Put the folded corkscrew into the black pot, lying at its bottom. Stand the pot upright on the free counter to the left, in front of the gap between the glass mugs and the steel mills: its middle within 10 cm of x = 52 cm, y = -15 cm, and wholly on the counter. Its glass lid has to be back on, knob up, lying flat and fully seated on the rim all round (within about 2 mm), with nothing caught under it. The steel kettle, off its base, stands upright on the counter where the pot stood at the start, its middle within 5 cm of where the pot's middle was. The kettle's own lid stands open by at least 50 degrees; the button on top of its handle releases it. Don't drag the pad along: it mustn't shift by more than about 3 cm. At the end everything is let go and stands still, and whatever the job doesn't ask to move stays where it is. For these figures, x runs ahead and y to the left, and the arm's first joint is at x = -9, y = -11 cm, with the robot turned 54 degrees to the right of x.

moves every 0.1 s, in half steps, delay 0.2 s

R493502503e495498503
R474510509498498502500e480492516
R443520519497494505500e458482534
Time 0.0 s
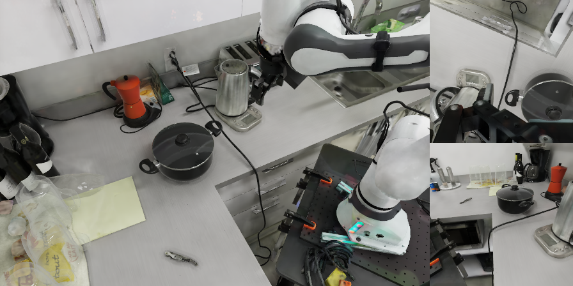C550 R540640414507598517432517429088e642569347

R408536532494492509500e430474555
R373554544492488511500e398468580
R344574556487486512500e368468600
R324596565485486511500e342474617
R310620570485486513500e319490627
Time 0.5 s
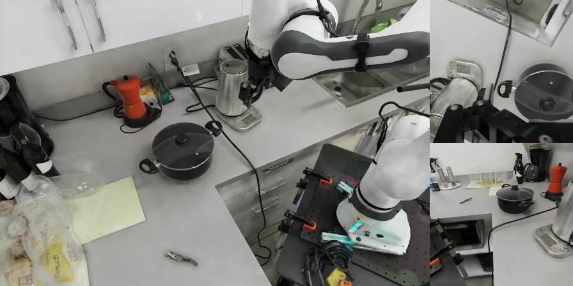C550 R529645418501599517434514426088e635566352

R307644576487488512500e307510630
R311664576489488512500e299532627
R320680574492490511500e299554619
R335690571494490511500e305574608
R354692567498492510500e318590594
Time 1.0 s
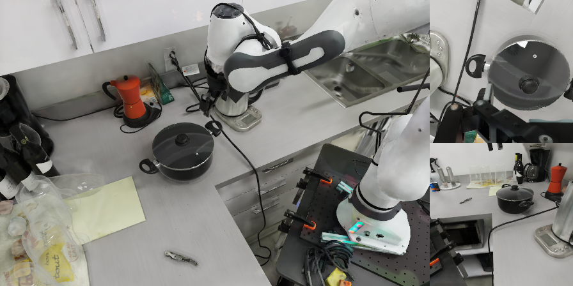C550 R499669430491599511439504421088e607566372

R374686560500492510500e337598579
R396672552502492509500e359600563
R416648544505492507500e384594548
R433616538505494505500e409580535
R451576529505496505500e438558522
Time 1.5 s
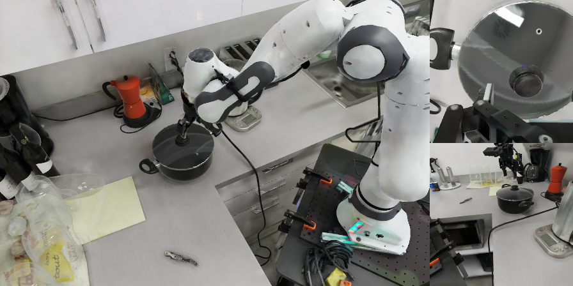C550 R478704439486598510442500418088e578579387

R465536522503496505500e463536511
R474508515
R481494513
R484490509
R488494508
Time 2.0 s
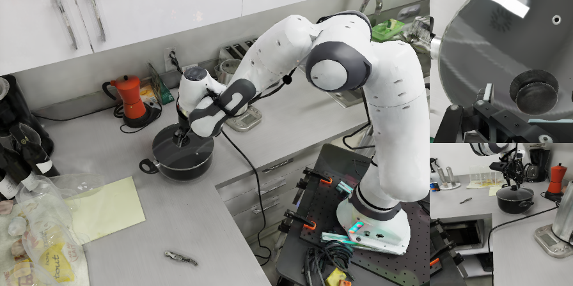C550 R473718442484598511444500417088e568588392

R491496504
R495500503
hold
R500504502
hold
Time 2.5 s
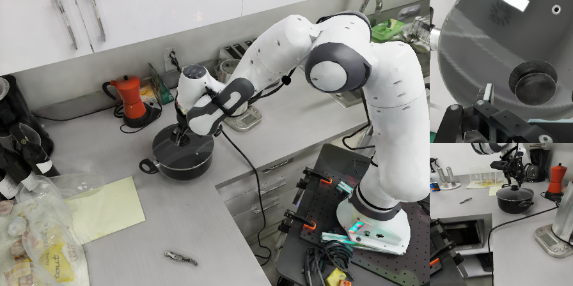C550 R471716443483598511444500417088e568588391

hold
hold
hold
hold
R498500498500500500460
R497500495500500500460
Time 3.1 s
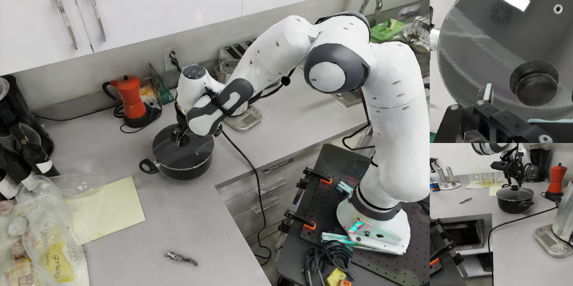C550 R471717443483598511445500417088e567589391

R497500495500500500460
R499500496500502500460
R498500498500502500460
R500500498500502500460
R502500500500502500460
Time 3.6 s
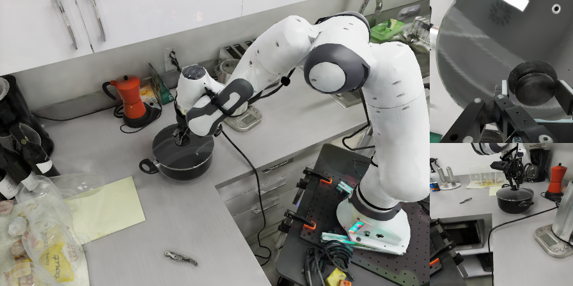C550 R470717443483598511445500417052e567589391

R502500500500502500460
R502478500500502500460
R502456500500502500460
R490430478500500500490
R477406454500498500490
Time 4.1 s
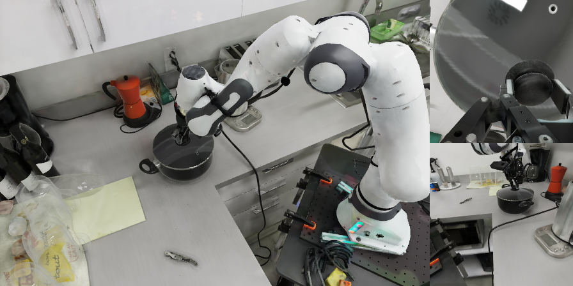C550 R470717443483598511445500417047e567588391

R465410430500494498490
R458424412500492498490
R459446408500492498490
R474462436
R475470442502494498490
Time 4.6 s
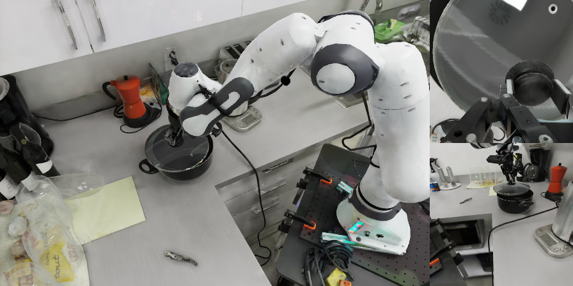C550 R464709433482598510447499415047e568586387

R473472443502494498490
R464472434502494498490
R469472449502494498490
R462474443502494498490
R459476441502494498490
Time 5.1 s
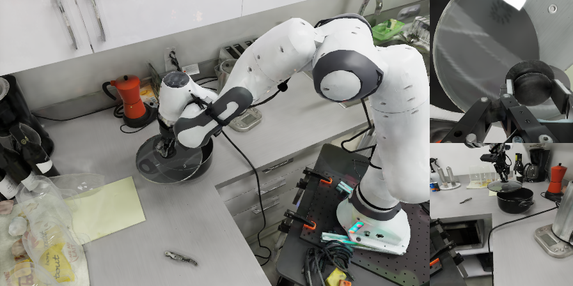C550 R459708420482598509450499413047e567586382

R453478431504492499490
R462478447504494499490
R460478443502494498490
R457478440502494498490
R452476433502492498490
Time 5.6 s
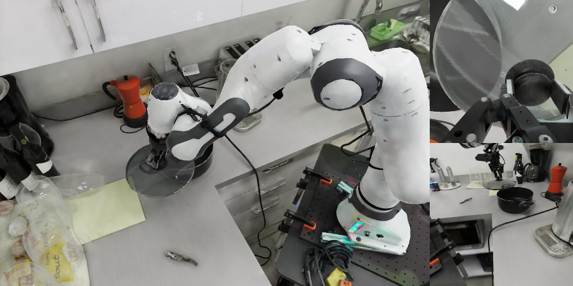C550 R452708407481598508454499411047e564587378

R461476449504494499490
R458478445504494499490
R457480442504494499490
R450480433504492499490
R459480449502494498490
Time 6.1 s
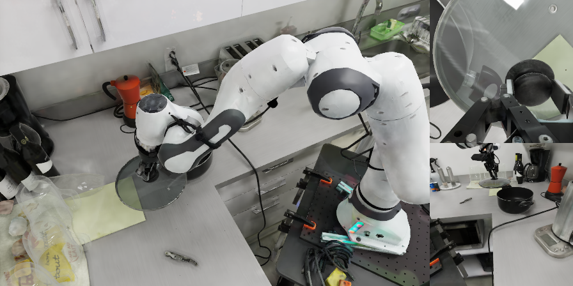C550 R446709395481598507458499409047e561590375

R458490447502494498490
R456500446502494500490
R451508441504494501490
R453528442504494501490
R454542446504494501490
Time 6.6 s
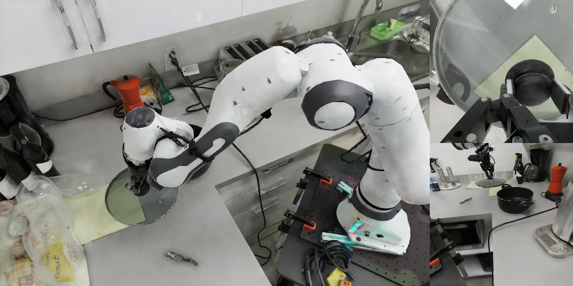C550 R439711383481598506461499408047e557594371

R457552453
R460562467
R463566480
R465562491
R469540500
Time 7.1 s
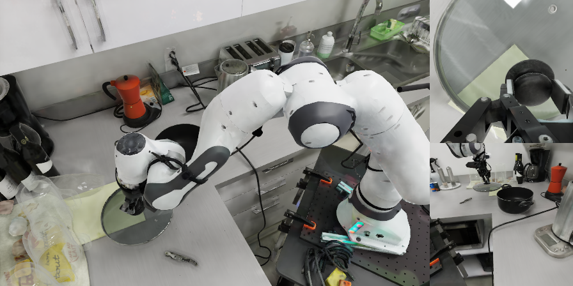C550 R435723372483598506464500407047e550603368

R473528505503498505490
R475516505503498505490
R475510505503498505490
R476508505503498505490
R478498506503498505490
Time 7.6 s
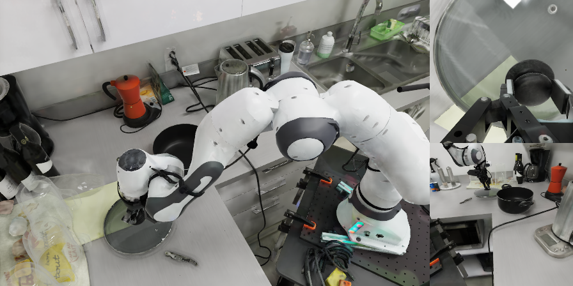C550 R434736371483598506464500407047e546612367

R478496506503498507490
R480492506503500507490
R480492506503500505490
R482496507
R484500507
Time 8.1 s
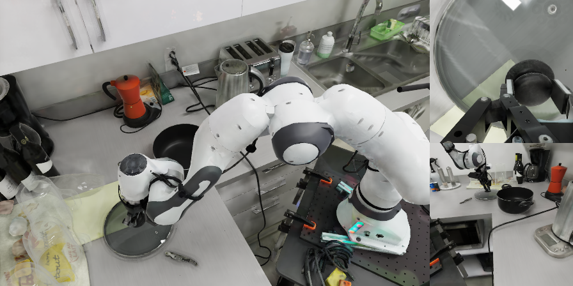C550 R433740371483598506465499406047e545615367

R486502507
R486500507
R489500506
R489500506
R491500506
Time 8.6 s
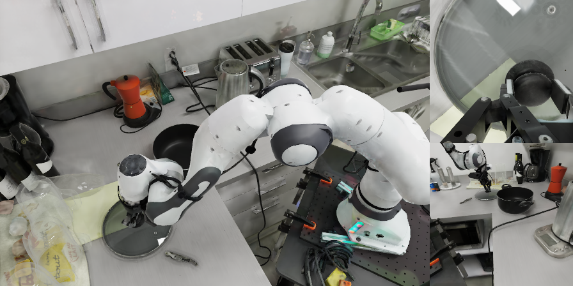C550 R433741371482598506465499406047e544616367

R491500506
R491498506
R491498506
R493498505
R497498504
hold
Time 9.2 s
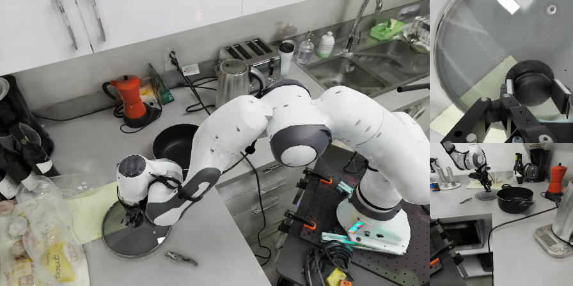C550 R432741371482598507465500406047e544617367

hold
hold
hold
hold
hold
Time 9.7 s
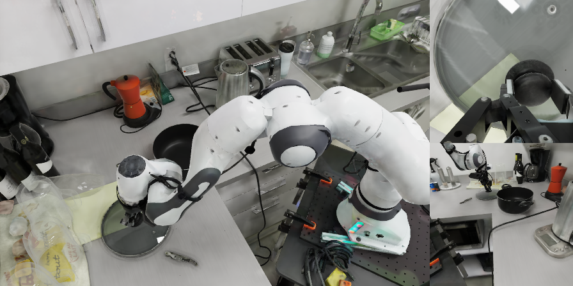C550 R431741372481598508465500407047e544617367

hold
hold
R503498496500498500540
R503498496500498500540
R503498496500498500540
R503496496500500500534
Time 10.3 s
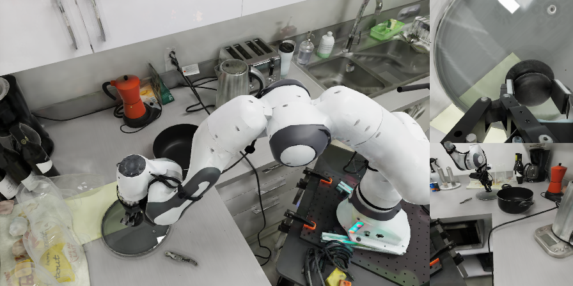C550 R431741372481598508465500406050e544617368

R509474494498500500525
R514452491498498498516
R540452473499498496507
R567460458498496489500
R590474447497494485500
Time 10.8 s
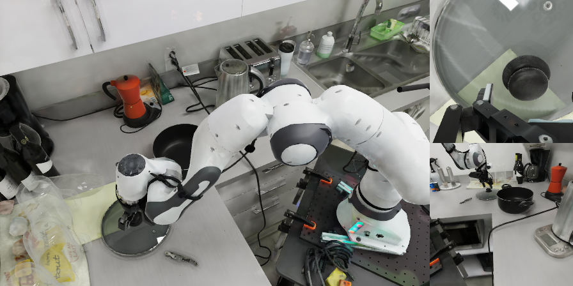C550 R430738371480598507465500406088e544615367

R604484441497494483500
R609490442499494484500
R611492443499494484500
R592492459500496488500
R590492459498498487500
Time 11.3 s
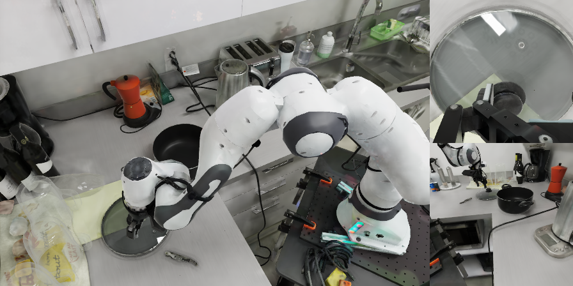C550 R441735361485599504469499405088e548607366

R590492457498498487500
R595492452498496487500
R581492461500498490500
R582494459500498490500
R584498456498498489500
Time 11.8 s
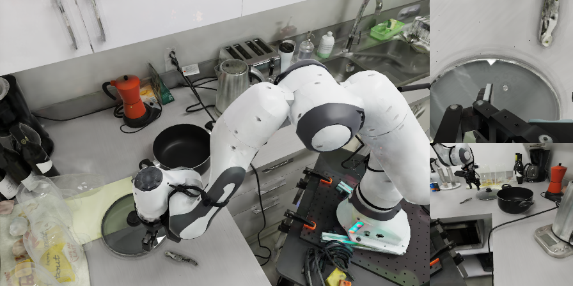C550 R455736352492600502473500404088e552600363

R591504451498498487500
R577502462498500491500
R562518474499500494500
R546532483
R539542487499502496500
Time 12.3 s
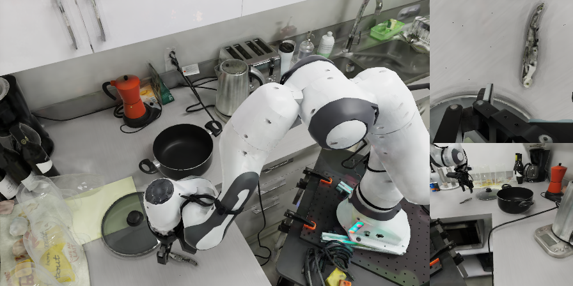C550 R467738343498600501477500403088e555596361

R531544490
R522542490
R514540493
R507534495
R504532499
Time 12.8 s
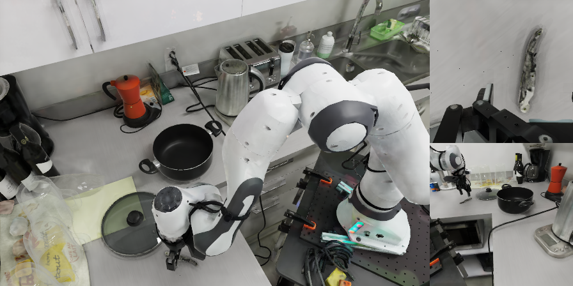C550 R473744341500600500478500403088e554597360

R502528500
R500528502
R497528504
R497526504
R495520503
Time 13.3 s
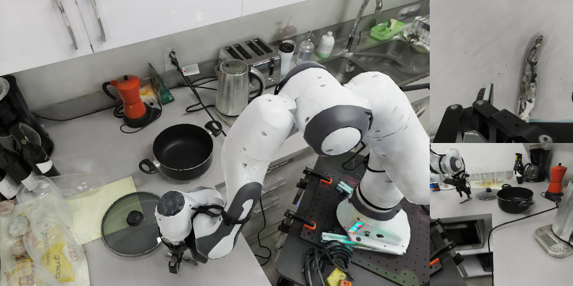C550 R474748340500600499478499403088e553599360

R493516505
R493512505
R491510504
R493510505
R493510505
R495510505
R495508503
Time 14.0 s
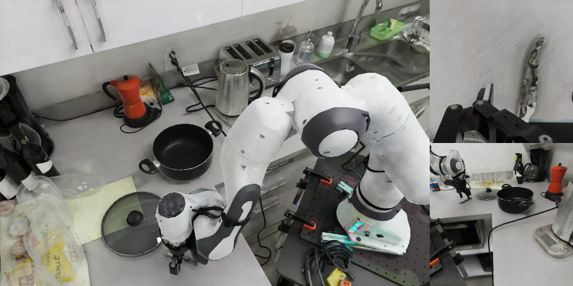C550 R474750340500600499477499403088e552601360

R498504502
hold
hold
hold
hold
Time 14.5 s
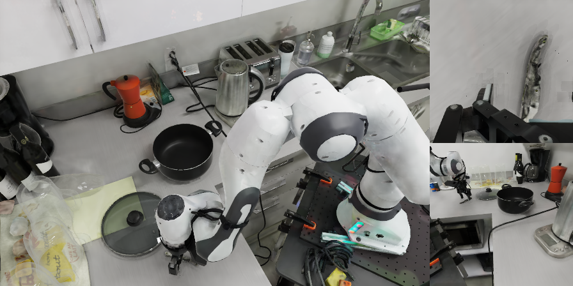C550 R474751340500600500476500403088e551602359

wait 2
R502498500500500498460
R502498500500500498460
R502498500500500498460
R502498500500500498460
R502498500500500498460
R502498500500500498460
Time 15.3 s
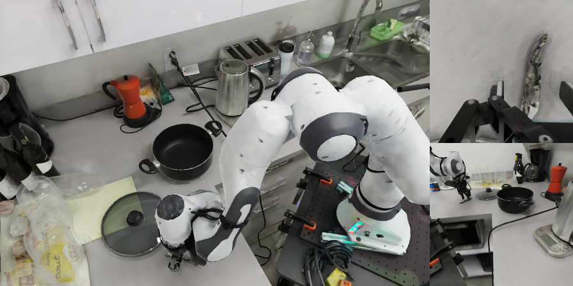C550 R473751340500600500476500403061e551602359

R502498500500500498460
R502498500500498498463
R502498500500498498472
R502498500500498500481
R502498500500498500483
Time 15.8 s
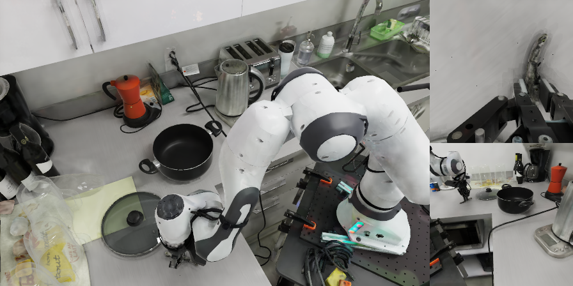C550 R473751340500600500476500403018e551602359

R502498500500498500483
R502498500500498500483
hold
hold
hold
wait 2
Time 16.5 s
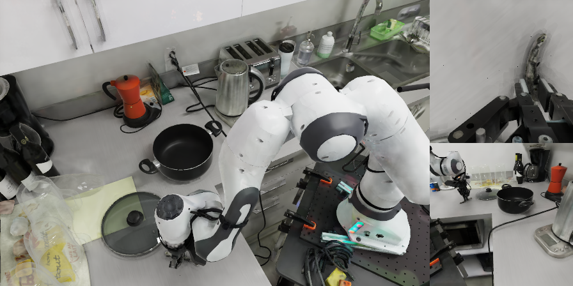C550 R473751340500600500476500403017e552601359

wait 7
R502476500
R502452500
R502412500
R504378501
R507356518
R510348533
R510368571
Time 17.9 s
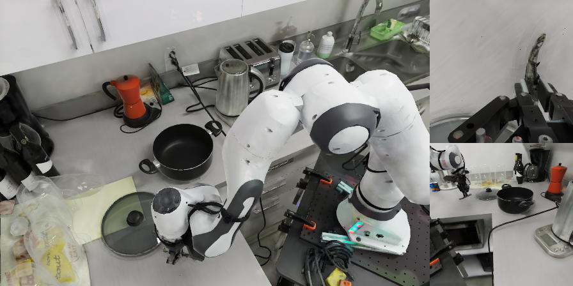C550 R472739341500600501477501403017e556595359

R511392600
R510434612
R507468607
R505490597
R502500562
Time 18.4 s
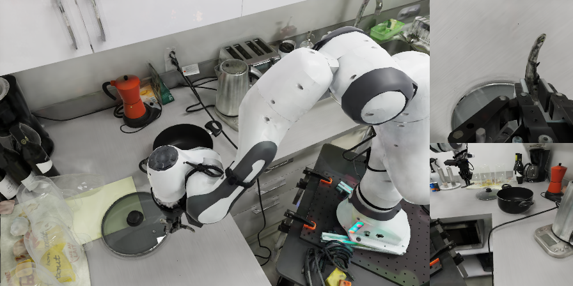C550 R472717356500600502476502403017e568583365

R498502561
R495502566
R494502582
R494502568
R491500574
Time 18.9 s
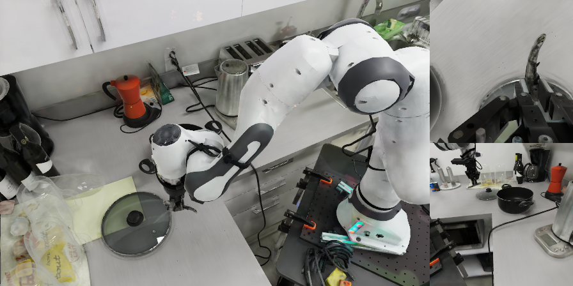C550 R473716371501600501477501403017e569582370

R489500577
R487500587
R484500570
R483502576
R480504578
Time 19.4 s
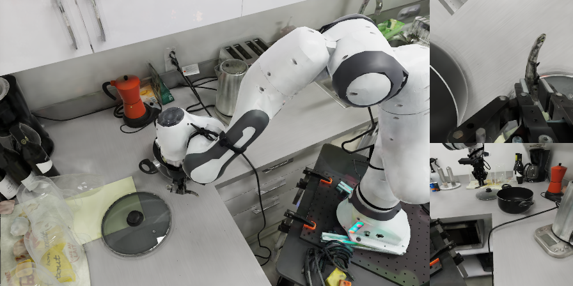C550 R474716386501600501477501403017e570582375

R480508590
R479510573
R476514577
R476514581
R474514591
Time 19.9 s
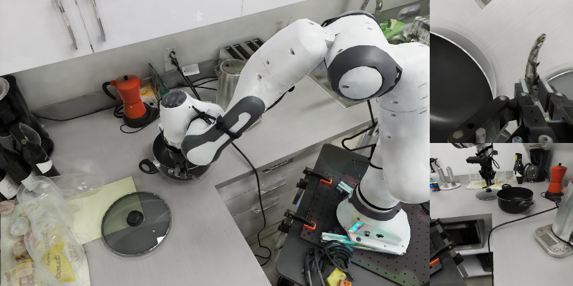C550 R475715400500600501477501403017e570582379

R475514575
R474516580
R475516585
R473516595
R474516578
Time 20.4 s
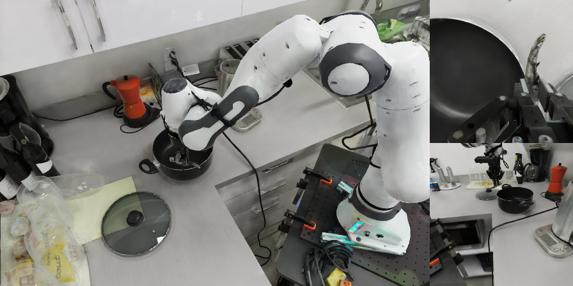C550 R474714414501600501477501403017e569584384

R473520582
R475522585
R474524597
R474524578
R476548571
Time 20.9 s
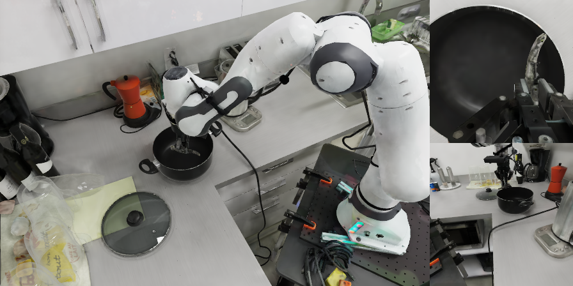C550 R474715428501600501477501403017e568587389

R476570560
R474588560
R474604548
R470614537
R470614527
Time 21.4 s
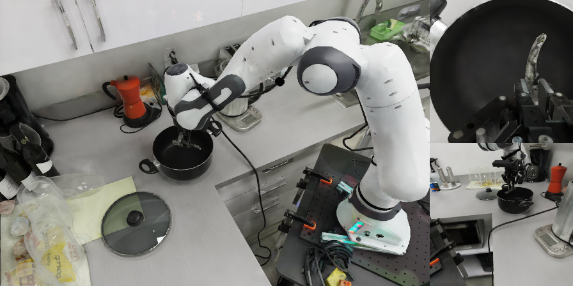C550 R474721438502600500477501403017e564593394

R469592520
R469580520501502506490
R471568521501502506490
R472562519503502507490
R474558519503502507490
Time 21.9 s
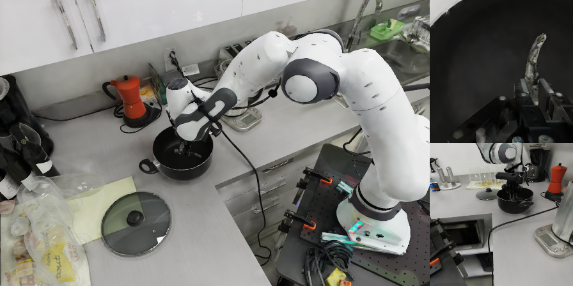C550 R474737440503600499477500403017e559602398

R476548518503502507490
R476544518503502507490
R476540518503502507490
R478538518503502507490
R478534518503502505490
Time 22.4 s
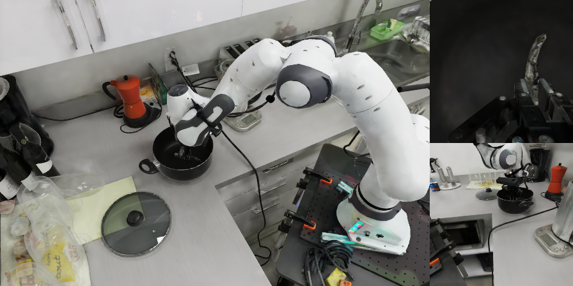C550 R474743440503600499477500403017e557607399

R478536518
R478538518503502505490
R480538516503502507490
R480534516503502507490
R480528516503502507490
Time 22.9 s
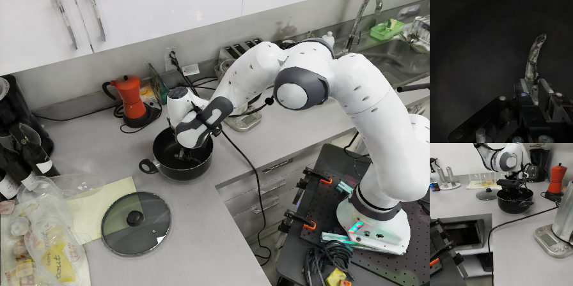C550 R473746440503600499477500403017e556609400

R480522516
R480520516
R480520516
R483520513
R488516510
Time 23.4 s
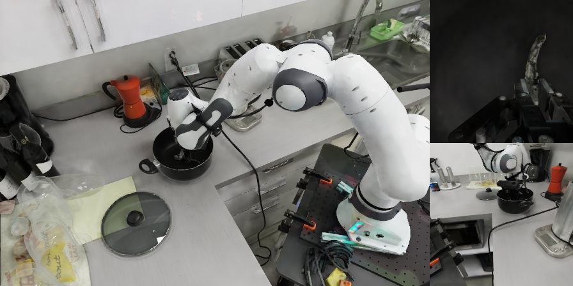C550 R473747441502600499477500403017e555610400

R493510505
R495502503
hold
hold
R503498496
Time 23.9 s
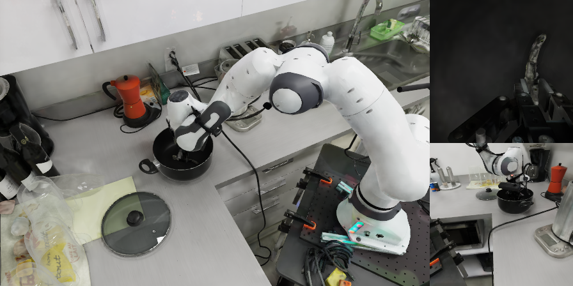C550 R470750443500600500476500403017e554613401

R505498497
R505498497
R505498497
R505498497
R505498497
R505498497
R505498497498500498540
R505498497498500498540
R505496497498500498540
R505496497498500498540
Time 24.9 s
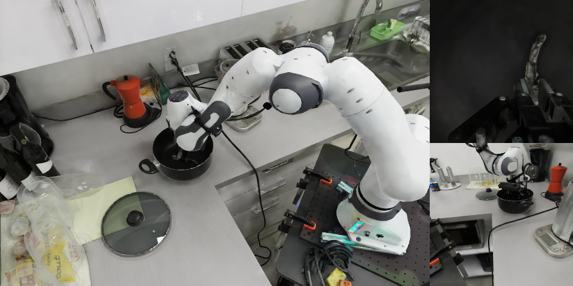C550 R470750443500600500476500403022e554613401

R505472497498500498540
R503450496498500498540
R502410498500500500535
R503378496500500500526
R504358478500500500517
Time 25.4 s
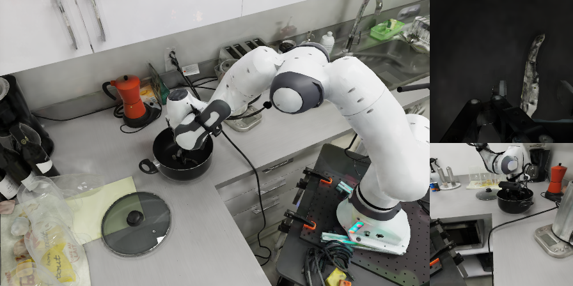C550 R470747443500600500476500403066e555611400

R504352460498500498508
R500392431
R496434407
R492474396
R495496422
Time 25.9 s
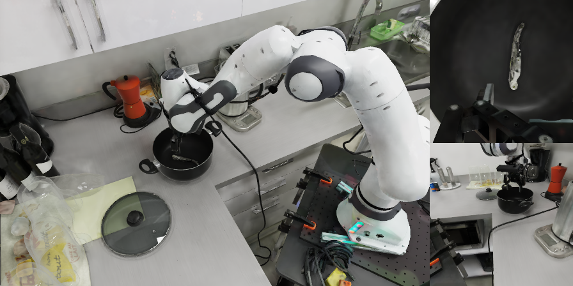C550 R468725439500600500477500403088e560599396

R495504432
R493502445
R492500449
R489498453
R490496459
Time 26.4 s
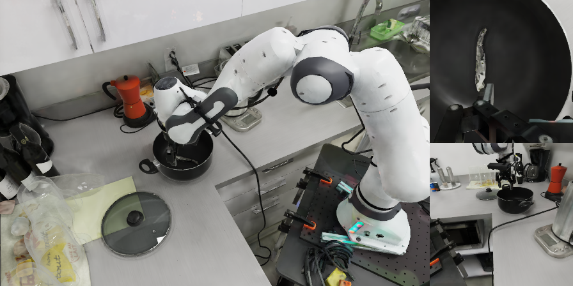C550 R466724424502600499477499403088e560596390

R490496467
R493496474504502503500
R492496478503502505500
R492496480503502505500
R492494480505504505500
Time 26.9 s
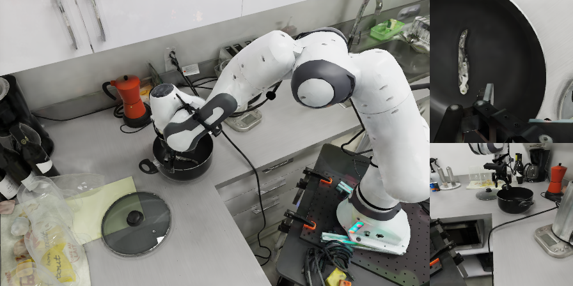C550 R465725417502600498477499403088e559596388

R492494480505504503500
R493494484505504503500
R494494491505502503500
R496494497505502503500
R498494502505504503500
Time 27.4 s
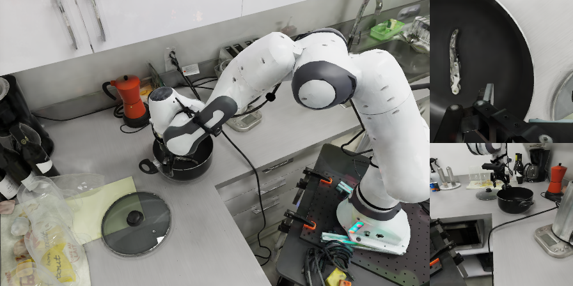C550 R464725414502600498477498403088e559596387

R498494502505504503500
R498494502505502503500
R498494502
R500496502
hold
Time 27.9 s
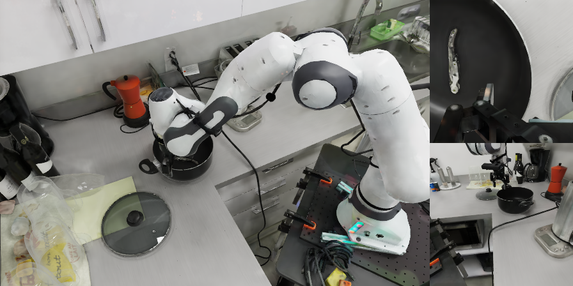C550 R464725414501600499476499403088e559595387

hold
hold
hold
hold
hold
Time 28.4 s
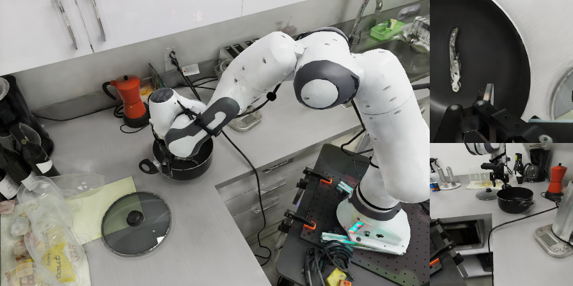C550 R464724414500600500476500403088e560595386

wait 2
R498520500500500500460
R498542500498500500460
R498556500498500500460
R496566501498500500460
R494552501500500500460
R491534502500500500460
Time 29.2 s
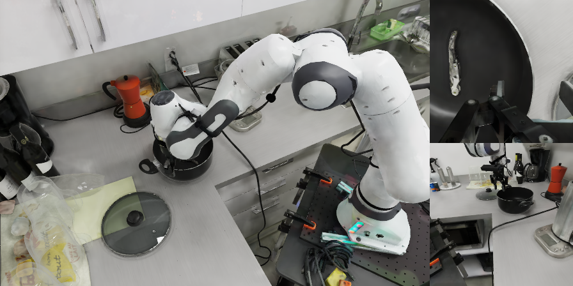C550 R465728414501600500476500403061e559596386

R489518504500500502460
R487510504500500502463
R489508504500500500472
R491508502500500500481
R491508502500500500491
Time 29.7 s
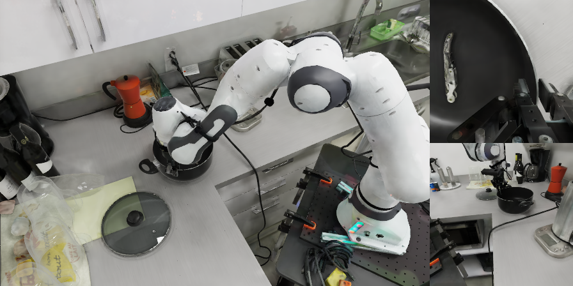C550 R465732413501600500477500403014e557598387

R491508502
R491484502
R493460503
R496418499
R499376494
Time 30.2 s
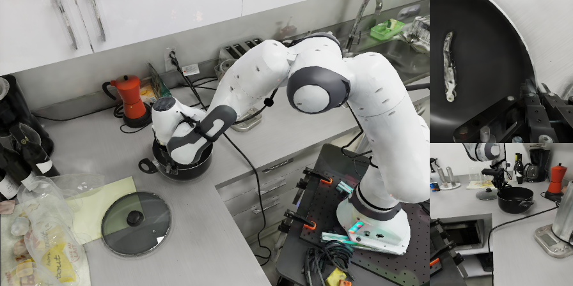C550 R464732414500600500476500403004e557598387

R501368465498506498497
R504372438498508500496
R507386414498510500495
R510414398498512500495
R516434391498514498495
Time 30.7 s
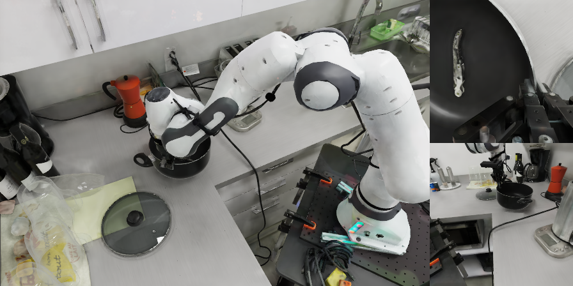C550 R461721411500600501474501403006e560594384

R520450392498514498495
R522454419498510498495
R522454423498510500495
R520452422498512500495
R517450414498514500495
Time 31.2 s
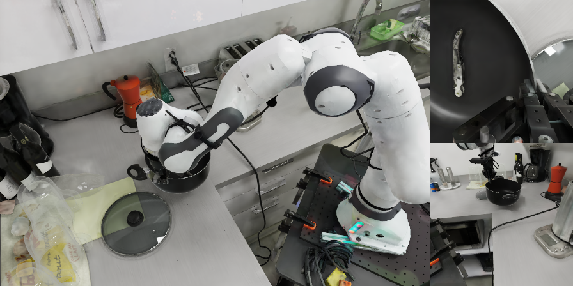C550 R460717393501600501468501405006e561591377

R517450428500510502495
R516450422500510502495
R517450418500512502495
R514452409500514502495
R515452427500510502495
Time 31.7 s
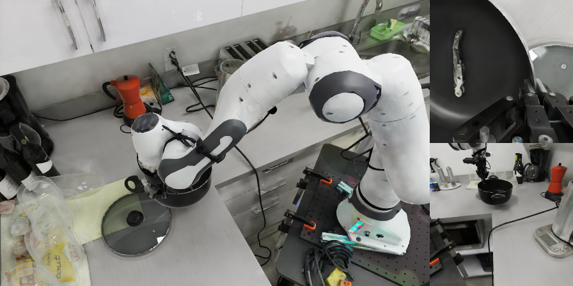C550 R459717379501600500461501408006e560590372

R515452425500510502495
R513454423500512500495
R513454415500514500495
R514454431500510500495
R511454427500510500495
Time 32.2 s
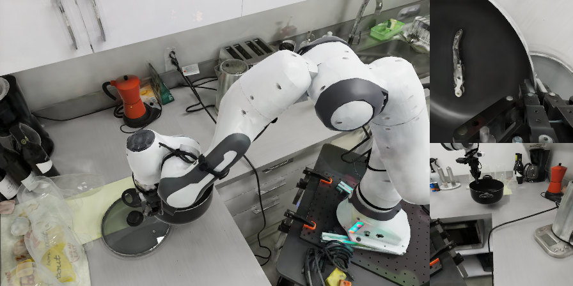C550 R459717363501600500454500411006e560590367

R509454424500510500495
R507454416500512500495
R506454432500510500495
R504456427500510500495
R503460423500510498495
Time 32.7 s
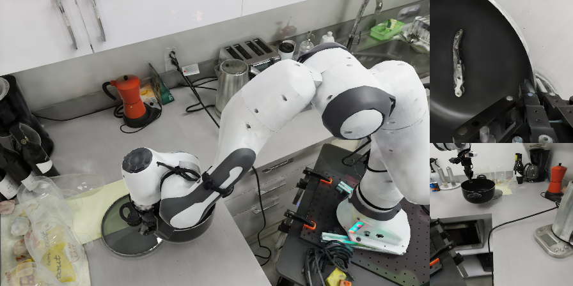C550 R459717348500600500448500414006e560590361

R501462414500512498495
R502464431500510498495
R502466427501510496495
R501468425503512496495
R500466416503512496495
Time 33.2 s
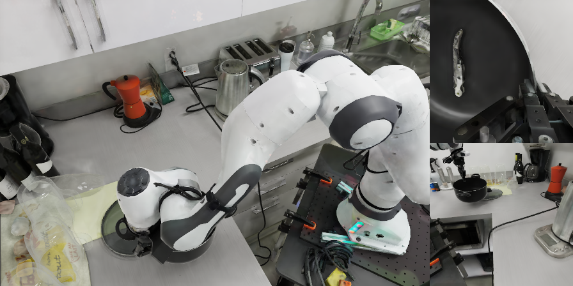C550 R458715333499600499443499418006e560591356

R499466433503510496495
R500468429501510496495
R498468426501510494495
R498470420501512494495
R499470434503510496495
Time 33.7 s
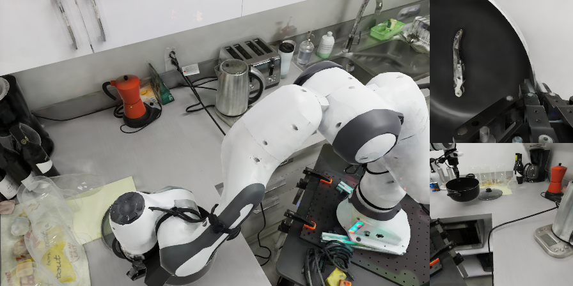C550 R458715319498600499437498422006e559593350

R501488435503508496495
R500508439503508496495
R500522441503510495495
R498536457503508495495
R497536473501504496495
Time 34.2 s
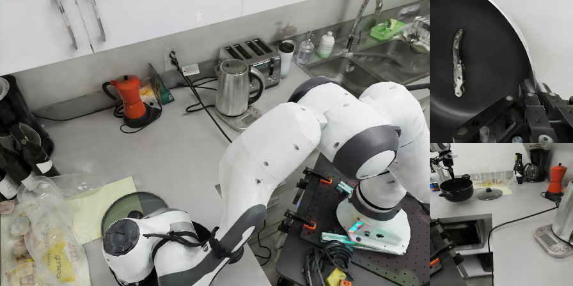C550 R457718305499600499433498426006e557598345

R496530491
R492512500
R493504503
R493500503
R496498501
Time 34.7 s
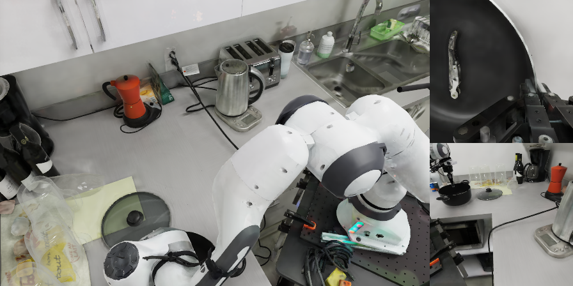C550 R458729300501600500431500427004e553605341

R496500501
R498504502
R498506502
R498508502
R498508502
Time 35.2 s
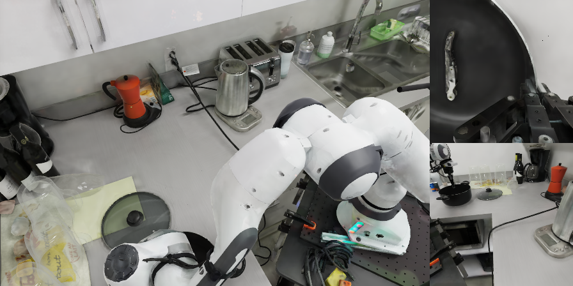C550 R457731300501600500431500427004e552607341

R500508502
R500508502
R500508502
R500508502
R500508502
R500508502
R500508502
R500508502
R500508502
R500508502
R500508502
R500508502
R500508502
R500508502
R500508502500500500540
R500508502500500500540
R502506502500500500540
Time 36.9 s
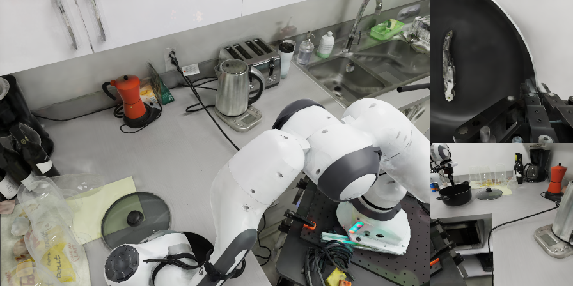C550 R457732300500600500431500428005e552608341

R500494500500500500540
R498458498500500500540
R498432498500500500540
R496412522500500498540
R499402547501500496537
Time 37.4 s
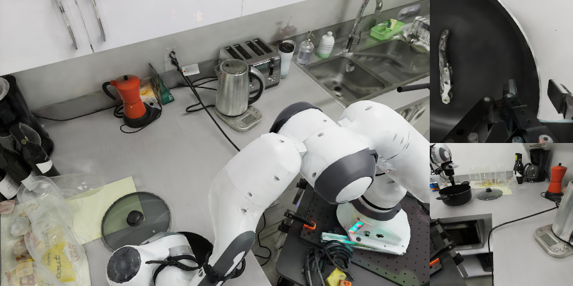C550 R456734301499600499431499428046e551609341

R495420575501500494529
R494446593501498494520
R494470599502496492511
R496486599502496492500
R497490595502496492500
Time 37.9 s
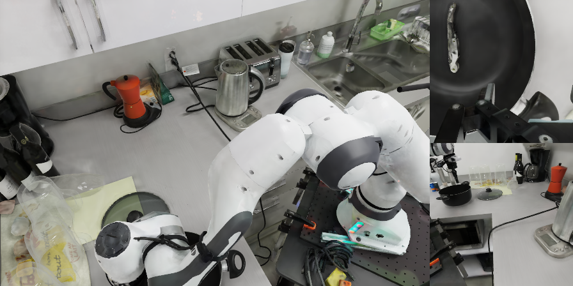C550 R450723310497600500429498429087e553604346

R494490589499496494500
R493490586499494494500
R489490585499494494500
R485492585497494493500
R481494584499494494500
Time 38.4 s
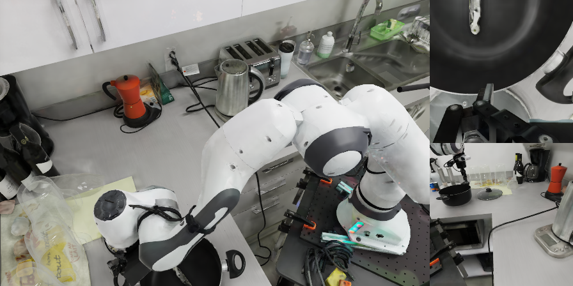C550 R445723329498600501429499429088e551604353

R480498582499492496500
R478502581499492496500
R478510579500486500500
R476514579504480503500
R474520578505476505500
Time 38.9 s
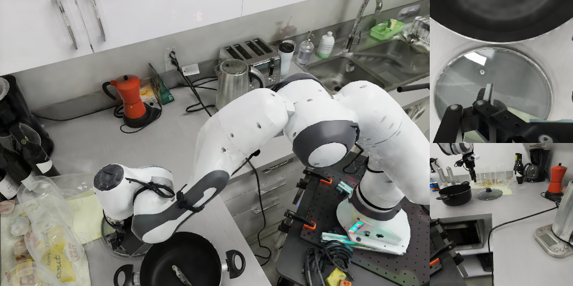C550 R440723347497600502430499428088e549606359

R470526578508472510500
R468530577509468514500
R470530569509468514500
R478536557510472512500
R485538544508476510500
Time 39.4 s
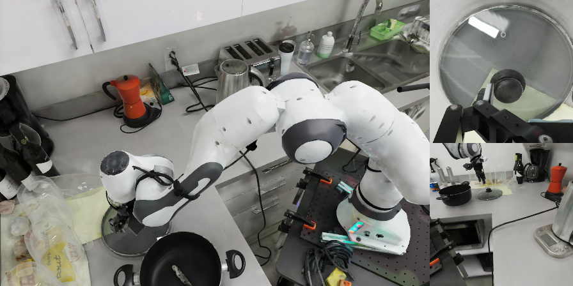C550 R434728363491599506440499420088e547610364

R491538533507480507500
R495532525505482505500
R498524520503484505500
R499518514504488503500
R500514508502492502500
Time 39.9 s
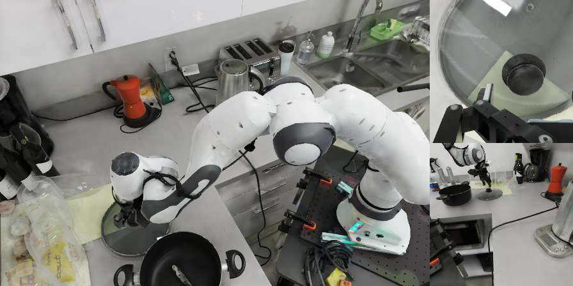C550 R431736371484598509450500413088e545614366

R503512505502494500500
R502512502500494500500
R502514502500494500500
R501514504502494500500
R499508504
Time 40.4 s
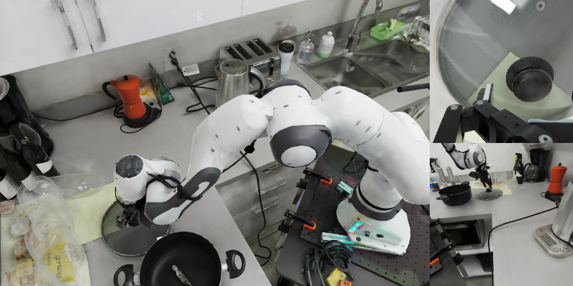C550 R431740373482598509452500412088e544617367

R499502504
R498496502
R498494502
R498494502
R498494502
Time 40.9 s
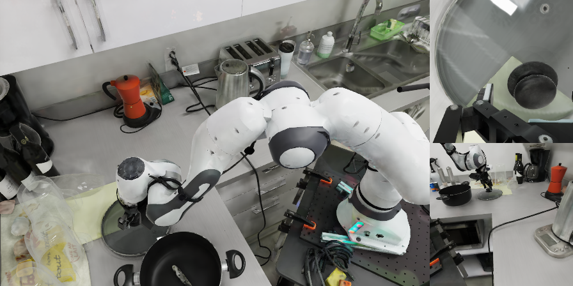C550 R431742373482598510452500412088e543618367

R498494502
R500496500
hold
hold
hold
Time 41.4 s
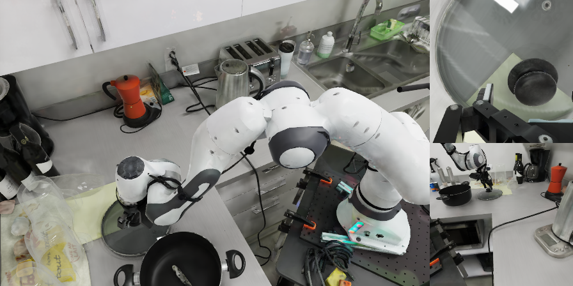C550 R431741373482598510454500411088e543618367

hold
hold
hold
hold
R500498500498500500460
R498498500498500500460
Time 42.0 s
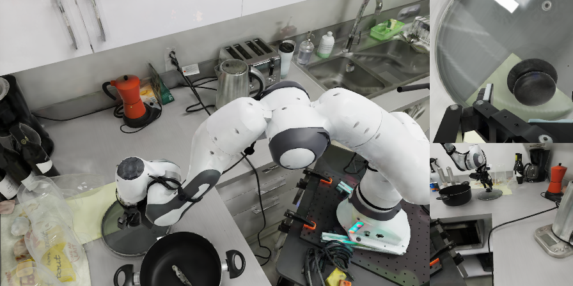C550 R431741373482598510454501411088e543618367

R498498500498500500460
R498498500498500500460
R498498500498500500460
R498498500498500500460
R498498500498502500460
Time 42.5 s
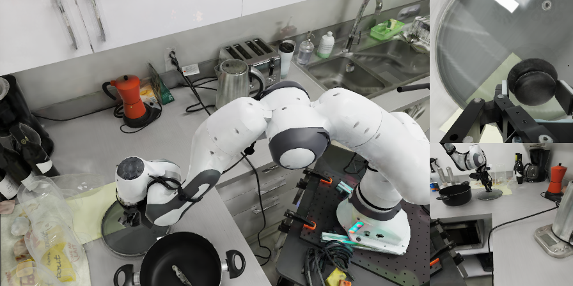C550 R431741373482598510454501411052e543618367

R500498500498502500460
R500476502498502500460
R502454502
R505412503
R509374504
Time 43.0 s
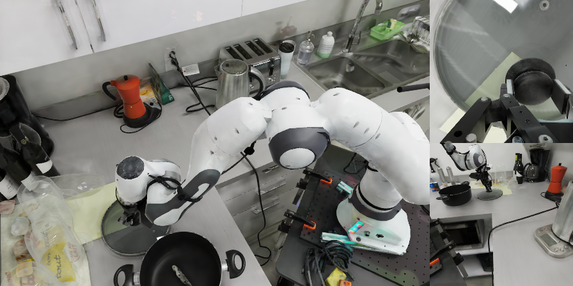C550 R430741373482598510454500411047e544617367

R518340502
R529322498
R534362495
R559384469
R578402446
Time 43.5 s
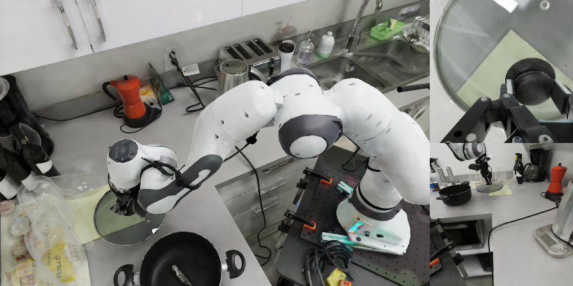C550 R429722375481598510454500411047e548608367

R590432426
R596450417
R595464415
R573472441
R566476446
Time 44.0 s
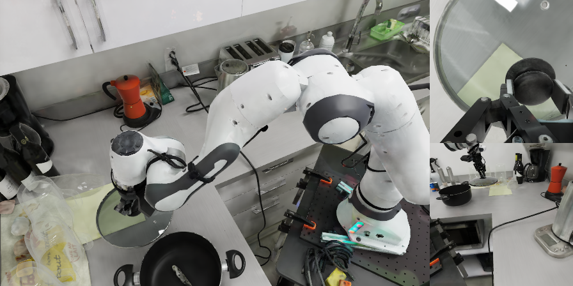C550 R438710365483598509455500411047e556595364

R564476447
R567478440503502505490
R554476454505502505490
R557474448505502507490
R558474446505502507490
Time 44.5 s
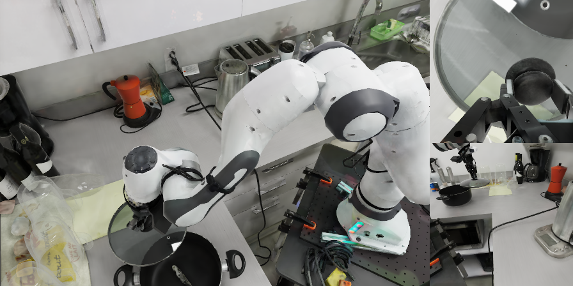C550 R449711353485599508455500411047e562589360

R565476440503502507490
R552474455503502507490
R555474452503502507490
R557474448505502507490
R563476439505502507490
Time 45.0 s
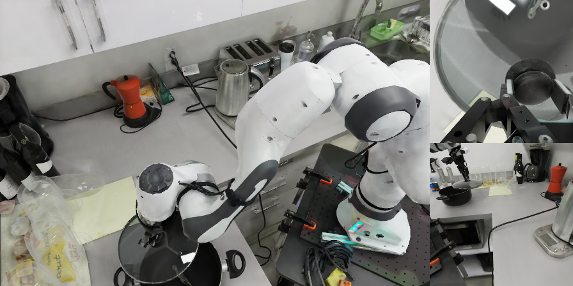C550 R459712341485599508455500411047e566585356

R550474453503502507490
R550474455503502507490
R544474464502502509490
R540474465502502509490
R537474467502502509490
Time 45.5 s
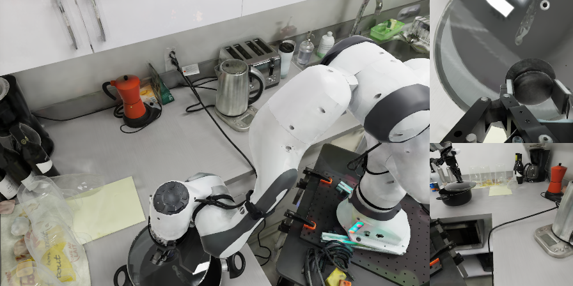C550 R468712331485599508455501411047e570582353

R532474472503502507490
R527474477503502507490
R522474484502502509490
R519474487502502509490
R517474487502502509490
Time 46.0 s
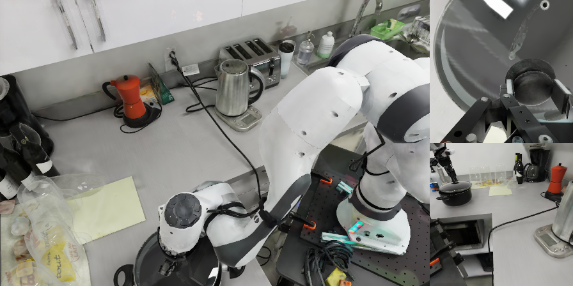C550 R473712325485599508455501411047e573580351

R517474487503502507490
R515474485501502506490
R512474490501502506490
R509474494501502506490
R507474497501502506490
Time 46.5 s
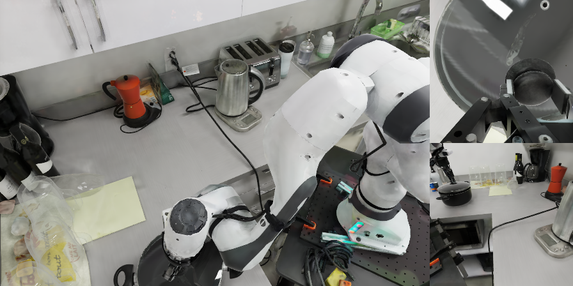C550 R476712323485599509455501411047e574579351

R507474497501502506490
R505474497500502508490
R505476497501500506490
R504484499
R504492501
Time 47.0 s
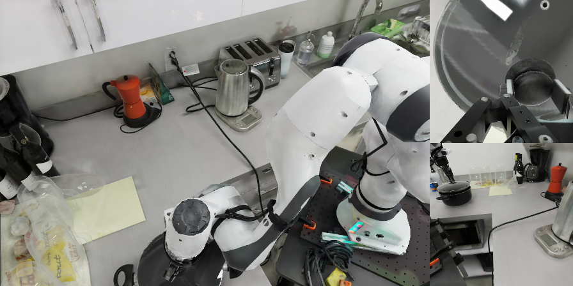C550 R476711322484598509454500411047e575579351

hold
hold
R496506499
R496504499
R494504499
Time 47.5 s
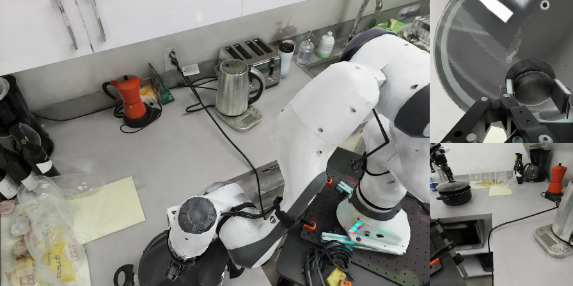C550 R477709322482598509454500411047e577577351

R494504499
R494504499
R494504499
R494504499
R494504499
R496516501
R495526505
R495526505
R495526507
R495524507
R493516505
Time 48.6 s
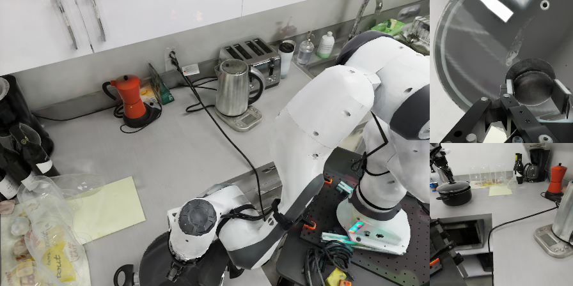C550 R477712322482598509455500411047e576578351

R493514505
R493514505
R493510505
R495514505
R495516505
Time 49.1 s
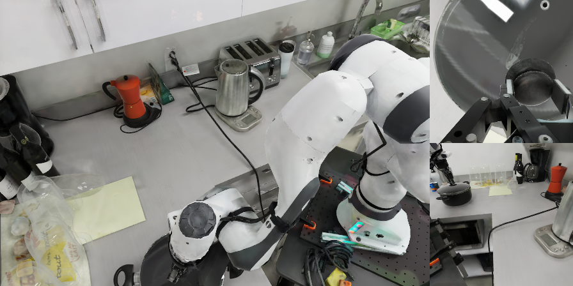C550 R477715322483598508455500411047e574580351

R495516505
R495514505
R495514505
R497512504
R497512504
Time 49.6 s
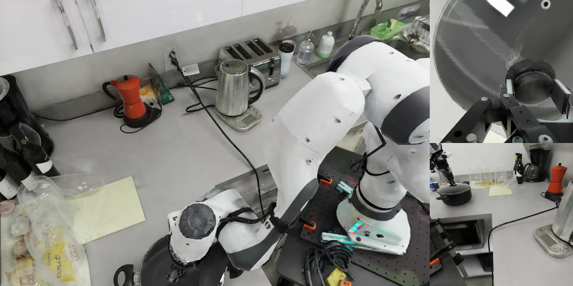C550 R477716322482598509455500411047e573580350

R499512504
R499512504
R501510504
R502510502
R502504500
hold
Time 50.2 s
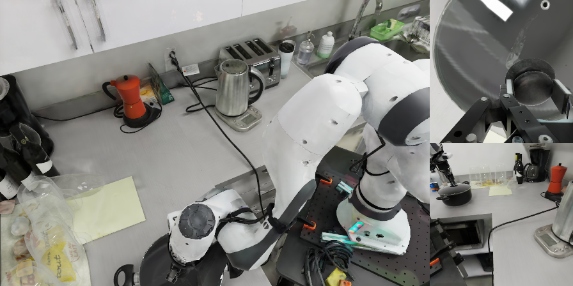C550 R476717323482598509454499411047e573581350

hold
hold
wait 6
R504502501502500500518
R504500501502500500518
R504500501502500500518
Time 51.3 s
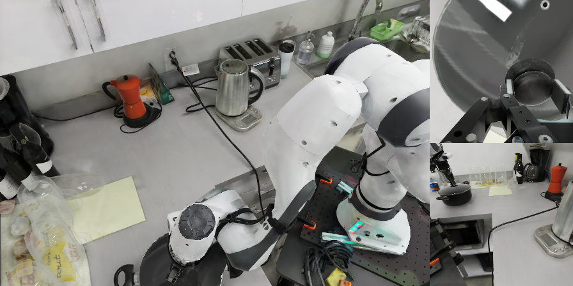C550 R476717323482598509454500411047e572581350

R502498500500500500511
R500478502
R499458504
R499430504
R501404504
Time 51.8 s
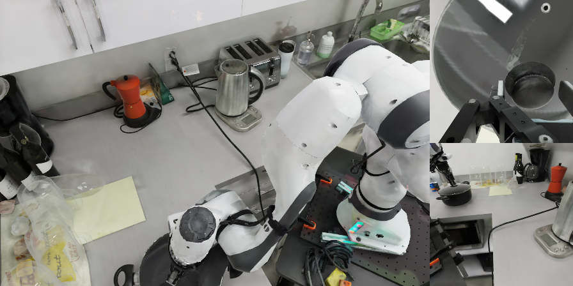C550 R477718322482598509455500411064e573581350

R505388503
R510384500
R515400497
R517418497497498495500
R515448497497498495500
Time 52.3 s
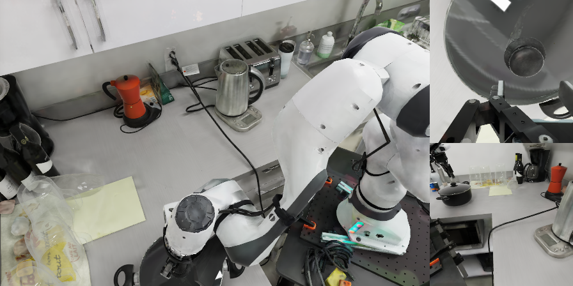C550 R475704323480597511453500412064e579576351

R515470497497498495500
R513484496495498495500
R511490496495498495500
R511490496495496495500
R511490498497496495500
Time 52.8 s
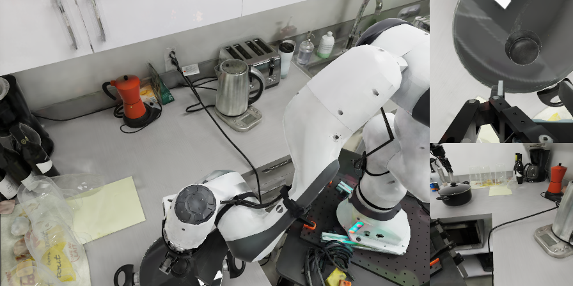C550 R475696323480597512453501412064e583573353

R509490498
R506490499
R504492499
R504496501
hold
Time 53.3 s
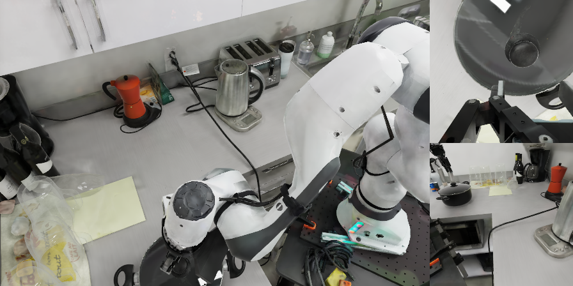C550 R476695323482598510454500411064e584573354

R502504500
R502504500
R502504500
hold
hold
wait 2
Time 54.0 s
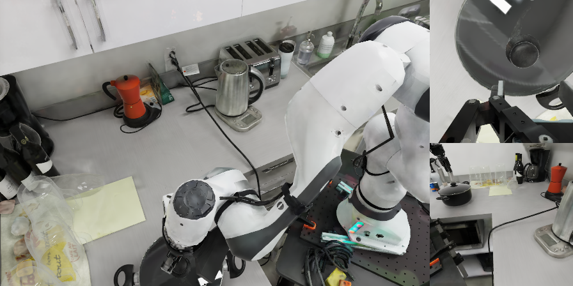C550 R477695323482598510454501411064e584573354

hold
R498500502e500500500
R494500511e497500504
R491500525498500500500e497500505
R485500542498500498500e496500511
R482500558497498495500e493502515
R479500575497498495500e492502521
R476500589497496493500e489502522
R476500601495496493500e489502526
R476498611495496493500e488504530
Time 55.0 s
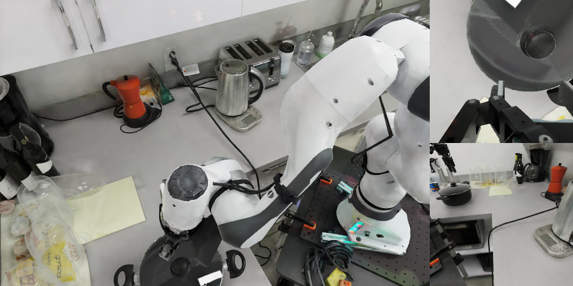C550 R475695332484598509454501411064e584573356

R477498624493494493500e487504532
R479496636493494493500e487504536
R481496645491494492500e488506540
R485496654491492494500e487506542
R490496661489492496500e489508545
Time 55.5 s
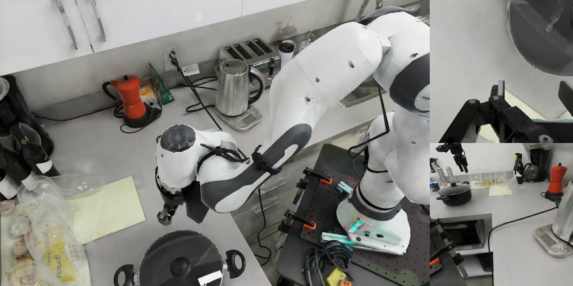C550 R472695355488599504456498410064e583573363

R497496667489492496500e488508549
R502496672488490498500e490510551
R509496677485490501500e491510553
R515498680485490503500e493510556
R522498684486490507500e495512556
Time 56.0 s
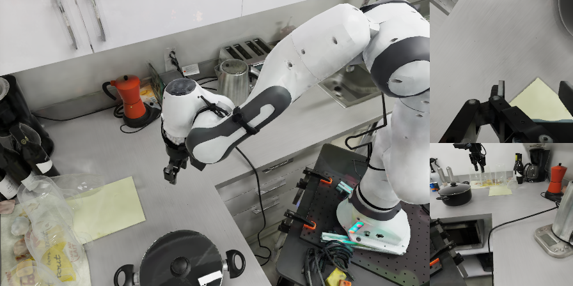C550 R473694387489599496460492409064e583573372

R530498686488488510500e496512558
R538498685487488512500e500514559
R547496685489488516500e502514560
R553494684492488519500e506514560
R561492684494490521500e510514561
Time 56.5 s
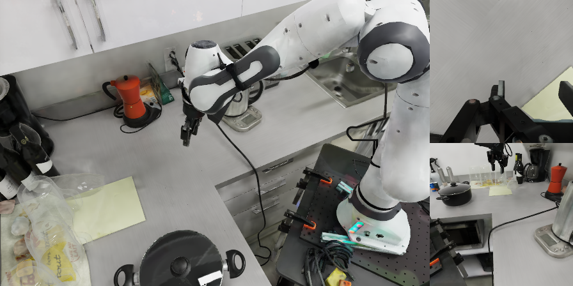C550 R481692422483598487466482408064e586573382

R570492681498490522500e514514560
R577490677499490524500e517514558
R582488671501490525500e519514557
R587488666505490527500e522514555
R592488661509490526500e524514554
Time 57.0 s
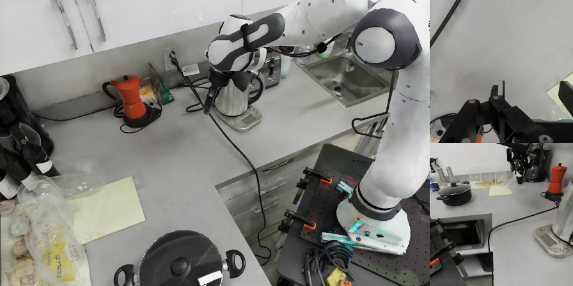C550 R497690456470594484474476407064e591574392

R597488656511492527500e526514552
R599486646513492525500e527514548
R601486639515494526500e527514546
R602486631518494524500e528514542
R602486622518496522500e529514540
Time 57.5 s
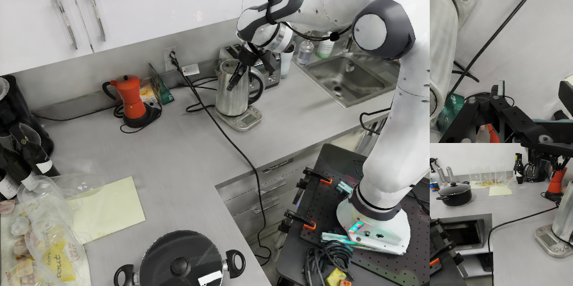C550 R517686485454588489482478404064e598574399

R600486614520496520500e527514538
R595488605521496516500e525514536
R589488595520496514500e524514533
R583490584518498512500e522512531
R572492576516498511500e519512528
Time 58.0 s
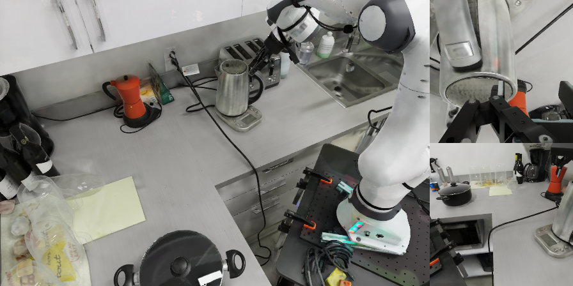C550 R538682505443582499485489402064e605575404

R564494566515498509500e517512526
R552498555513498509500e511512525
R540500545511498506500e508512522
R524504535507498504500e504512519
R511506527e500510518
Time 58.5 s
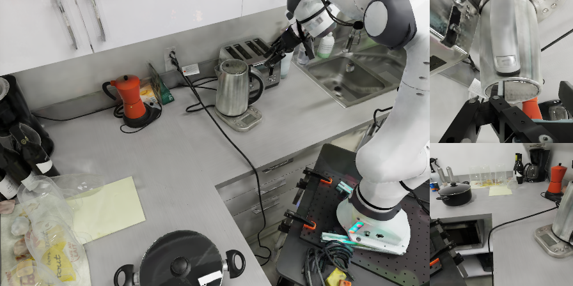C550 R552679515438578507486498401064e609575406

R502506521
R498508518
R498508518
R499508516
R500506512
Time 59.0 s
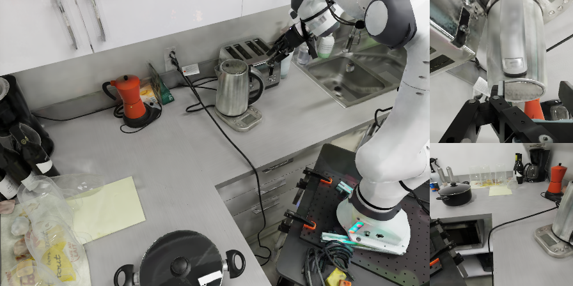C550 R555678517437577509486500401064e610575407

R501504506
R502500502
hold
R502496498
R503496496
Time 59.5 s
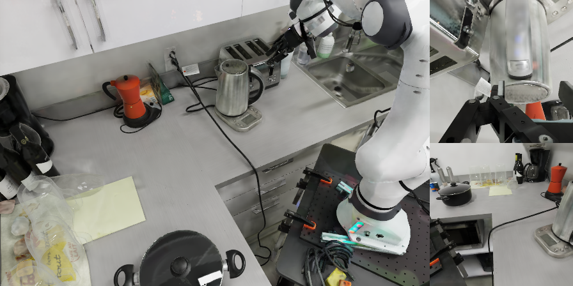C550 R554680519437577508487500401064e609577409

R501498496
R501498496
R501498496
R501498496
R501498496
R501498496
R494514501498496498500
R485532505499490494500
R473558511500484490500
R463582521499480484500
R465580524499482484500
R458584524499484485500
R456580524500490490500
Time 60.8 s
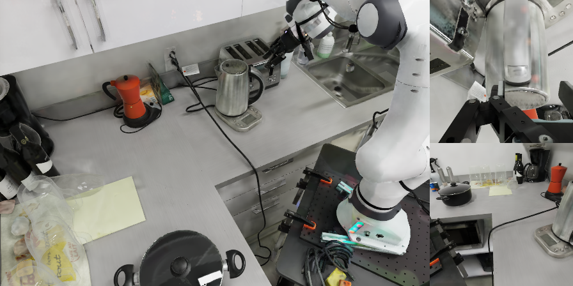C550 R552685519438579504493500400064e608579412

R459574522502492492500
R463568521504494493500
R469558522504498493500
R473550521505500493500
R480538520505500495500
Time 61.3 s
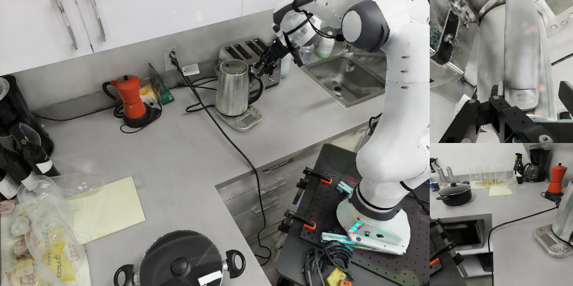C550 R545697520441580499499498400064e604586419

R482532519505500495500
R482528519505500497500
R484528519505502497500
R482528519505502497500
R482530517505502497500
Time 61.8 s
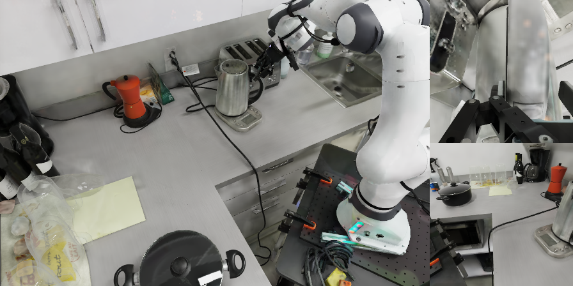C550 R542702520441581498500498400064e602589421

R480530516505502497500
R484524517505502497500
R486520518505502497500
R488514518505502497500
R490512518505502497500
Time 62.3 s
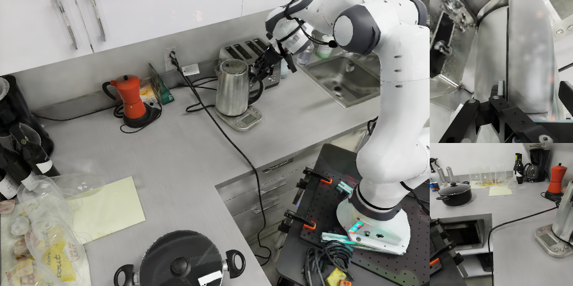C550 R540704520442581498500498400064e601590423

R491512516505502497500
R491514515505502497500
R491514513
R494510509
R499506506
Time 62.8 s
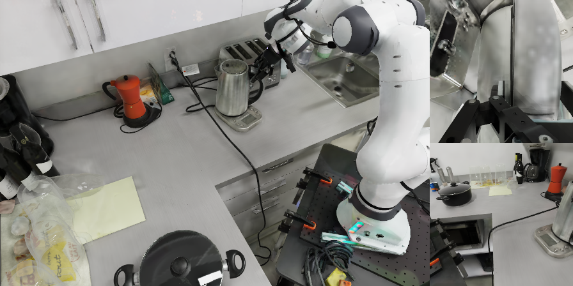C550 R539705521442582499500499400064e601591423

hold
hold
R502496498
R502498498
R503498496
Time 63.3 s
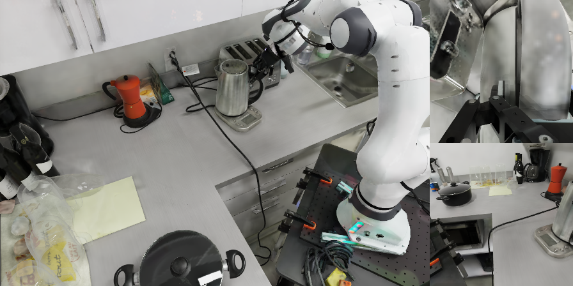C550 R539706523443582500500500400064e600592424

R503498496
R503498496
R503498496
R503498496
R503498496
R503498496500500500460
R503498496500500500460
R503498496500500500460
R498496498500500500460
R492496498500500502460
R490496498500500502460
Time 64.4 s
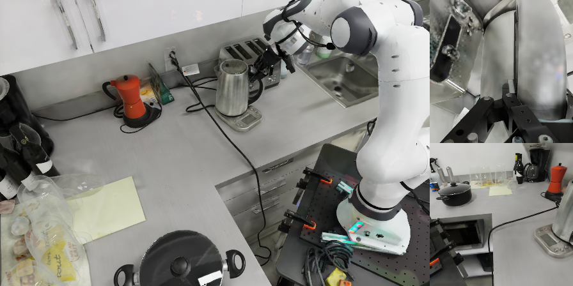C550 R540707522443582500500500400042e600592424

R490496498500500502460
R490496498500500502460
R492496498
R492496498
R492496498
R492496498
R492496498
R492496498
R492496498
R494496499
R494476499
R494454499
R495436485
R498418469500498500490
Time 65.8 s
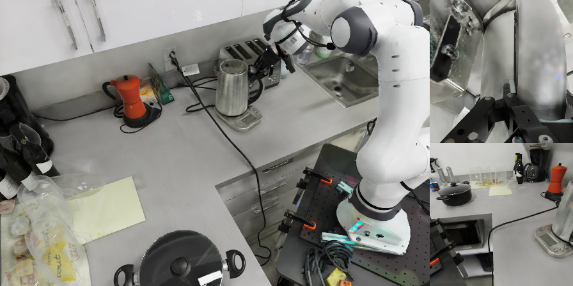C550 R540706522443582500499500400041e600592424

R507416444500494500490
R518416420500492500490
R527422407500490500490
R531424398500488500490
R531424396502488500490
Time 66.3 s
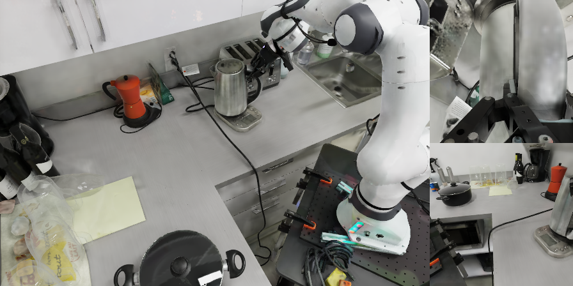C550 R536700516443582499501499400041e600587419

R531424396504486501490
R530434422504488501490
R519436424506488501490
R509438422505488503490
R501438414505486503490
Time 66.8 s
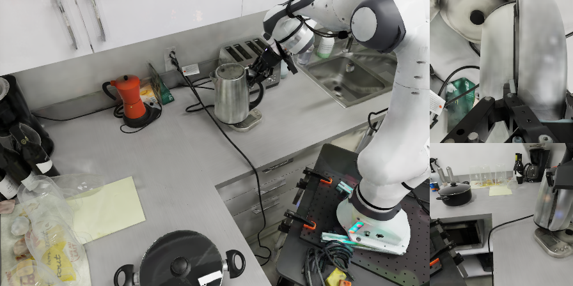C550 R536694499444582494506497400041e603578408

R503444435505488503490
R490446439505490503490
R479450443507490504490
R467452440507488504490
R476456458507492504490
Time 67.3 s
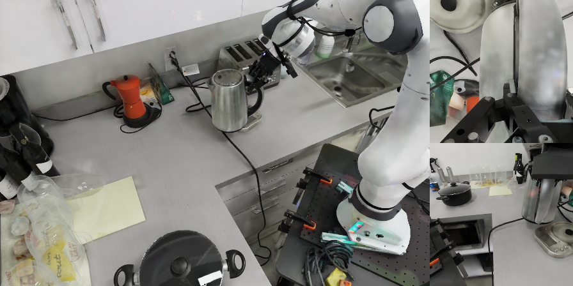C550 R532691485444582490513497401041e604573400

R469458463507494504490
R460460467507494504490
R448462463507496504490
R462462476505498503490
R456462473505498503490
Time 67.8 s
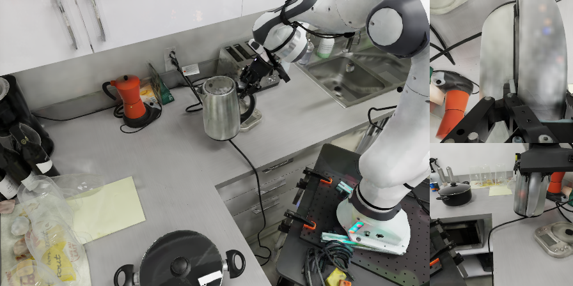C550 R523690474446583486521497402041e603572396

R452460474505496505490
R445462471505496505490
R459462482505498505490
R453464480505498505490
R447466479505498505490
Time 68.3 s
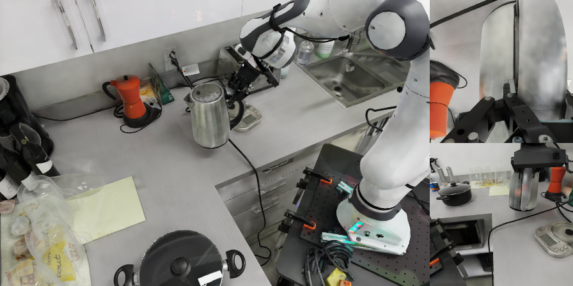C550 R511690465447583483527497404041e600571394

R438466475505496505490
R451468488505498505490
R445470487505498505490
R439474488505496505490
R427478485505496505490
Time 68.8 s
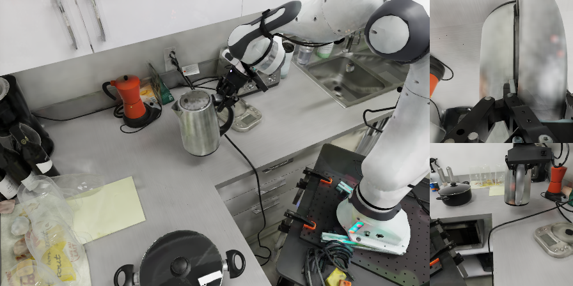C550 R501689455448583480531497405041e598572392

R442476496503498505490
R443496501503498505490
R446514505503498505490
R444530507505498505490
R453546513505498505490
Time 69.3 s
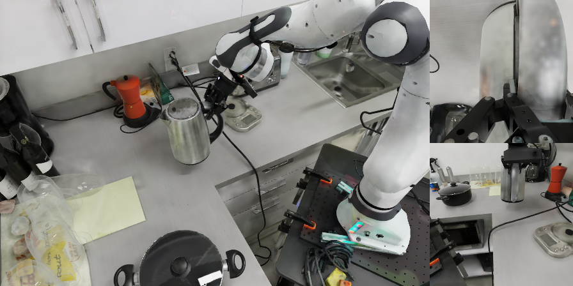C550 R491691447449583478536497407041e594573393

R463550521505500507490
R476546530505500507490
R482528537505500507490
R485516542507500507490
R484506540506500509490
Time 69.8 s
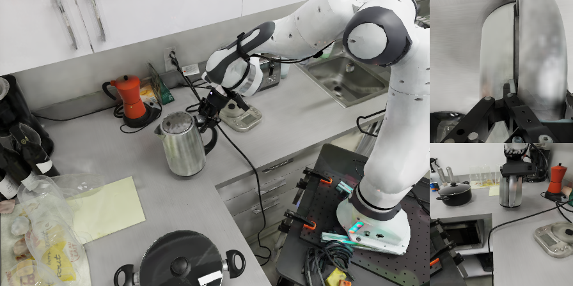C550 R486704442450583477536496407041e588578398

R484500538506500509490
R487492536506500509490
R491498533507500507490
R495502534507498505490
R496504532507498505490
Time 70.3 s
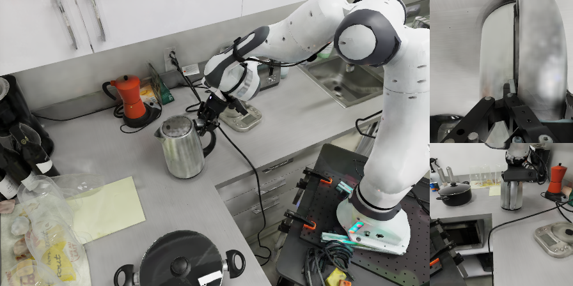C550 R485708443449583477536496407041e585581401

R498510532505500505490
R500516533505500503490
R502518533505500503490
R502516531505500503490
R502514531505500503490
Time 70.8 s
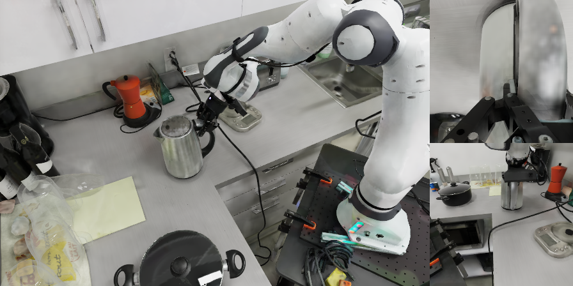C550 R484709444448582477536497407041e585581401

R502510529505498503490
R502510529505498503490
R504508529505498503490
R505508527
R503506527
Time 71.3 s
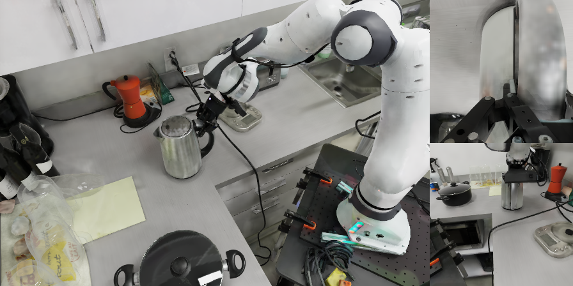C550 R484710444447582477537497407041e584582402

R502504523
R501500516
R498496508
R500494500
R500494498
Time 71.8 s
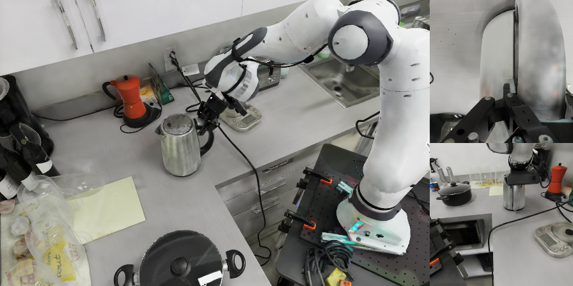C550 R484711448447582478537499407041e584583404

R500494498
R500496498
R500496498
R500496498
R500496498
R500496498
R502496498
R502496498
R502496498500500498520
R502496498500500498520
R502494498500500498520
R507500495498500498513
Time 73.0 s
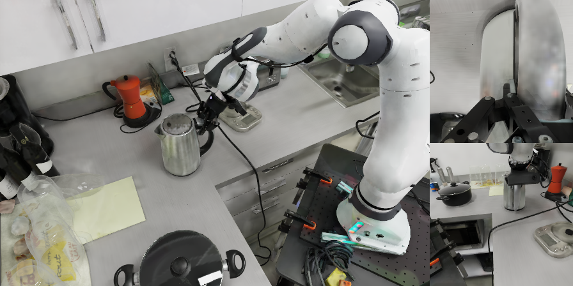C550 R484711448446582479537500407044e584583404

R520498494
R530492494495500495500
R545464501497500495500
R558436508
R565420509495498495500
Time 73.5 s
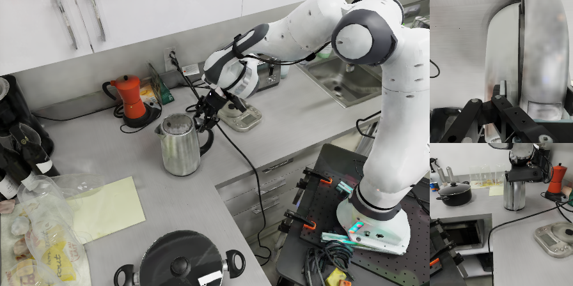C550 R483707449445581481536502407061e586581402

R572414508495498495500
R567430503495498495500
R560448498495498495500
R545476491495498493500
R533498488493498493500
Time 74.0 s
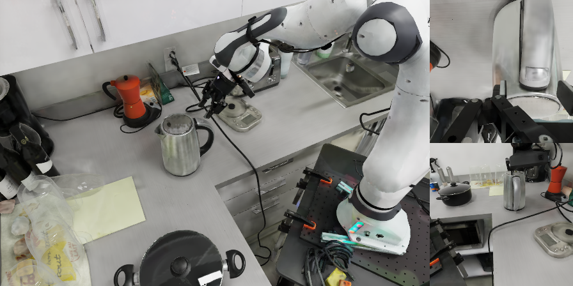C550 R490691453444581481536503407061e593574396

R525512489493498493500
R522516490493498493500
R520516494495498495500
R520516494495496495500
R517512497497498495500
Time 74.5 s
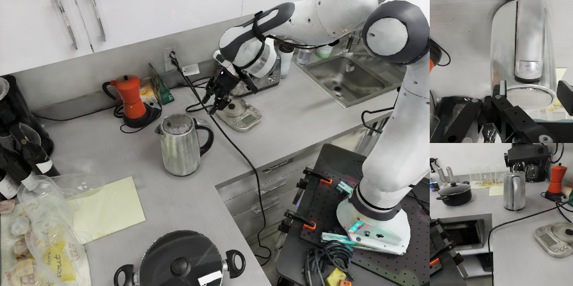C550 R493688453445581481536502407061e596572393

R511508498
R504504501
hold
hold
hold
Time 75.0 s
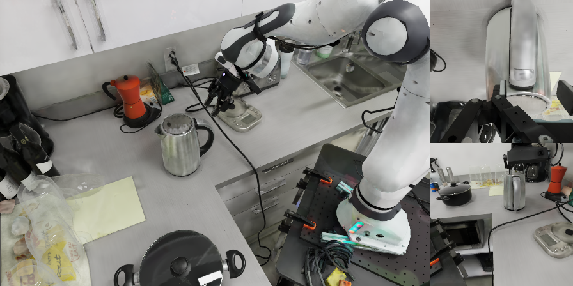C550 R495689452447582479536500407061e596572393

R492506498500500500460
R486512497500500498460
R482518496500500498460
R476522495500500498460
R470526496502500498462
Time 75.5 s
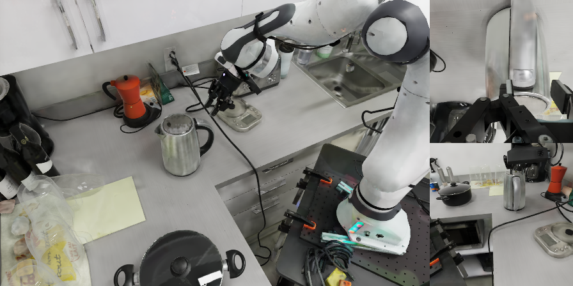C550 R495690452447582479537500407043e596572393

R467528500503500496471
R465528503505500497480
R462526507504502499490
R462526509
R464526509
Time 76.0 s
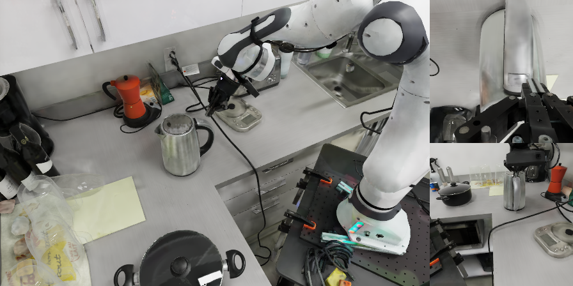C550 R494693449450583477538498407001e594573394

R465526509
R465524509
R468524508
R470522508
R472518509
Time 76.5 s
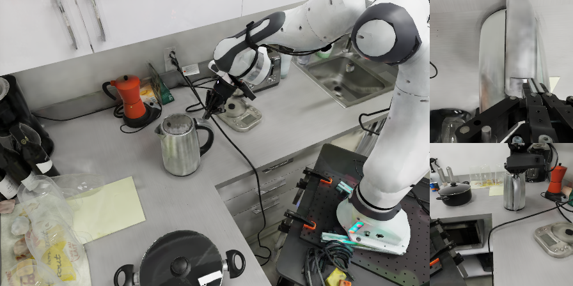C550 R492696449450584477538498407000e592575396

R473512511506502501500
R475508511505502503500
R477506512505502503500
R480508510
R480508510
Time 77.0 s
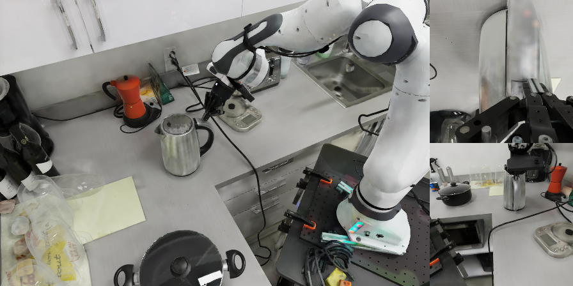C550 R491698449450584478538498408000e591576397

R480508506
R485506505
R489504502
R494502501
R496504499
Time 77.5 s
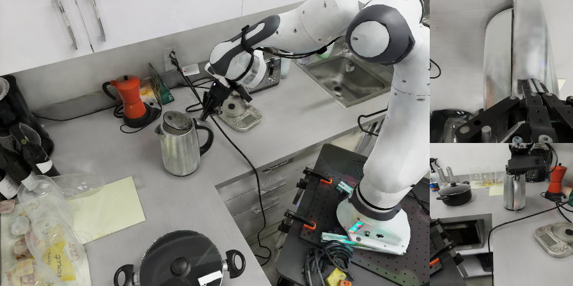C550 R489698450450584480537500407000e590577397

R496504497
R498504498
R498504498
R500504498
R500504498
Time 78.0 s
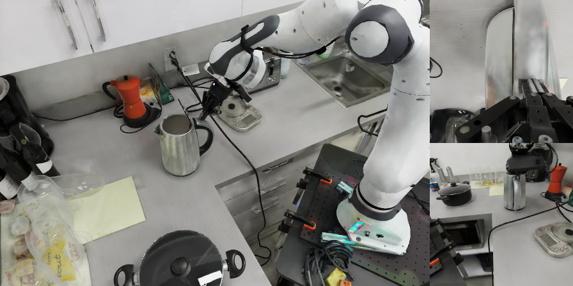C550 R488698450449584480537500407000e590577398

R501504496
R501504496
R501504496
R510488500498500498540
R520472504498500498540
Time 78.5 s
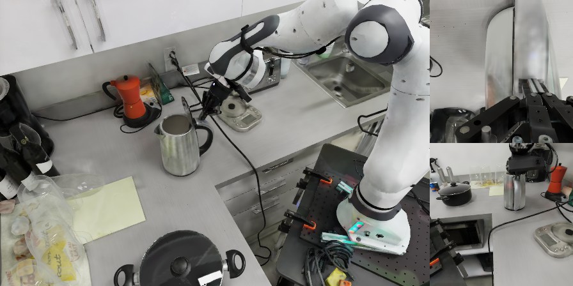C550 R488698450449584480537501407000e590577398

R535446511498500498540
R552420517498500498540
R565396521498500498540
R577382522498500498540
R576392515499502496540
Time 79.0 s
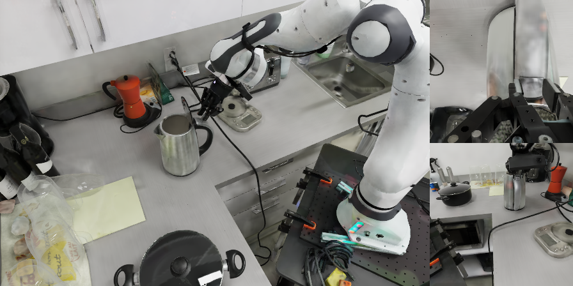C550 R489695452448583480537501407034e591576397

R572408506497502495540
R560438496497502493532
R549460489497502493523
R543474488497502493514
R539478489497500493505
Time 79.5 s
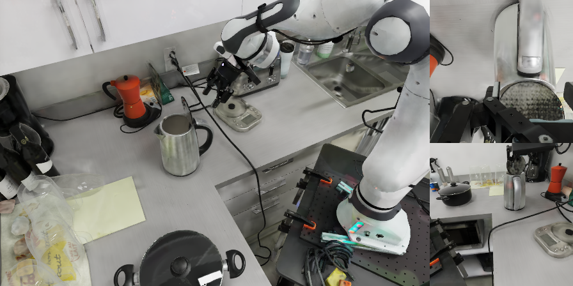C550 R495682456447583481537502407078e597571391

R536478491497500493500
R536476493497500493500
R532476494
R523480496
R513486496
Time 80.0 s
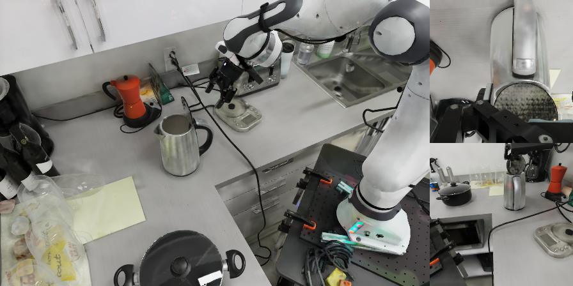C550 R497681455449583480537501407088e599570390

R505496497
hold
R496506501
R495506503
R493504505
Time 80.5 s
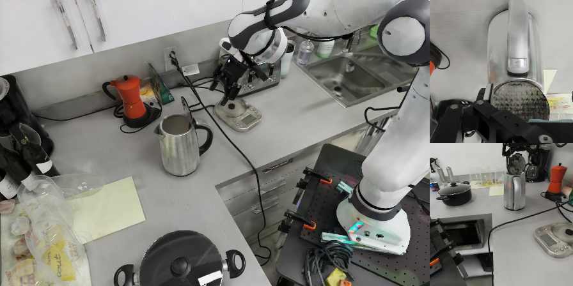C550 R500678454450584480537500407088e601569387

R493504505
R493504505
R493504505
R493504505
R493502505
R493500505
R495500505
R495500503
hold
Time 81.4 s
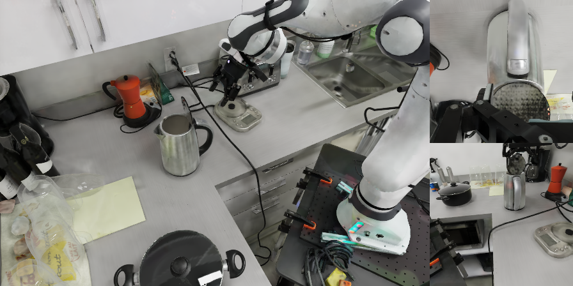C550 R500679454450584480537499407088e601569388

hold
hold
hold
hold
hold
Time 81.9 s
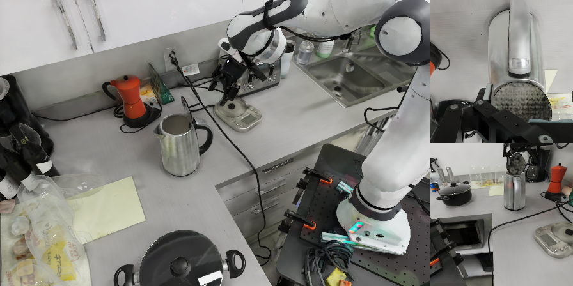C550 R500679455450584479537499407088e600569388

hold
hold
hold
hold
hold
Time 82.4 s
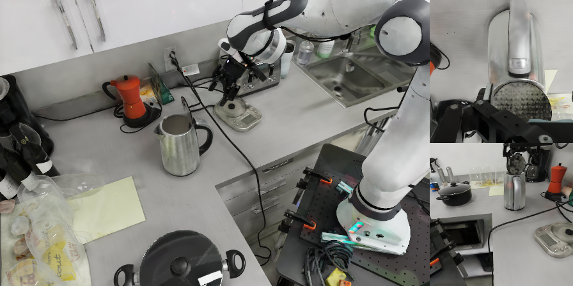C550 R500679455450584479537499407088e600569388

hold
hold
hold
hold
hold
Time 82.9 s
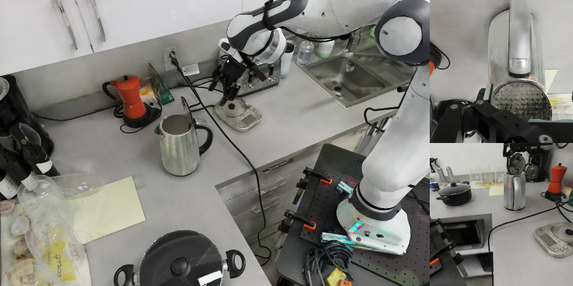C550 R500679455450584480537500407088e600569388

done
